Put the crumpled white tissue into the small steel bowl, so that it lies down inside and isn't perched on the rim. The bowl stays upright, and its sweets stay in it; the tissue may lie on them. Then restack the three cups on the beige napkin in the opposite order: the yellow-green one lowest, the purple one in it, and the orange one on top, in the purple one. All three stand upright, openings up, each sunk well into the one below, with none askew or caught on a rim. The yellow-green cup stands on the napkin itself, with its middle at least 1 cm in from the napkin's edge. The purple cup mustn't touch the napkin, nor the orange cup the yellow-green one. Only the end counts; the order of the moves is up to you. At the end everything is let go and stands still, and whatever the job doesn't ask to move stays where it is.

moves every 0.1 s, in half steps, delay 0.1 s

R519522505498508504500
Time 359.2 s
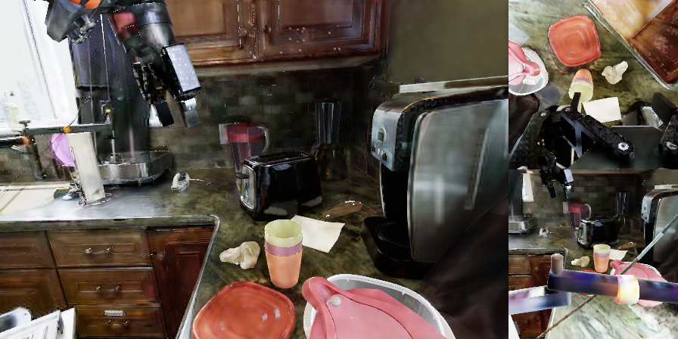C516 R466511352518598513435502576088e353458279

R540544510496516508500
R539542508498514507500
R554554511496518508500
R564558514495522509500
R572564515495526509500
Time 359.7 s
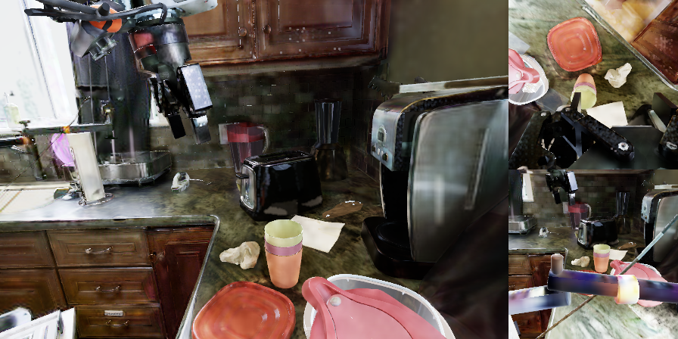C516 R470518353514599510441501580088e358454283

R559548515496520508500
R562548515496520508500
R567548519496522508500
R574556521495526509500
R562542518496520508500
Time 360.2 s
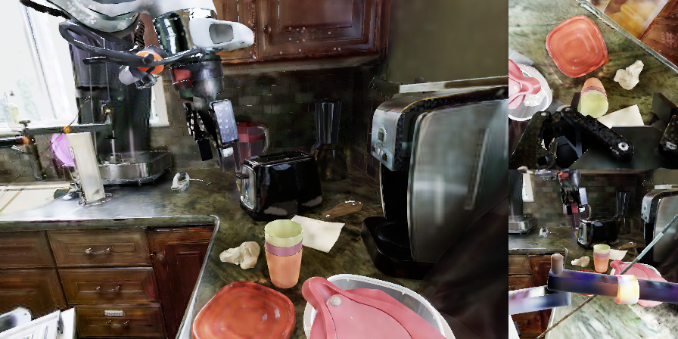C516 R479529355509599505451500587088e369447292

R562546518496520508500
R560544519496520508500
R557542519496520505500
R555538519496518505500
R546530517498514504500
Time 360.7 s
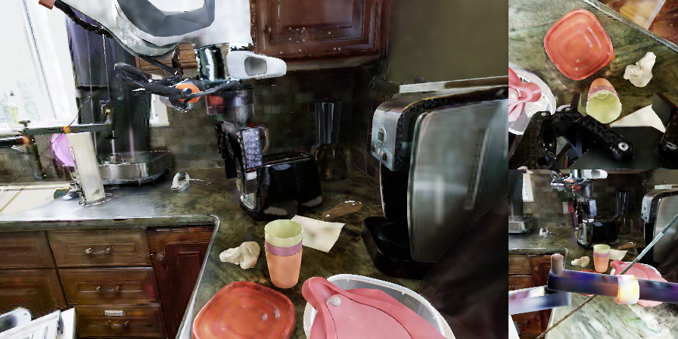C516 R487539356503600501461500592088e382443300

R539524515500512503500
R533520513500510503500
R527516512500508500500
R524514512502508499500
R521514511502508499500
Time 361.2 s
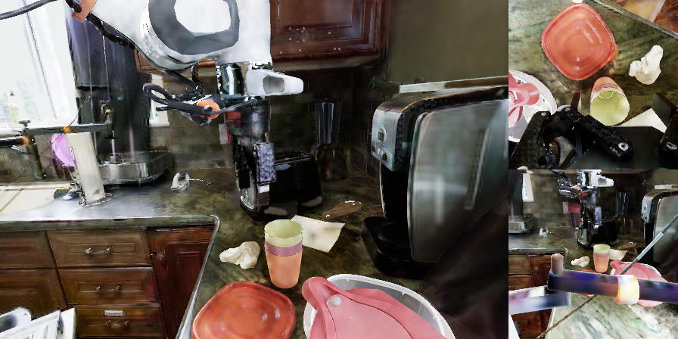C516 R492544357500600499466501594088e390442304

R520514510502506499500
R520514510502506499500
R519508511
R516504511
R515500509
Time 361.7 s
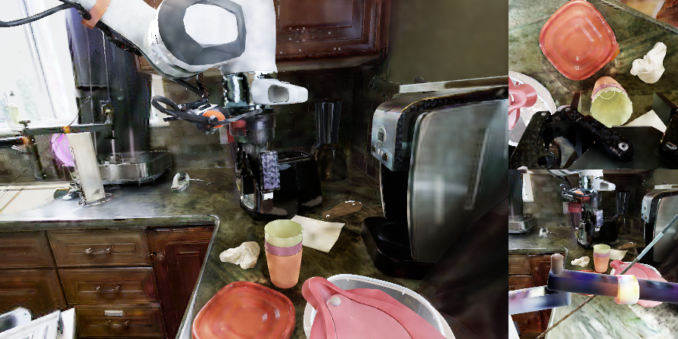C516 R493547358499600499468501595088e392442306

R512496509
R512496509
R512496509
R510496507
R506498505
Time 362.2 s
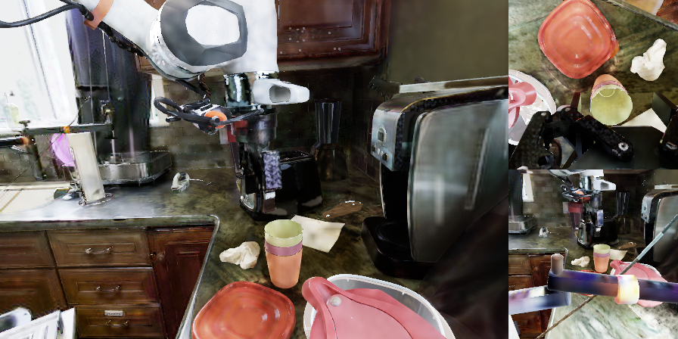C516 R494547358500600499469501595088e393442306

R504500502
hold
hold
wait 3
R501526502
R504552505
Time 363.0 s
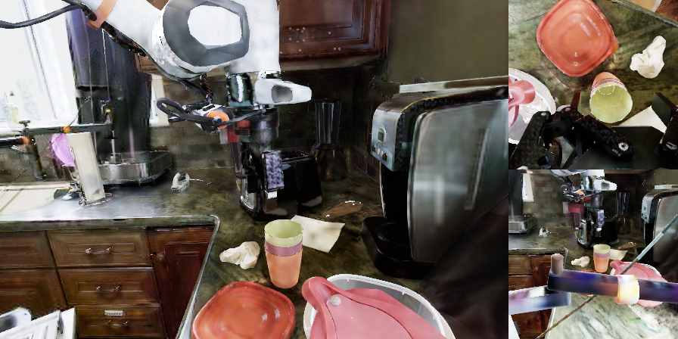C516 R495547359500600500470500595088e394442307

R505580506
R502600506
R500584503
R515570506
R531556511
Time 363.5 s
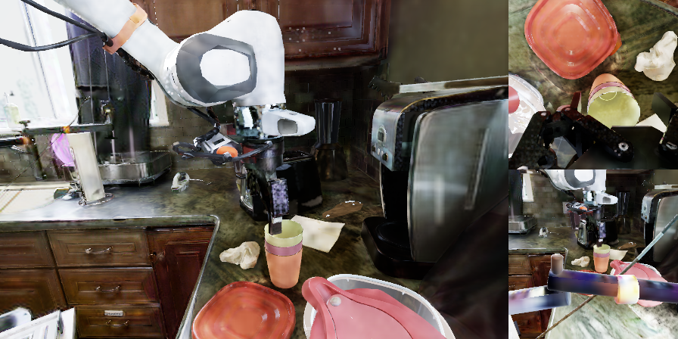C516 R497560360500600500469500595088e401442311

R547538515
R557522519
R547510515
R530504510
R514502502498498501495
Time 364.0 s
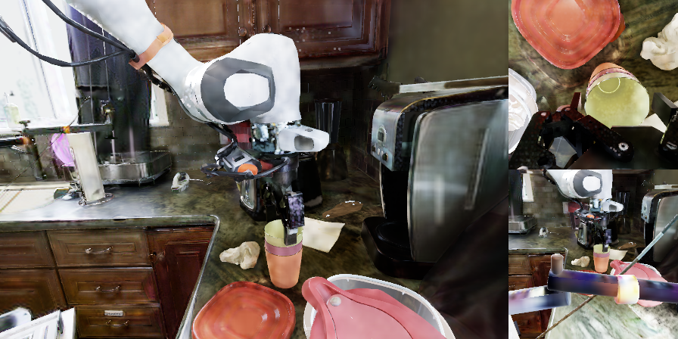C516 R505566363501600500470500595088e409444315

R504500499500498503495
hold
R496498495
R495498494
R495498494
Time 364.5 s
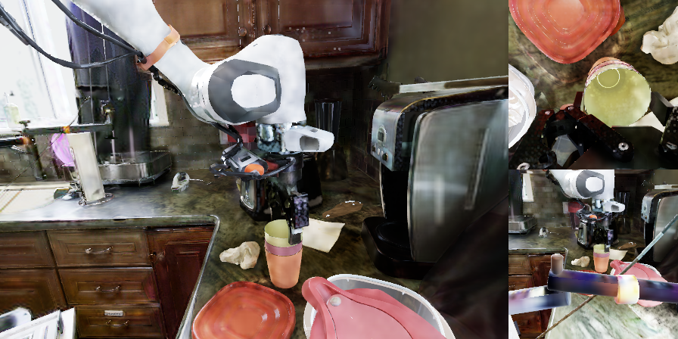C516 R506566364501600500470500595083e411444316

R495498496
R496498498
R497498500
hold
R498498501500500500477
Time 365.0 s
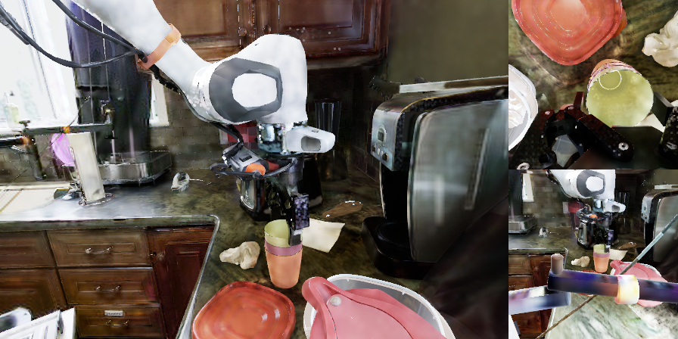C516 R506566363499600500469500595083e411444316

R498498501499500498477
R497498502499500498480
R498500501499500498484
R497500500499500498484
R499500498499502498484
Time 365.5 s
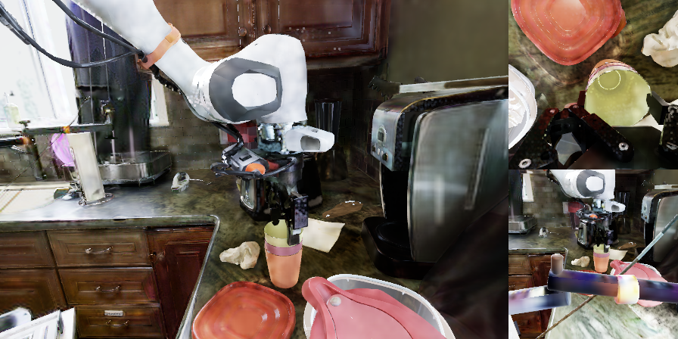C516 R506566363499600500469500595076e411444316

hold
hold
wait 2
R499498498
R500496497
R500462497
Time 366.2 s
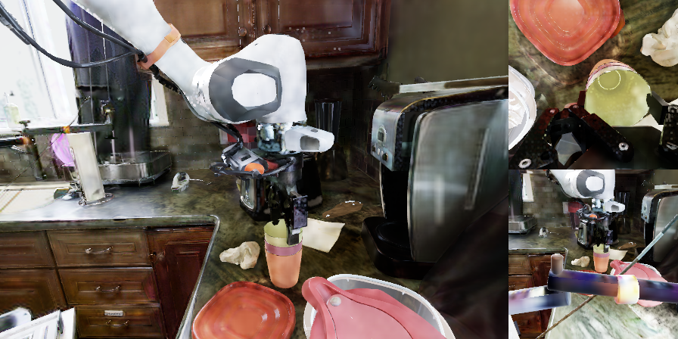C516 R506566364499600500470500595076e411444316

R499430496
R499388496
R500360497
R515366526
R529386554
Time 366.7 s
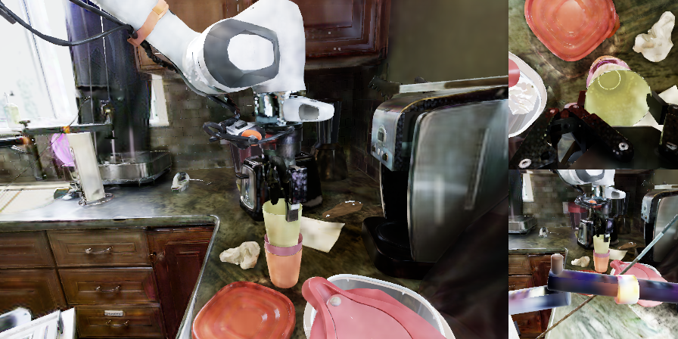C516 R506551364500600500470500595076e406443314

R540444575
R547494587
R552530591
R547540575496498505490
R553542575
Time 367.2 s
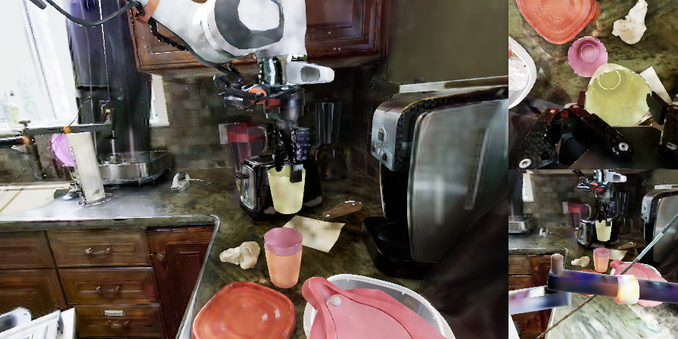C516 R510541376501600501470500595076e408444316

R557538580
R558536589
R551530577
R551534579
R553536583
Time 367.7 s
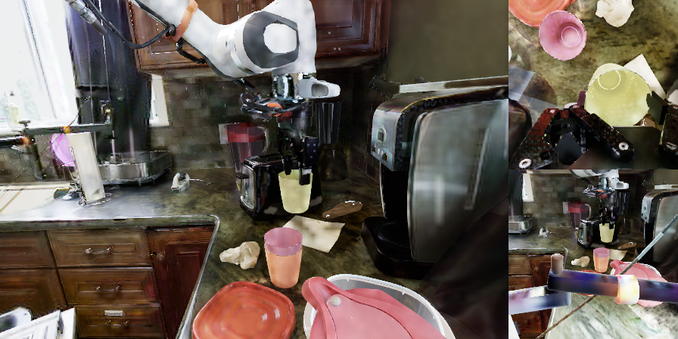C516 R516546388500600500470500595076e419448324

R557538590
R550534578
R548546572
R544554564
R541556560
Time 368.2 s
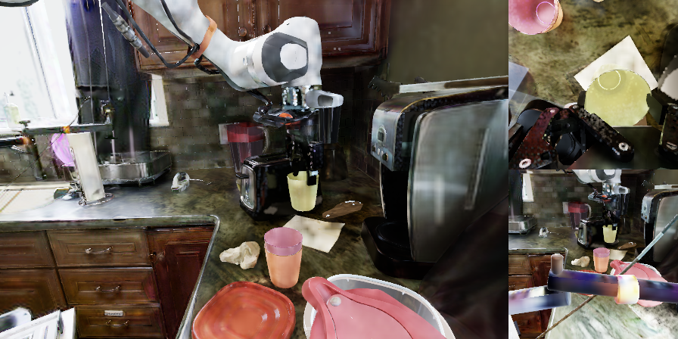C516 R523552401501600500470500595076e428454332

R537554555
R531544547
R525538536
R521536527
R517534519
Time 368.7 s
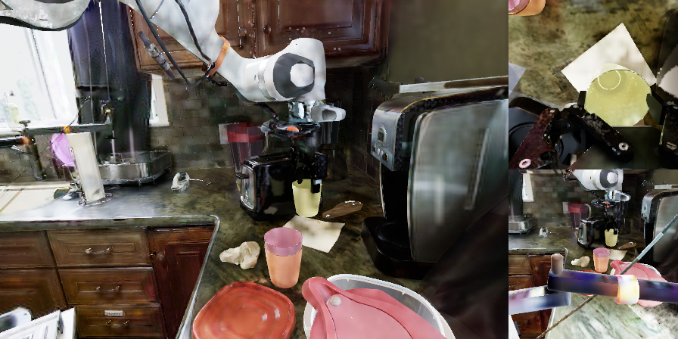C516 R527559408500600499470501595076e435460337

R516532518
R516530518
R516530518
R517530519
R517530519
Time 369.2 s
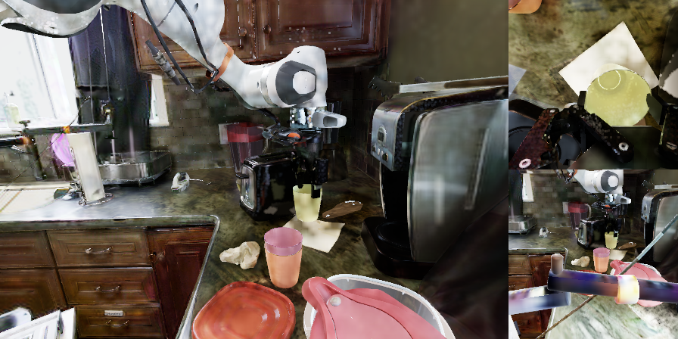C516 R527563408499600498470501595076e436462339

R516524518
R516520518
R515514516
R515512516
R514512515
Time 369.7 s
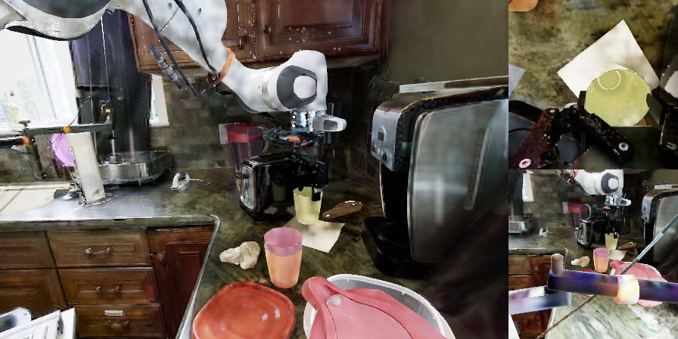C516 R527565409499600498470502595076e437463339

R514514515
R513514513
R509510508
R507506502
R504500499
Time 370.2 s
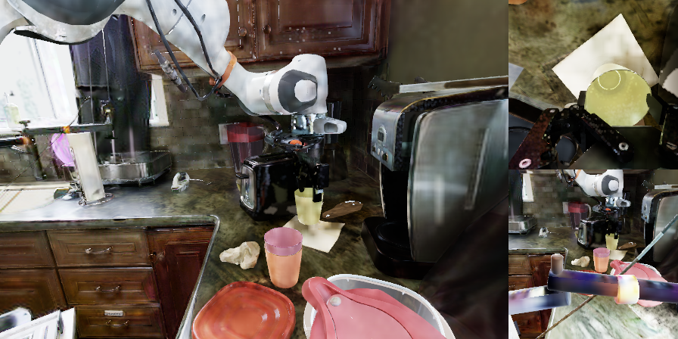C516 R529567411500600499469501595076e438464340

R503496498
R499496498
R496498498
R494498499
R496500498
R496500498
R496500495
R496500495
R496500495
R496500495
R496500495
R496500495
R496500495
R496500495
R498498497
R498498497
R498498497
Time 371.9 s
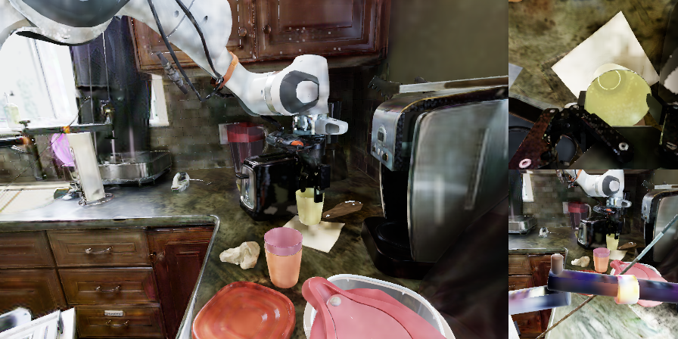C516 R529567411500600500470500595076e439464340

R498498497
R498516497
R499536498
R502540499
R507542502
R509536505
R513530507
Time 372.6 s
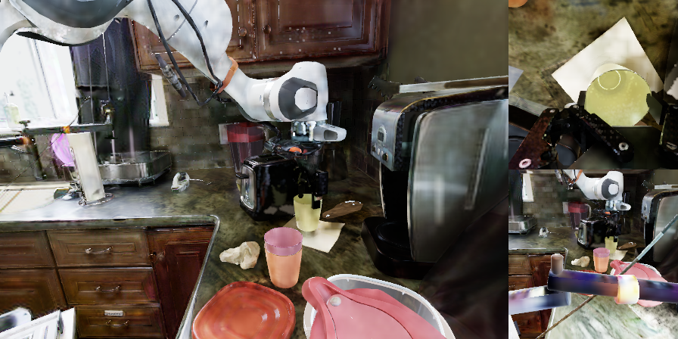C516 R528571409498600498469501595076e439464340

R515522509
R515518509
R515514509503500498514
R515512509503500498512
R515512509503500498512
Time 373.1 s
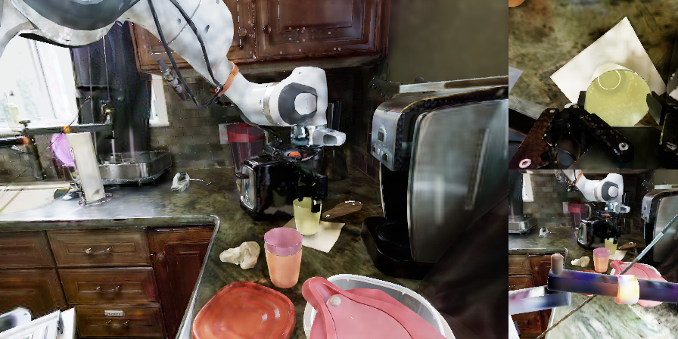C516 R527573409498600498469501595080e440465340

R515512509
R512512509
R509508505
R506504505
R505500504
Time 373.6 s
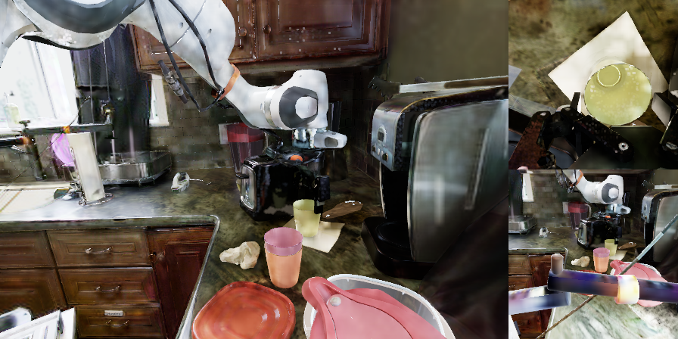C516 R529575410500600499470500595088e440466341

R504496505
R504496505
R501498504
R500470503
R498440501
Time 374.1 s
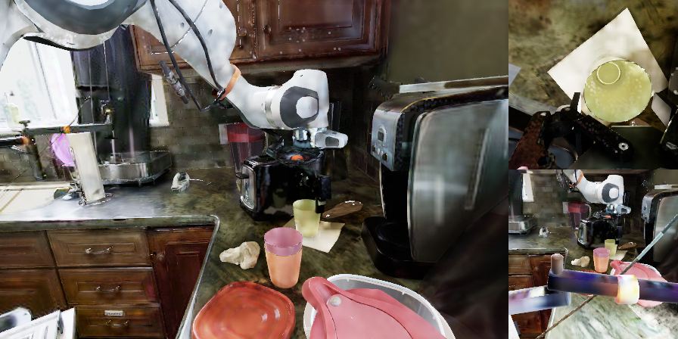C516 R530574410500600500469500595088e440465340

R476418473498504501500
R453402443498506504500
R434418417498508504500
R419438401498510504500
R408460394499512506500
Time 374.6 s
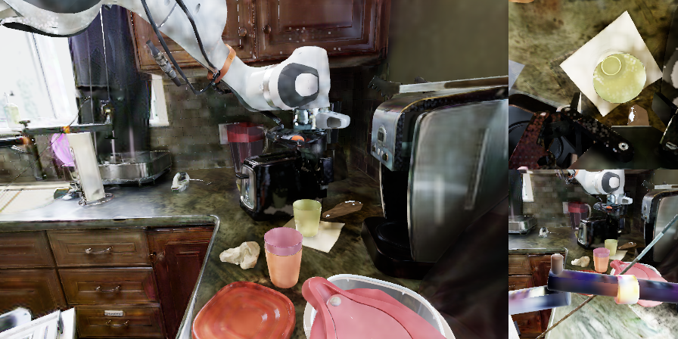C516 R530562406502600500471500596088e436461337

R419478418499510506500
R421484420501510504500
R422484421502510503500
R419482414501510502500
R432484431503508500500
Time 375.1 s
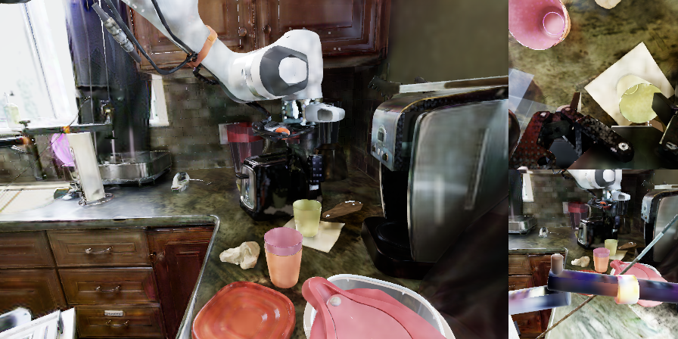C516 R520558392500600498475502597088e426452329

R431480430503510500500
R428480426504510499500
R424480417504510499500
R435484432504510499500
R433484433504508499500
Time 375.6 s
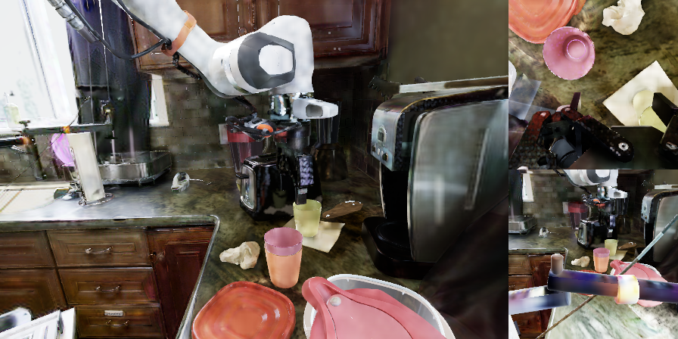C516 R512555380499600498479502598088e417447322

R436486436504508499500
R438488439504508499500
R442490444504508499500
R448490452504506499500
R454498460504506499500
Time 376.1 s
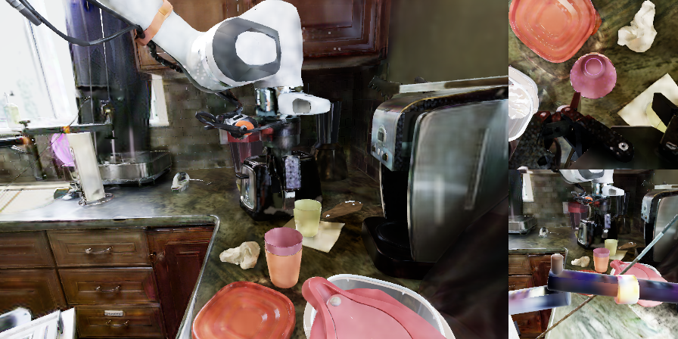C516 R505552370499600498483502599088e408444315

R459502466504504499500
R464508472
R466508476
R469508476504504499500
R469508476
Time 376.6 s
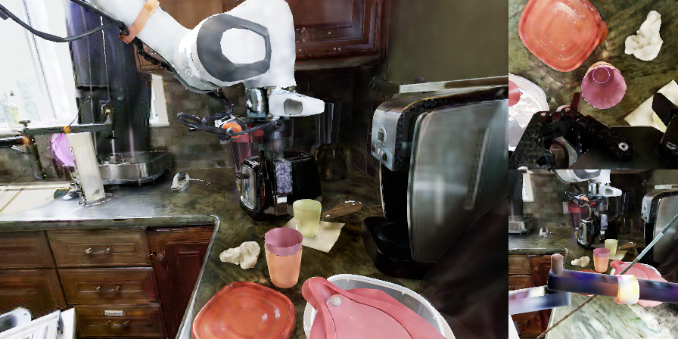C516 R502552365499600498485502599088e403443312

R470506478
R474504482
R477502487
R480500490
R481500492
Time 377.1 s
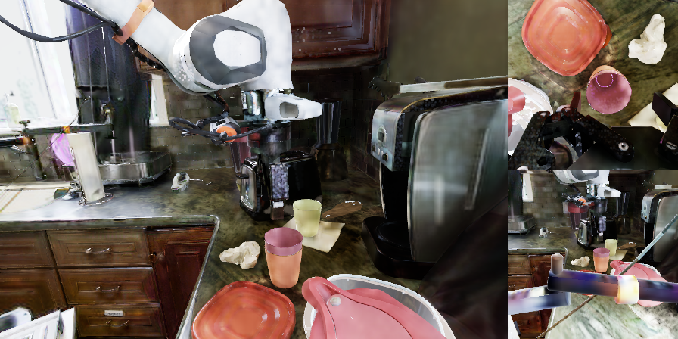C516 R500553363499600499486501599088e402442311

R482500493
R488500497
R493500498
hold
hold
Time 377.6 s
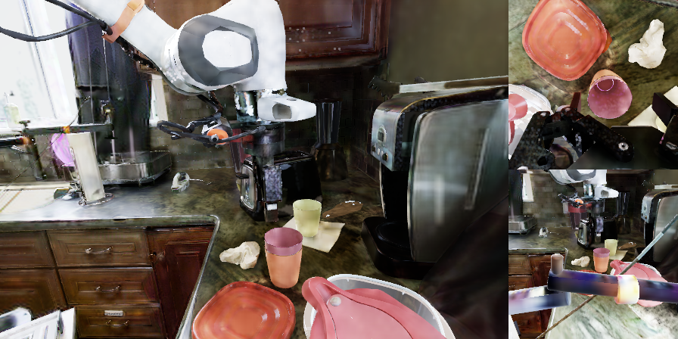C516 R498553362500600500486500599088e399442310

R502500503
R502500503
R502500503
R502500503
R502500503
R502500503
R502500503
R504500502
R504500502
R504500502
R504500502
R504500502
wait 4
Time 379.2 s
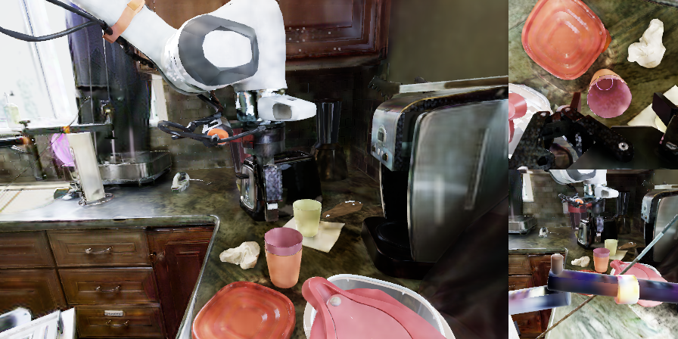C516 R498553362500600500486500599088e399442310

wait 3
R496524498
R493548498
R492576499
R490596497
R490578497
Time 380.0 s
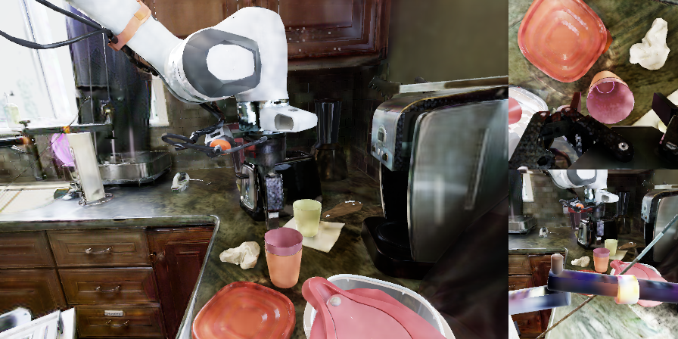C516 R498557362499600500486500599088e401442311

R509564498
R530548502
R545532506
R556520507
R546510507
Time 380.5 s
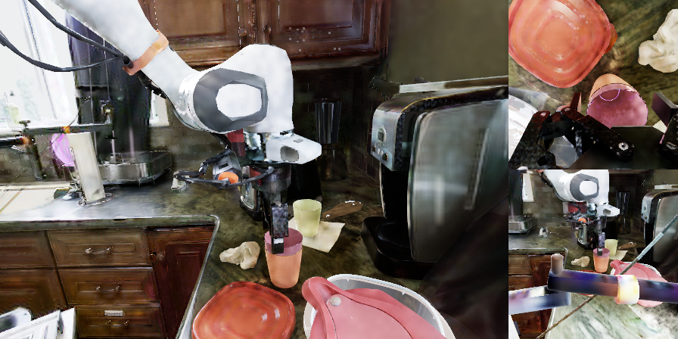C516 R501570362499600500487500599088e409444315

R532504506
R517502502499498498495
R508500501499498498495
hold
hold
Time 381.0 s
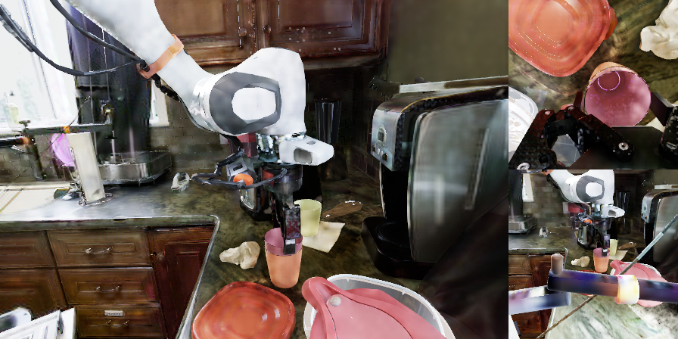C516 R505571364499600500487500599083e413445317

hold
hold
hold
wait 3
R500500497499500498477
R500500497500500500477
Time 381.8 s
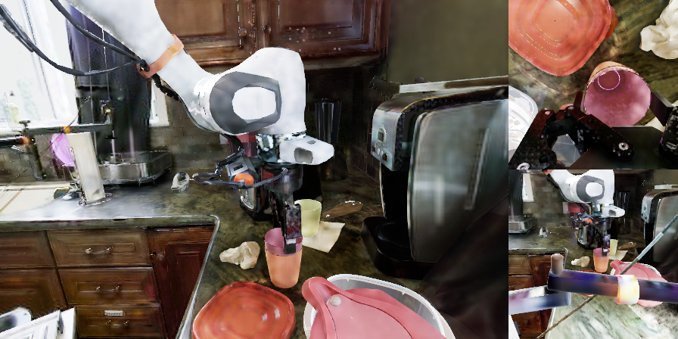C516 R506570364499600500486500599082e413445317

R499500498500500500480
R499500498500500500484
R499500498500500500484
R499500498500500500484
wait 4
R499498498
R499496498
R499468498
R498440501
R497400500
R494370499
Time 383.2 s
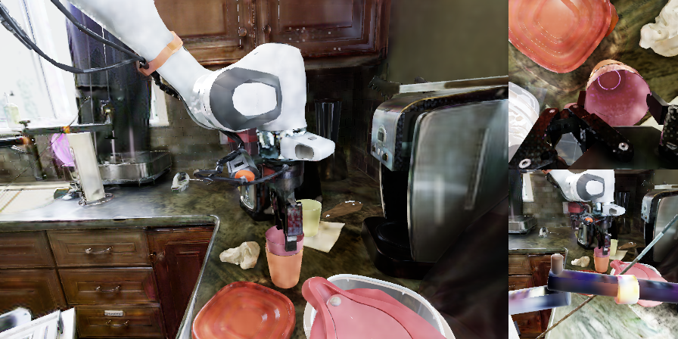C516 R506567364500600500486500599077e412445316

R497356510
R503358523500498503490
R514402547500496503490
R522446569498494504490
R529482581496492505490
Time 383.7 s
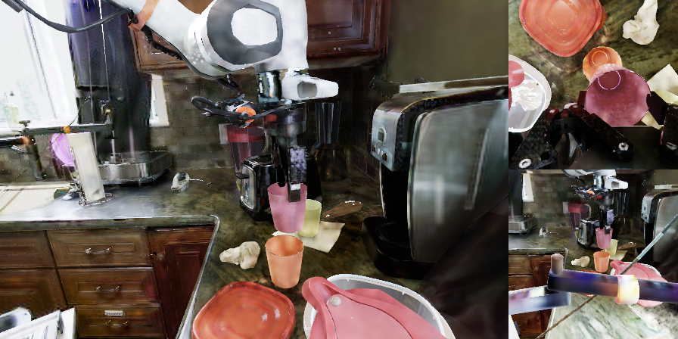C516 R509545367502600501485499599077e406443313

R537506590496492505490
R543516595498492507490
R546518596498494507490
R547514597498494507490
R546512599498494507490
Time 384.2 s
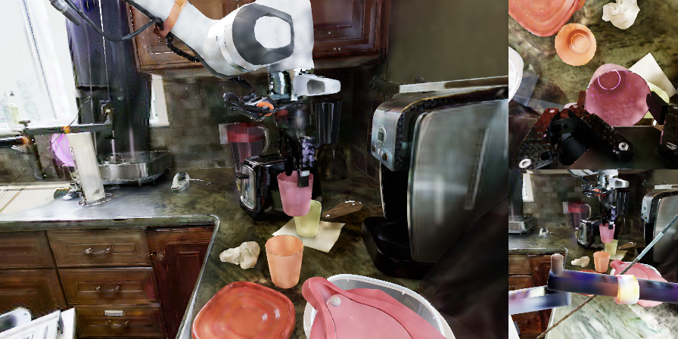C516 R516545382503600501478500597077e415446320

R543510598498494507490
R542508594498496507490
R539508586496496505490
R536506576496498505490
R529504564496498505490
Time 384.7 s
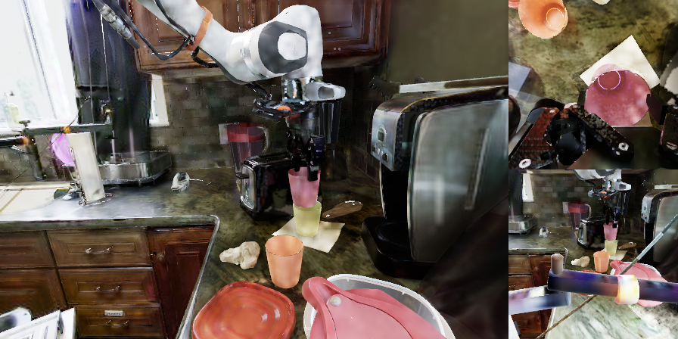C516 R523547398502600501472500596077e426452329

R521502550496500505490
R516500541496500505490
R511500534496502505490
R509498531
R506498528499502506490
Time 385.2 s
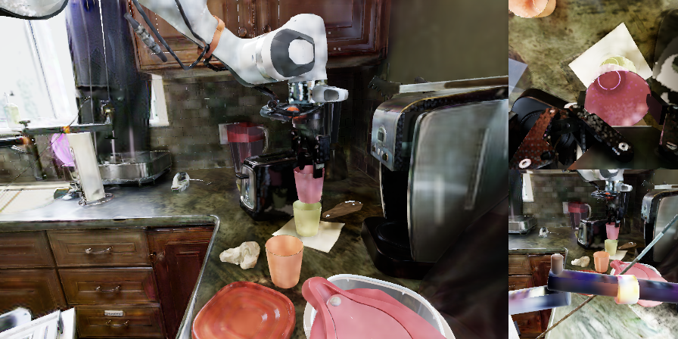C516 R528549405502600500470500595077e431457335

R505498526
R504500528
R502500526499500506490
R499500521
R495498516496502505490
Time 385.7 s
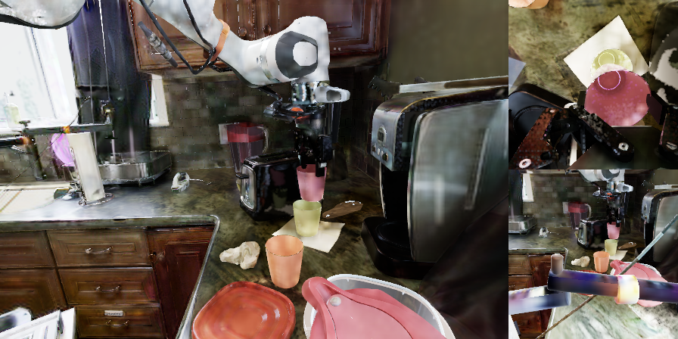C516 R530549409502600501469500595077e434459337

R494496512496502505490
R493496510498502504490
R493496508
R492496506499502506490
R494496505
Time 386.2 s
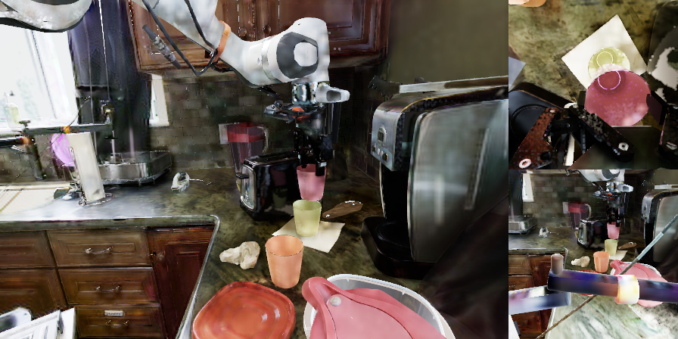C516 R530549410501600500468500595077e435460338

R498498504
hold
hold
hold
hold
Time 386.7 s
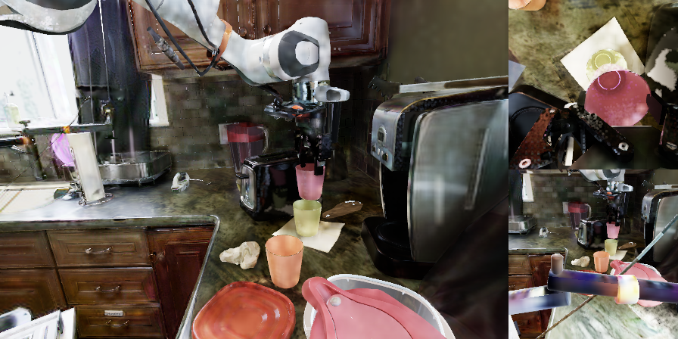C516 R529549411500600500469500595077e435461338

hold
R496498501
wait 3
R494506495
R487512490
R487542490
R488570491
R494572495
R499574498
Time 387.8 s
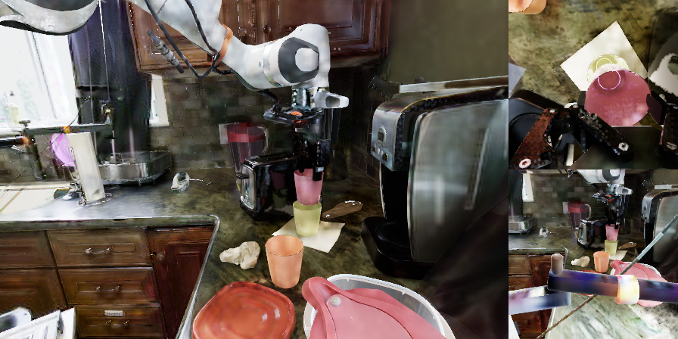C516 R528553410498600499469501595077e436461338

R502572499
R502564499
R503556498
R503546498
R504538499504502495490
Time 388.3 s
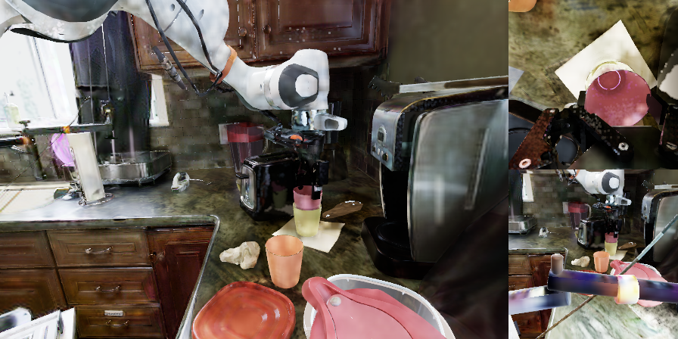C516 R527565410497600499469501595077e438463339

R504530499502502493490
R503524498
R503518498
R503514498
R503512498501500494514
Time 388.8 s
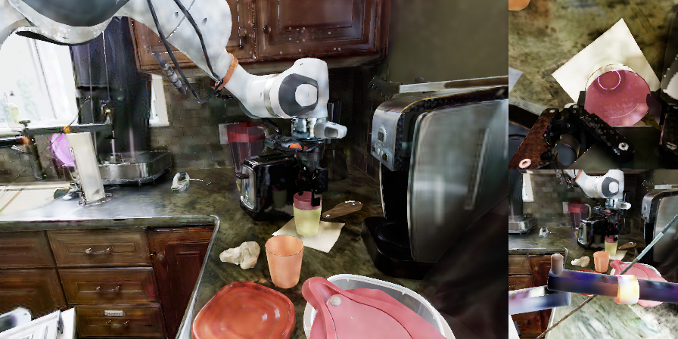C516 R527569410497600499470500595077e439464340

R504510499501500494512
R504510499501500494512
R503508498
R502506496
R499502496
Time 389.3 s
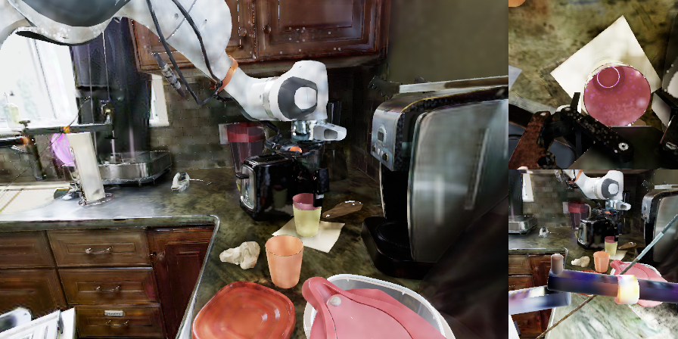C516 R528570410499600500470500595088e439464340

R499498496
R500496497
R499494498
R499494498
R499496498
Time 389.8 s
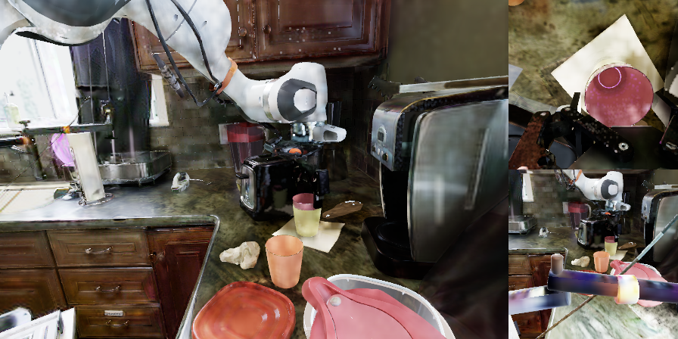C516 R528571410500600499470501595088e438464340

R498468497
R498442497
R480422470501502502500
R460414445500506503500
R442436421499508506500
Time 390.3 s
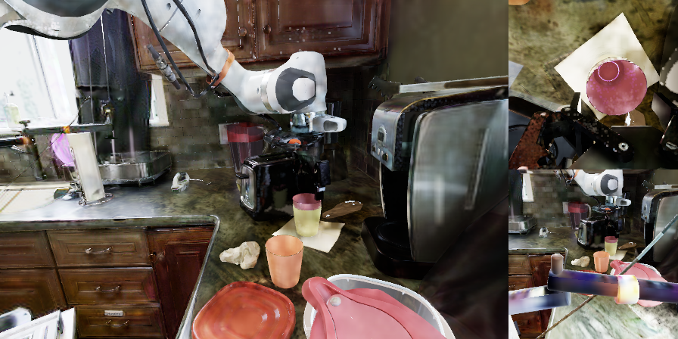C516 R529564409502600500470500595088e436461338

R430462410498508507500
R425484406499508508500
R424494407500510507500
R427496412504510505500
R431496417504510502500
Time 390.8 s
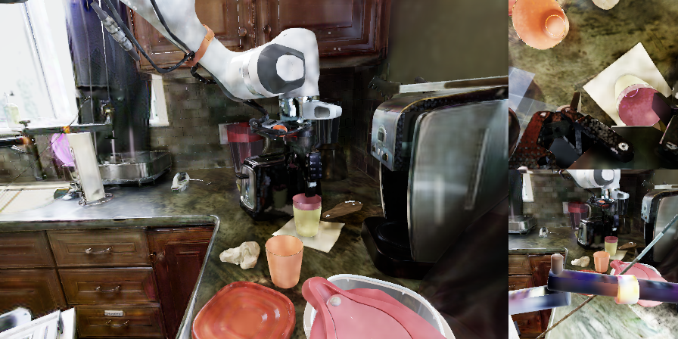C516 R519557393501600497475503597088e425452329

R433494420506510501500
R433492420506510501500
R437492422506510501500
R440492425506510501500
R447492435506508501500
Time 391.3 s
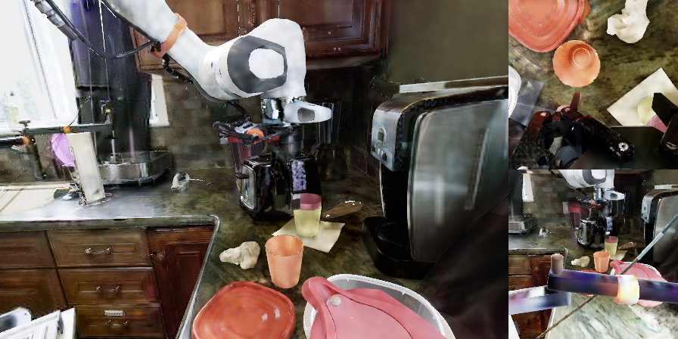C516 R508556377500600497481503598088e414445320

R455492444506508501500
R463492458506506501500
R473494468506504501500
R480498477506504501500
R487502483
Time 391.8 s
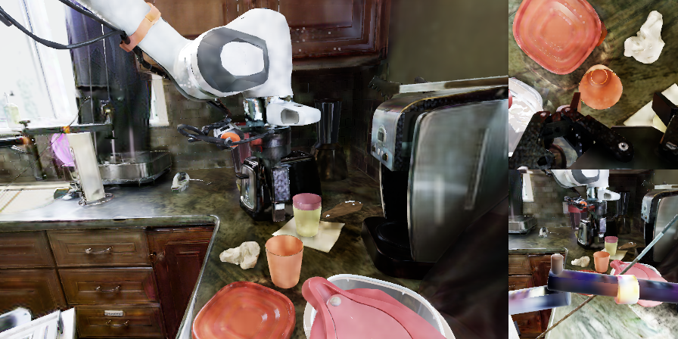C516 R500556366499600497485502599088e405443313

R490504487
R493506490
R495504491
R497504492504502499500
R500502493
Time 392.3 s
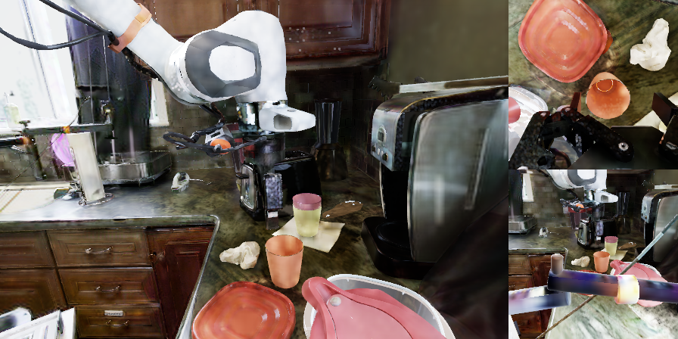C516 R498558363499600498486502599088e402442311

R502498496
R504496499
R507494502
R508494504
R508494504
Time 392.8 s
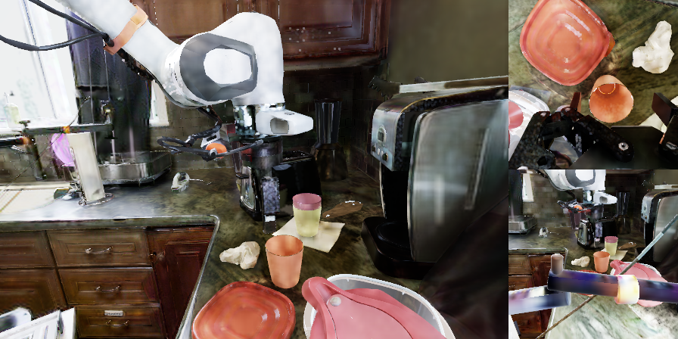C516 R497559362500600498486502599088e401442310

R508494504
R506494505
R505496506
R503496508
R503498508
R502498506
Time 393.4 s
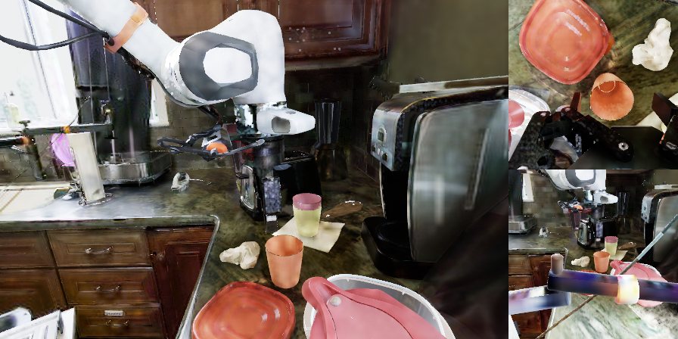C516 R497558362500600499487501599088e401442310

R504498505
R502498503
hold
hold
hold
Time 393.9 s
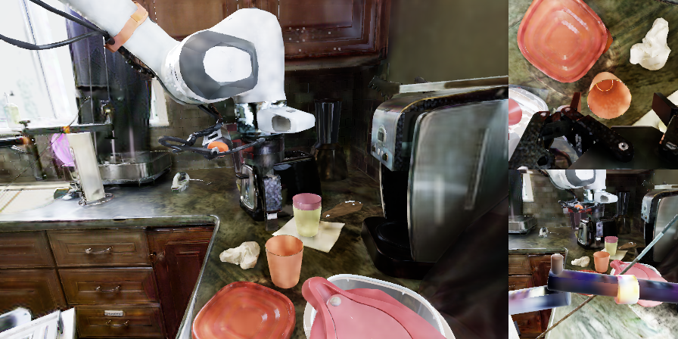C516 R498557362500600500487500599088e401442310

hold
R499526498
R497550500
R496578498
R494600499
R493582498
R513566500
R534550504
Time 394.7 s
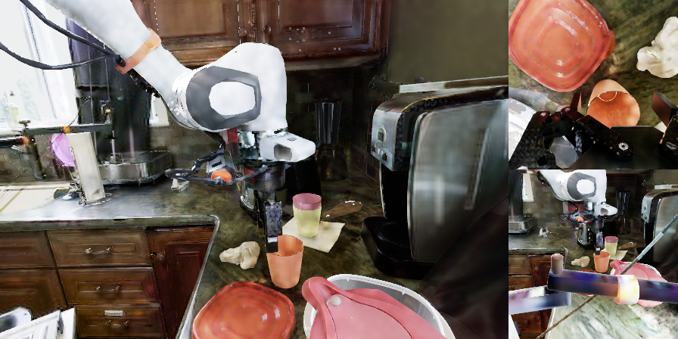C516 R497570362499600499487501599088e407443314

R550532507
R560522509
R549512508
R533508507
R518506504500500500495
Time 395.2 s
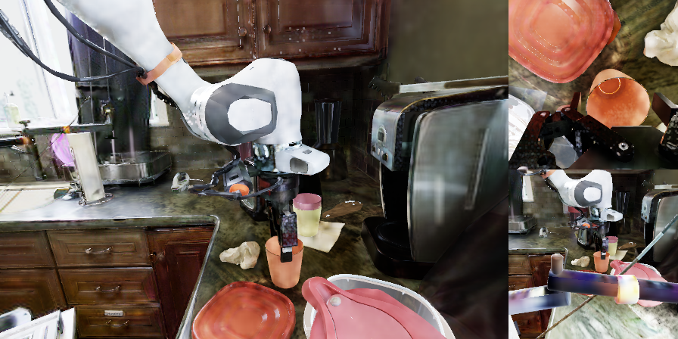C516 R504574363499600499487500599088e414445318

R508504501500500500495
R504504499
R502502499
hold
hold
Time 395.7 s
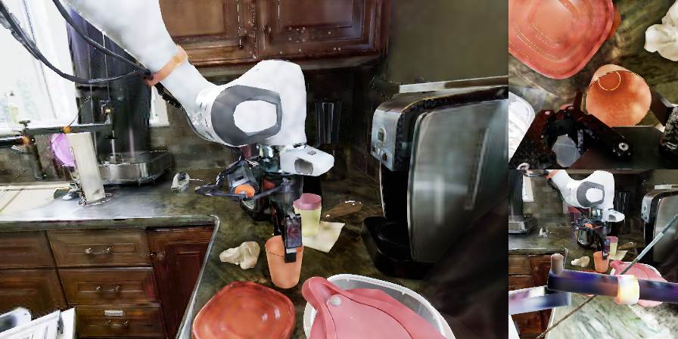C516 R506575363499600499487500599083e416446318

hold
hold
hold
hold
R501500502500500500477
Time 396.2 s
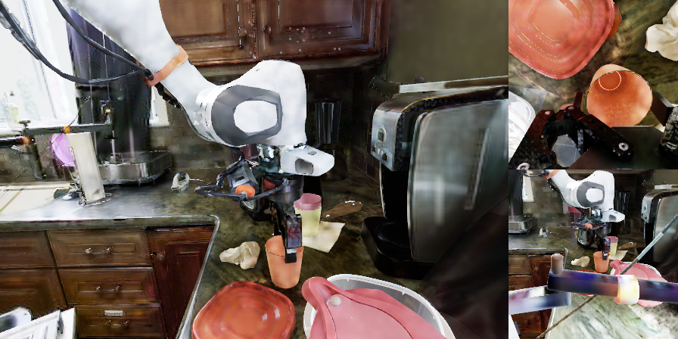C516 R506575363499600499487500599083e416446318

R501500502500500500477
R502500499500500500480
R500502500500500500484
R500502500500500500484
R500502500500500500484
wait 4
R500500500
R500498500
R500466500
R501434502
R513394513
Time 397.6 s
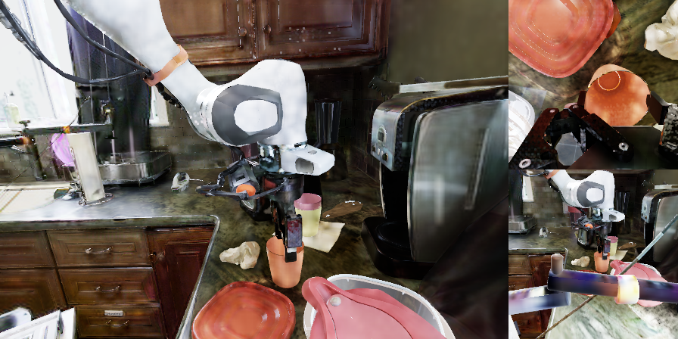C516 R506574364500600500486500599076e415446318

R520364523500496500490
R531374537498494501490
R538398546498492501490
R544428554498492504490
R535458542496494505490
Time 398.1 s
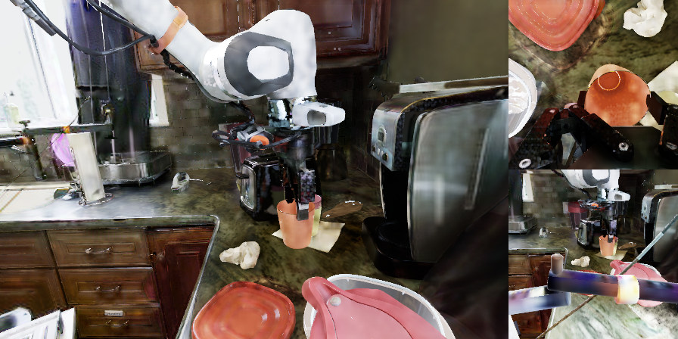C516 R513555370502600501484499599076e413445318

R535470549496494505490
R538472559496492505490
R539466571496490505490
R531468560496492505490
R526466563496494505490
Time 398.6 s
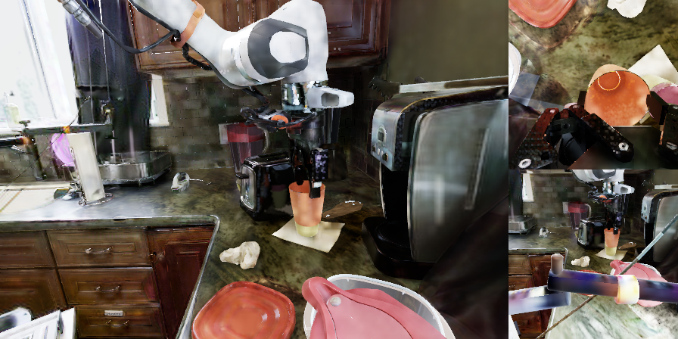C516 R521550381502600501479500598076e420448323

R524462567496494505490
R524458577496492505490
R518462562498494504490
R514466565498494504490
R509468561496496505490
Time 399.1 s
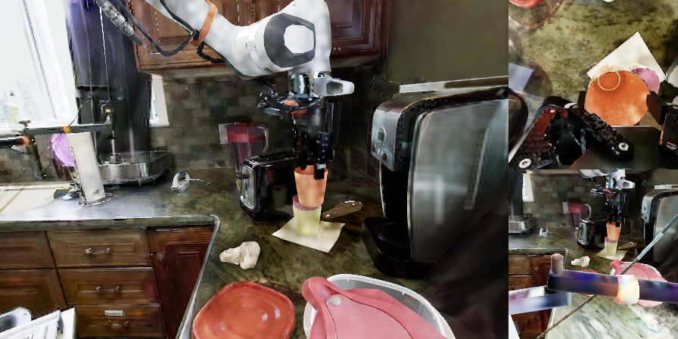C516 R525545393502600501474500597076e425451328

R505468559496496505490
R504470555
R504472545
R503484530497502502490
R500494520
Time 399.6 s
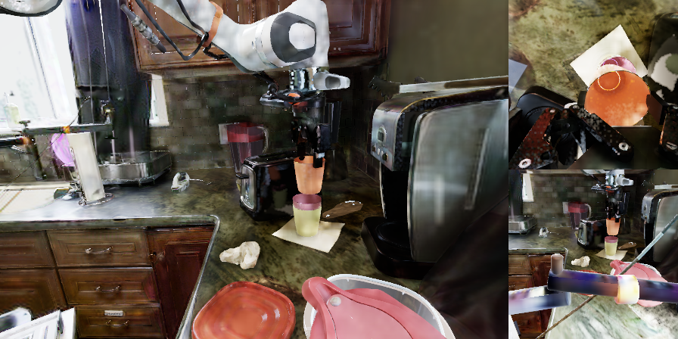C516 R527542405501600501469499595076e430456334

R499500511
R496502508497504502490
R498502507
R496500508
R498498507
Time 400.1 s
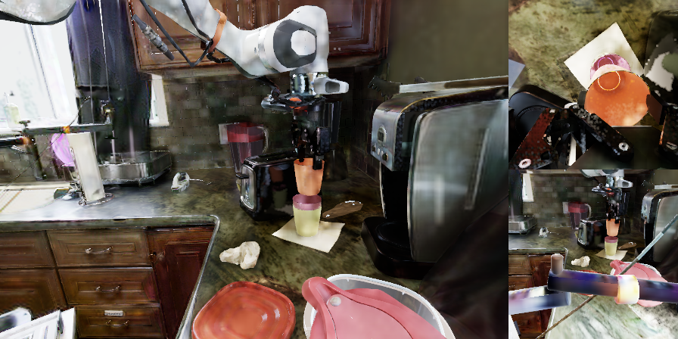C516 R528544408500600501468499595076e432458336

R498494507
R500490503
R498488501
R499486498
R499486498
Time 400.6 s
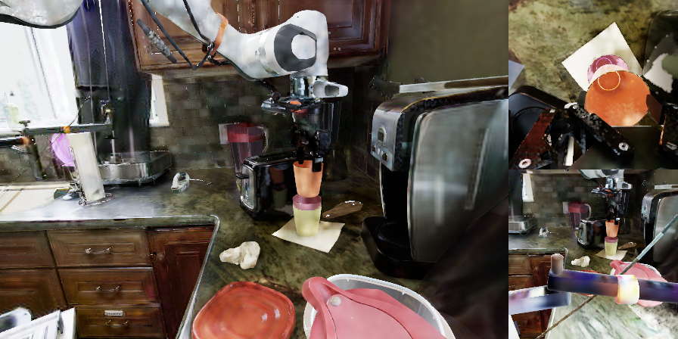C516 R528546409499600501468499595076e433459337

R499486498
R499486498
R498490494
R497494490
R499496488
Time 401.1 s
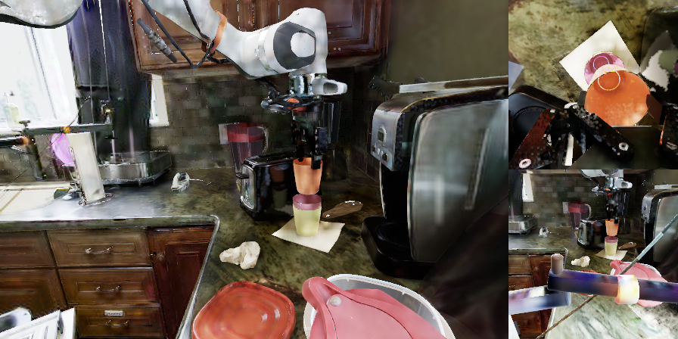C516 R528544411500600501470499595076e433459337

R499498488
R500498493
R498498497
R496498498
hold
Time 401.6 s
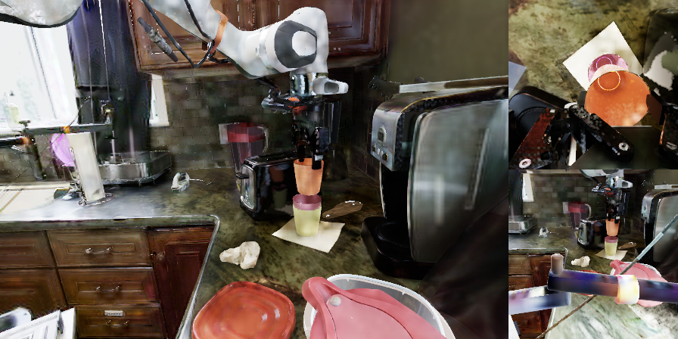C516 R528544409500600500470500595076e433459337

hold
hold
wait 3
R497510500
R497518500
R497546500
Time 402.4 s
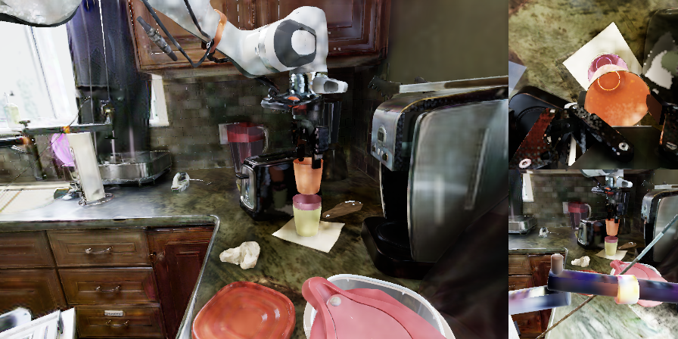C516 R527544409500600500470500595076e433458336

R498572501
R502584503
R508588507
R510576510
R512564509
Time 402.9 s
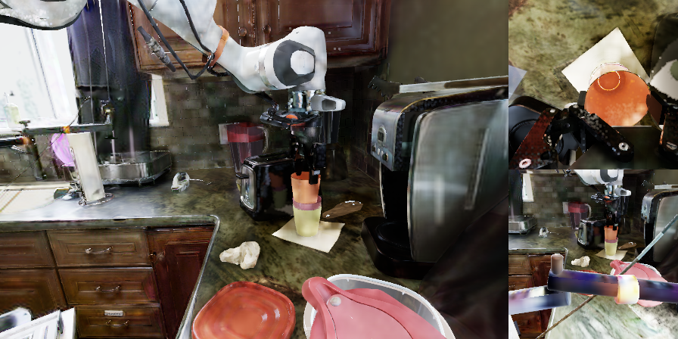C516 R525555408498600499470501595076e434459337

R513550510
R512542509
R512534509
R512530509
R512524509
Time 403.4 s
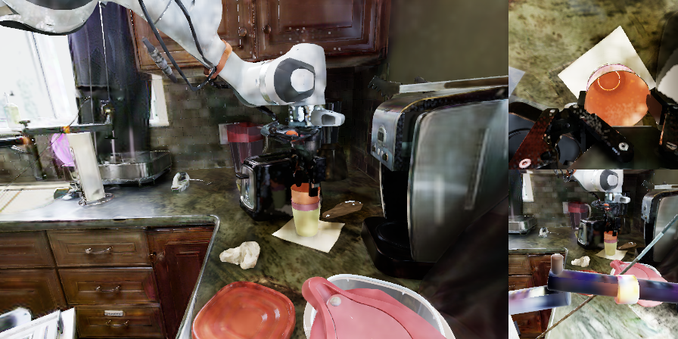C516 R525562408498600499470501595076e435461338

R512520509
R512518509502500496514
R512516509502500496512
R510514507500500497512
R506510505500500497505
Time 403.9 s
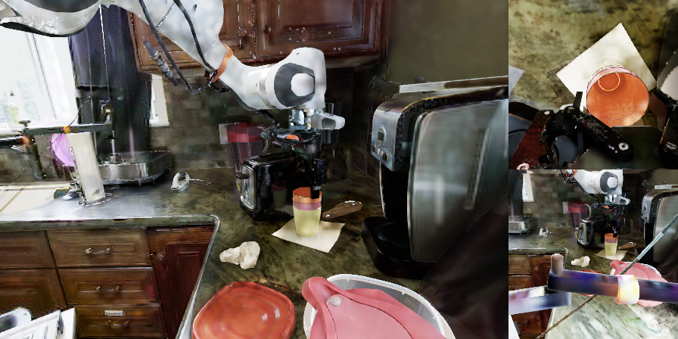C516 R526564409499600499470500595086e436461339

R505504504
hold
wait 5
R500470497
R500442497
R474440482500510500500
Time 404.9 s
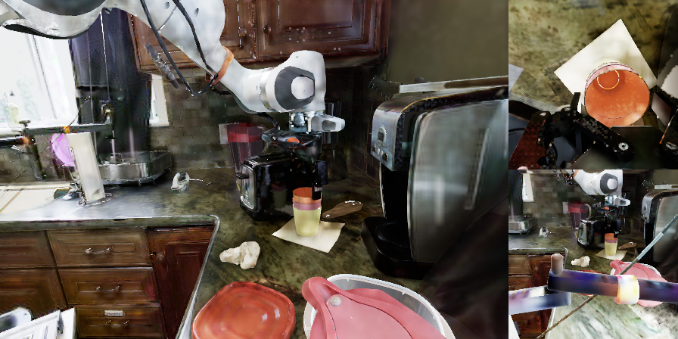C516 R527564410500600500470500595088e436461339

R444448463500518503500
R433466456498520504500
R415492445496522505500
R405510439498526504500
R404522438500528503500
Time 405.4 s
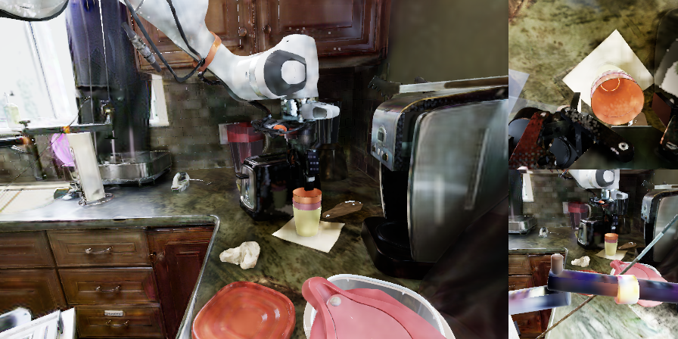C516 R521558406501600500480501598088e430456335

R403526436501528502500
R403526436501530502500
R404524438501528502500
R404522438503530500500
R402522439503530500500
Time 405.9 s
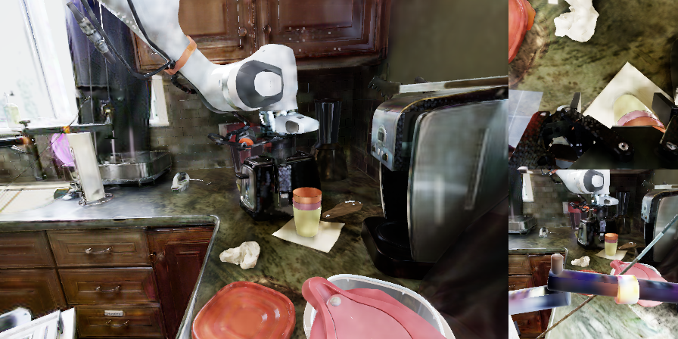C516 R507564396499600498499502600088e421450329

R405522439503530500500
R410522443502528499500
R420522448503524498500
R430518455503522498500
R442516461502518499500
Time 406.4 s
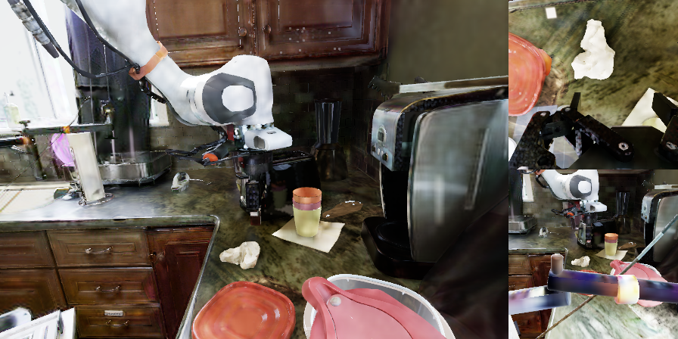C516 R493569387499600499516501599088e412445322

R454510470502514499500
R466510478502510499500
R475512484502506499500
R480514487
R483514488502504499500
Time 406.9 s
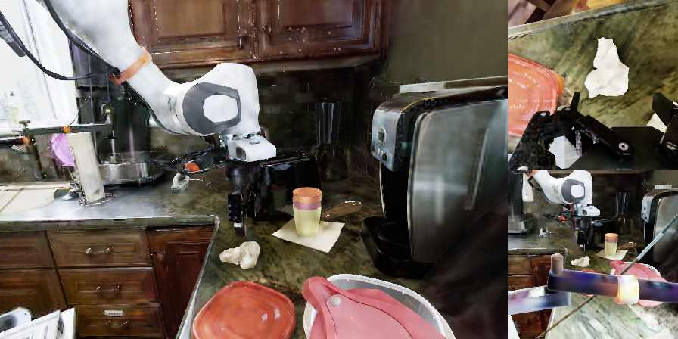C516 R486573383499600499524501597088e408444319

R484514489
R485512491502504499500
R487510493
R490506493
R492502496
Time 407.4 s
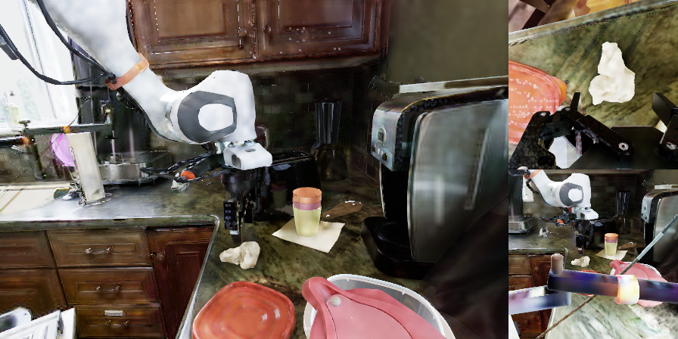C516 R484576382500600499525501597088e408444319

R493498498
R495498496
R495496496
R495496496
R495496496
R496496498
R496498498
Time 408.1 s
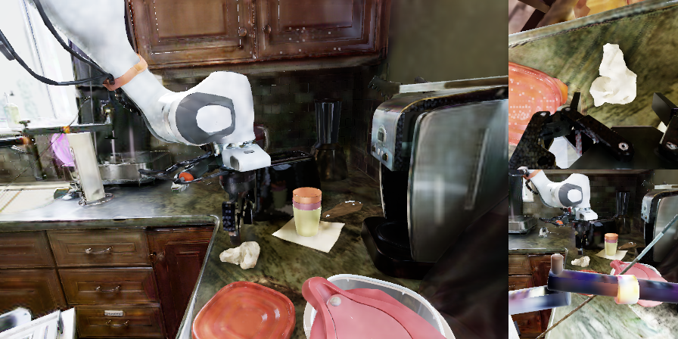C516 R484576382500600500526500597088e408444319

hold
hold
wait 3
R504512505
R506524508
R505544506
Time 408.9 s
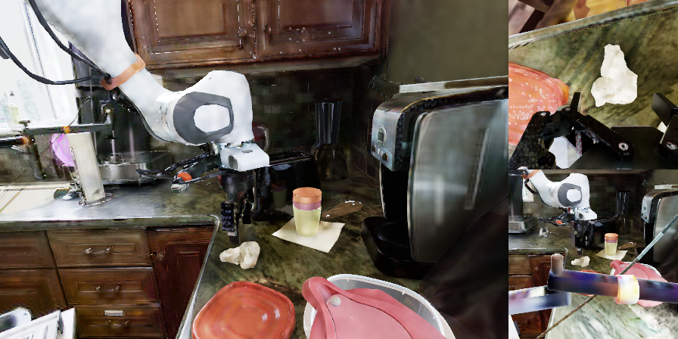C516 R483576381500600500526500597088e408444319

R505562506
R504568505
R504566505
R505556506
R505546506
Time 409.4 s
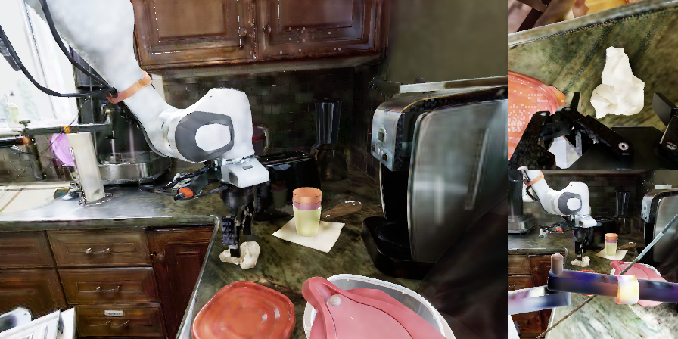C516 R483584381500600500526500597088e412445322

R506534505
R506528505
R506520505
R506516505
R505514504
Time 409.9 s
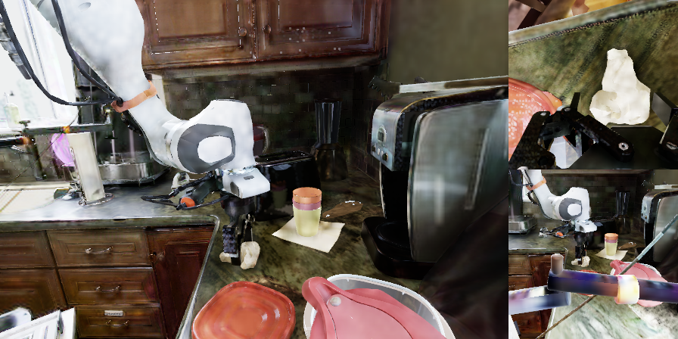C516 R483589382500600500526500597088e415446324

R505512504
R505512504498500501460
R505510504498500501460
R505510504498500501460
R506506505498500501460
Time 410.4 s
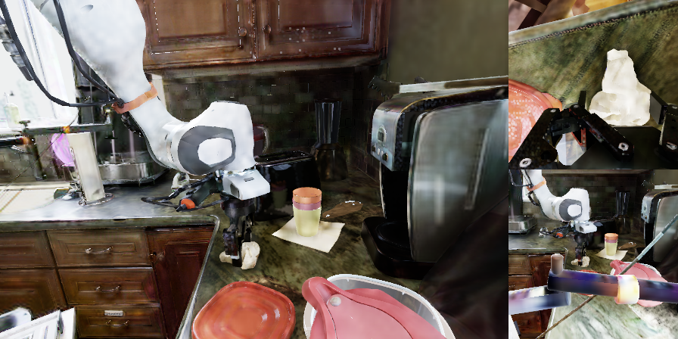C516 R483590382500600500526500597070e415447325

R506502505500500500460
R505502504500500500467
R504502502498500501467
R503502500498500501467
hold
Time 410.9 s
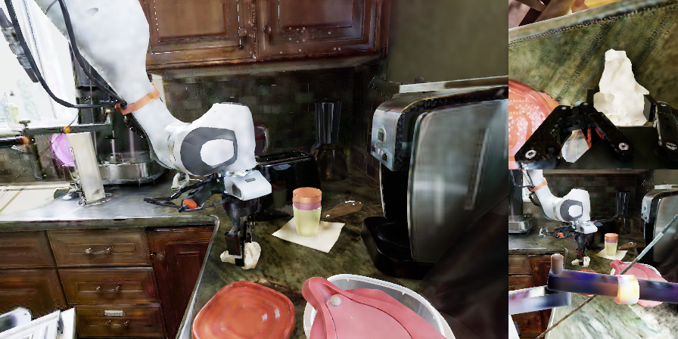C516 R484590382500600500526500597059e416447326

hold
R498500497
R496500495
R496500495
R496500495
R496500495
R496498495
R498468497
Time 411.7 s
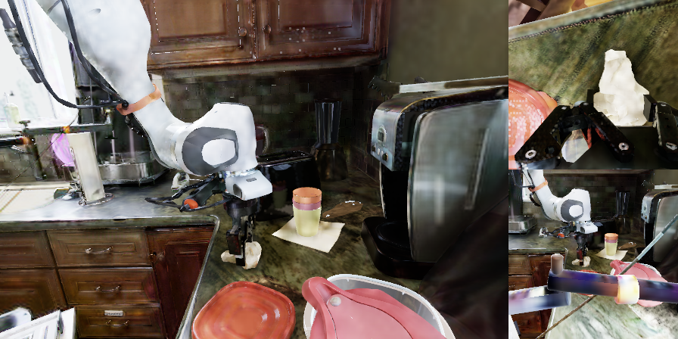C516 R484590383500600500526500597059e416447326

R498438497
R500396507502504499490
R501362517504506495490
R498342534505514494490
R494338545507518492490
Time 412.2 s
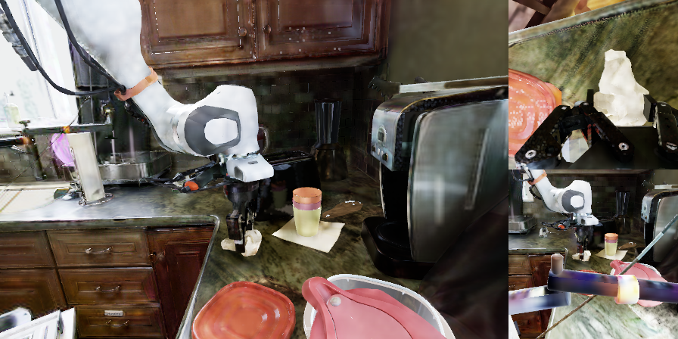C516 R485579384499600498528502596059e412445322

R493346563505524491490
R491356577507530490490
R493366589507532490490
R493374596507534490490
R499384607505536491490
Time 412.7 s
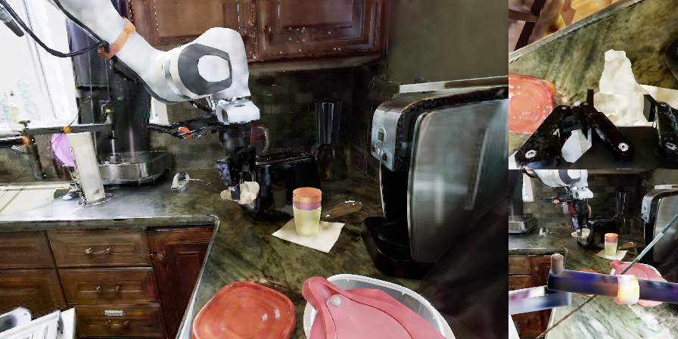C516 R485555394504600500543498590059e403443317

R502392614505538491490
R507416614505536491490
R511440613505532494490
R513456609505530494490
R512474581503520498490
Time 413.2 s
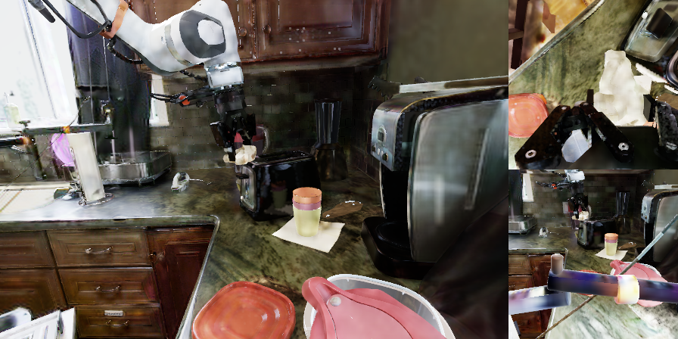C516 R485536414512599501564491576059e404444321

R511480583503518498490
R511482590505520496490
R511480603506522495490
R505482585505516496490
R506490586503516498490
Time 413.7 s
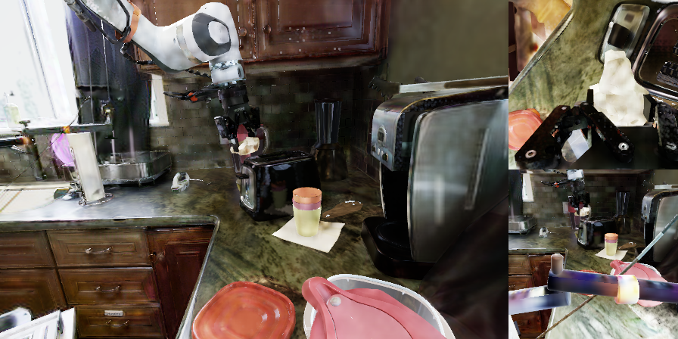C516 R487533428515599501574488566059e411447329

R508494592505518496490
R512496604504520495490
R507496585505514496490
R507498591503516498490
R508498595505518496490
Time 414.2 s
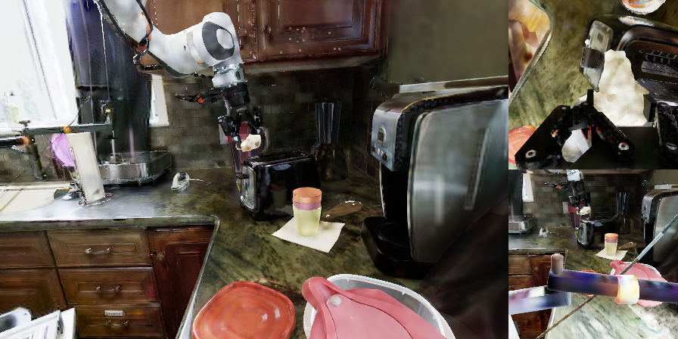C516 R489534442518598500581485556059e417452339

R509496607504520495490
R504496588505514496490
R505498589505514496490
R509496587505514496490
R509494584504514495490
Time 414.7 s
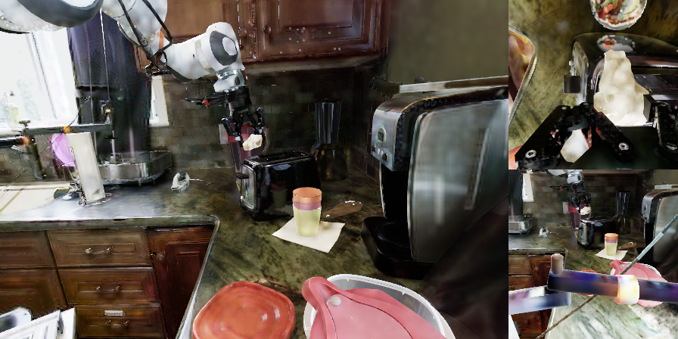C516 R491535455520598499587482546059e422460349

R507494581504512495490
R504494570502510496490
R502492562502506496490
R501490554503504498490
R499488548505504496490
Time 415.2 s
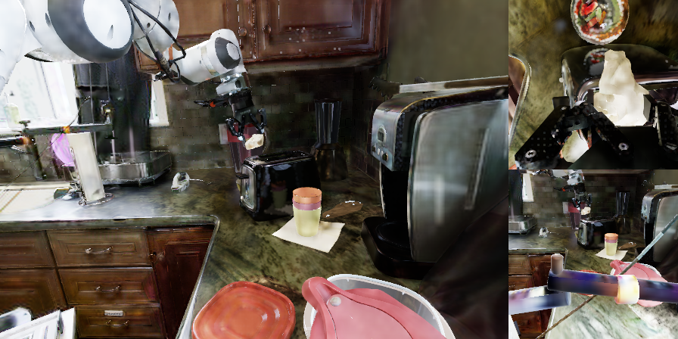C516 R493537465522598498591481538059e425469359

R497486542
R495486539502502496490
R492486539
R493488540502502496490
R491488537
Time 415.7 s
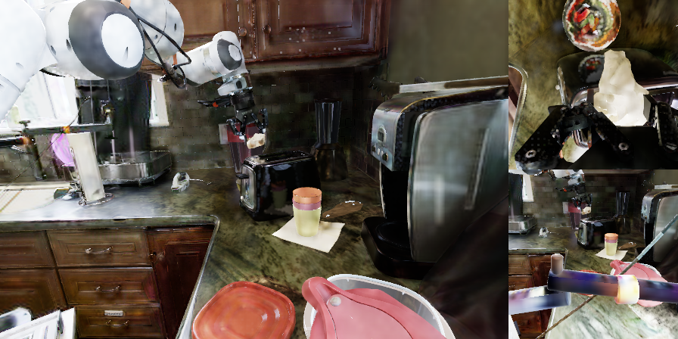C516 R494537469522597498592480534059e427474363

R490488530
R490488526
R489486521
R488484517
R488484517
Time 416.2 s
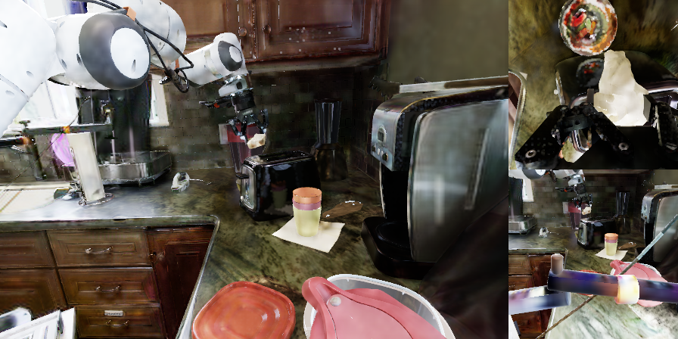C516 R495537471523597498592479532059e427477366

R485488514
R490492510
R495498504
hold
hold
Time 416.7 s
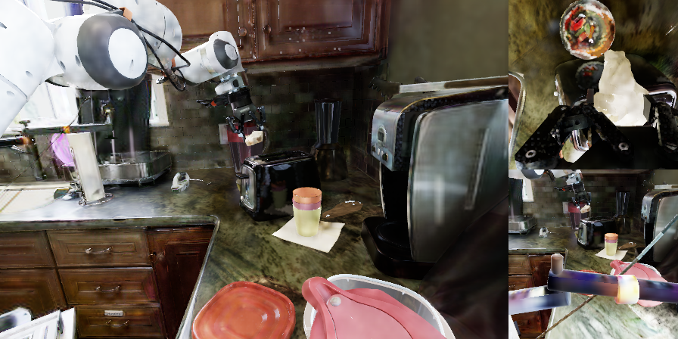C516 R493535474525597498591477533059e425478367

hold
R496502501
R496502501
hold
hold
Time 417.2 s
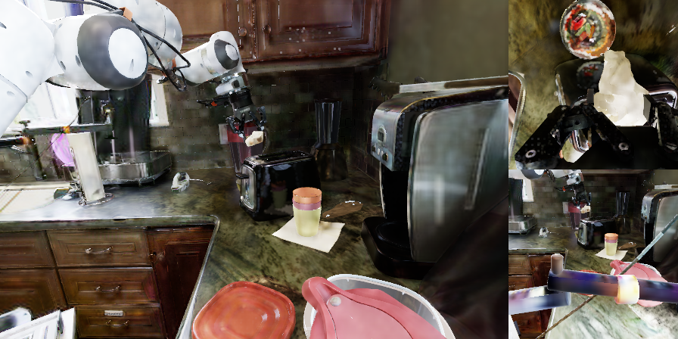C516 R493535473524597498592478534059e426478367

hold
hold
R497522520502500499490
R495546539505500496490
R495546542
R492560552505502494490
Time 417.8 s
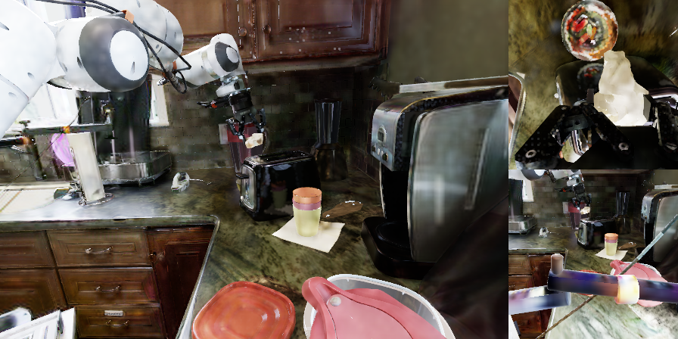C516 R493537474524597498591478534059e426478367

R493568556505504494490
R497570558507506492490
R500578556505506491490
R502582552505506491490
R504578545505504491490
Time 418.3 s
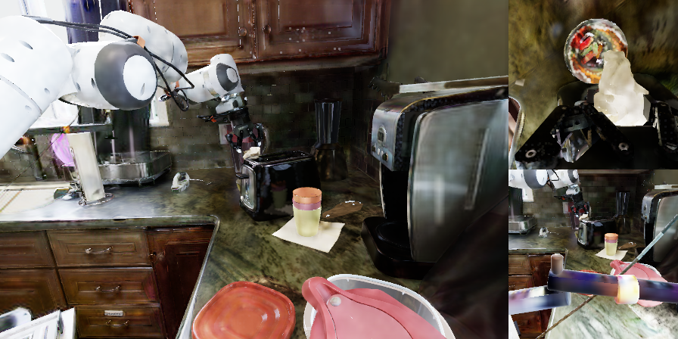C516 R490552482523597499592479534059e426487372

R506578534505504491490
R508580524504504489490
R509574515503504490490
R507570510503504490490
R506558505501504492490
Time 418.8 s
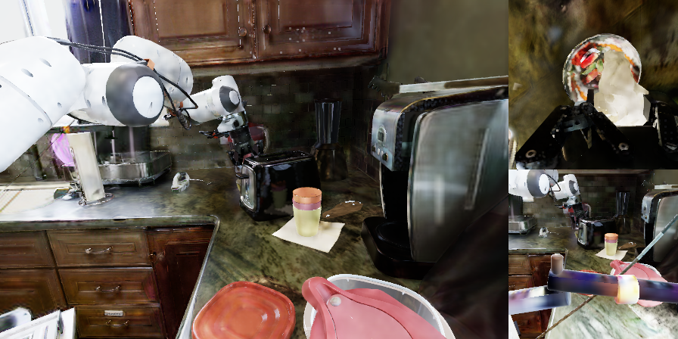C516 R490568486523597501592478533059e427494376

R505548504501502492490
R502536503501502492490
R502530503503502490490
R502522503503502490490
R501518502501502492490
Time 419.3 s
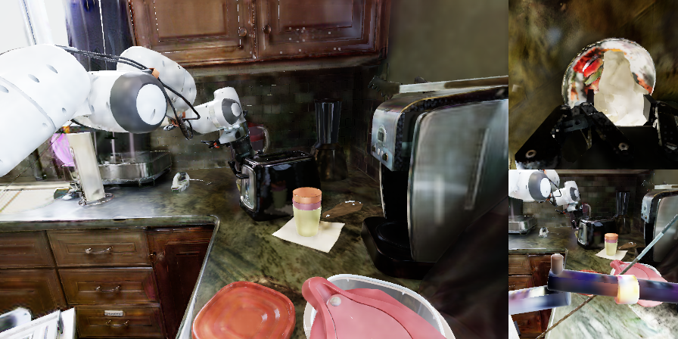C516 R490577486523597501592478533059e427497376

R503512500501502492490
R504508502501504492490
R504506502501504492490
R502504503501502492490
R502504503501502492515
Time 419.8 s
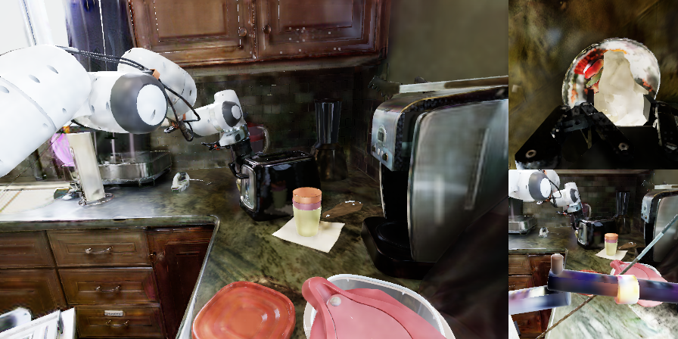C516 R490578486523597501592478533059e427497376

R502502503501502492515
R501502502501502492515
R500502500501502494508
hold
R499496496
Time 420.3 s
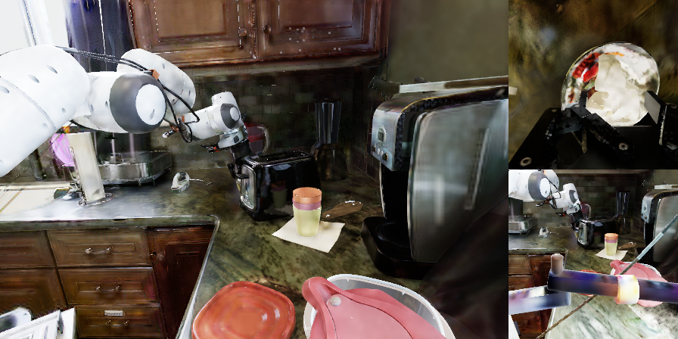C516 R490579487527596501591474532074e427497377

R501494494
R499492496
R499494496
R498496497
hold
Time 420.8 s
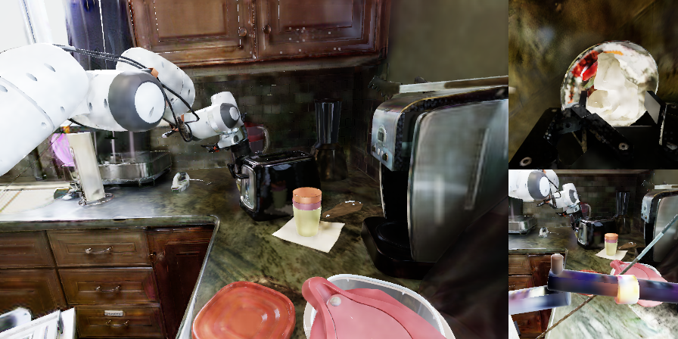C516 R491579487527596501591474532073e427496377

hold
hold
R494470499
R488438497
R473396491500500500507
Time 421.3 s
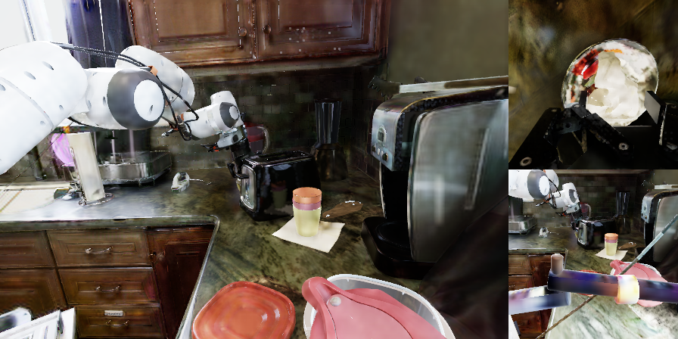C516 R491577487528596502591473532073e426494376

R458368482498500501507
R450374475495500504515
R448392472494500505510
R460438475494500505508
R471478482495500506500
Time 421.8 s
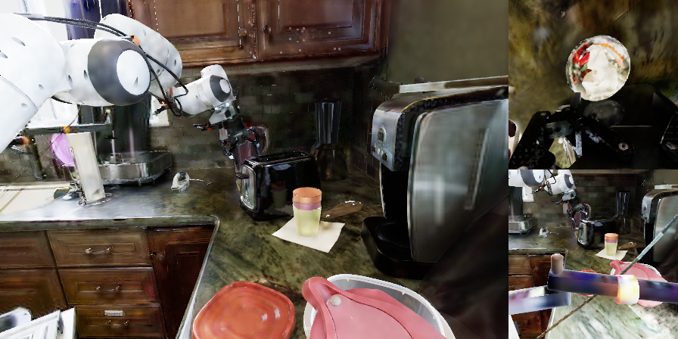C516 R486555486530595503590471532088e423484372

R482504486495500506500
R485512491495502506500
R488510494498502507500
R489504496498502507500
R490502497499500506500
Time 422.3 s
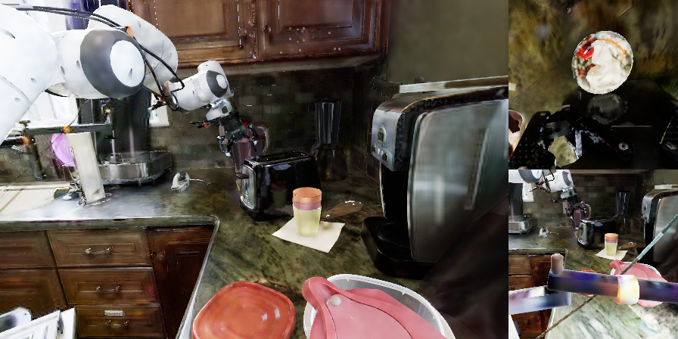C516 R484554484529596502590472532089e422481371

R493500500
R496498501
R497498502
hold
hold
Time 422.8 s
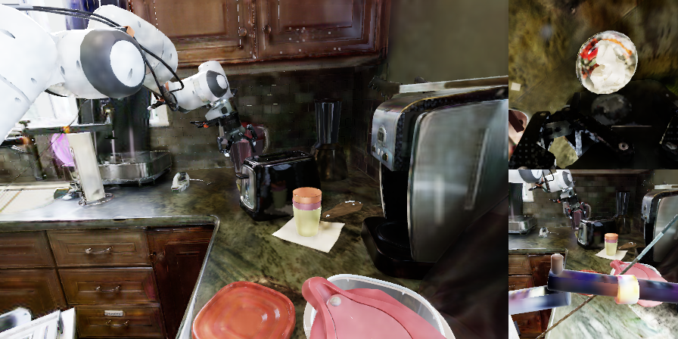C516 R483554483528596501591474531089e422481371

hold
hold
hold
hold
hold
hold
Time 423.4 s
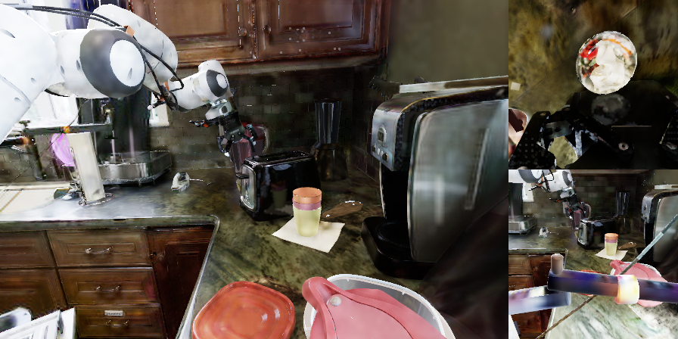C516 R483554484527596501591474532089e422481371

hold
hold
hold
hold
hold
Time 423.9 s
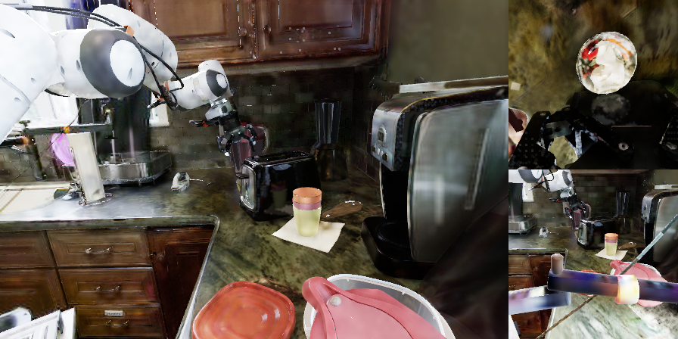C516 R483553484527596501591474532089e422481371

hold
hold
hold
hold
hold
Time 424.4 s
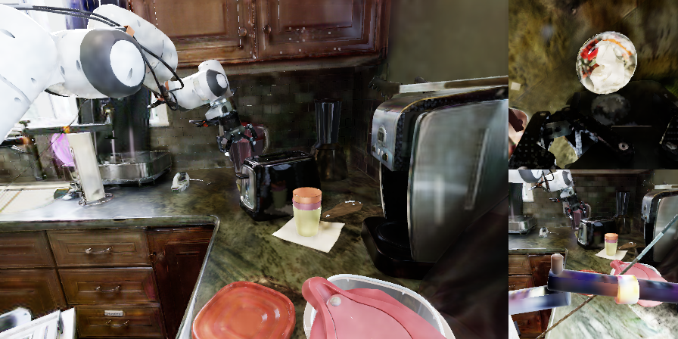C516 R483553484527596501591474532089e422481371

hold
hold
hold
hold
hold
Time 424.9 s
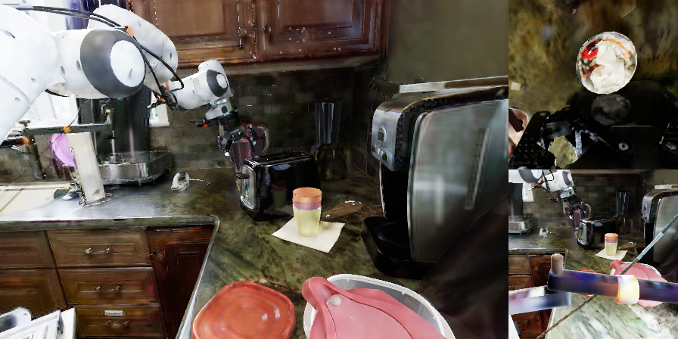C516 R483554484527596501591474532089e422481371

done
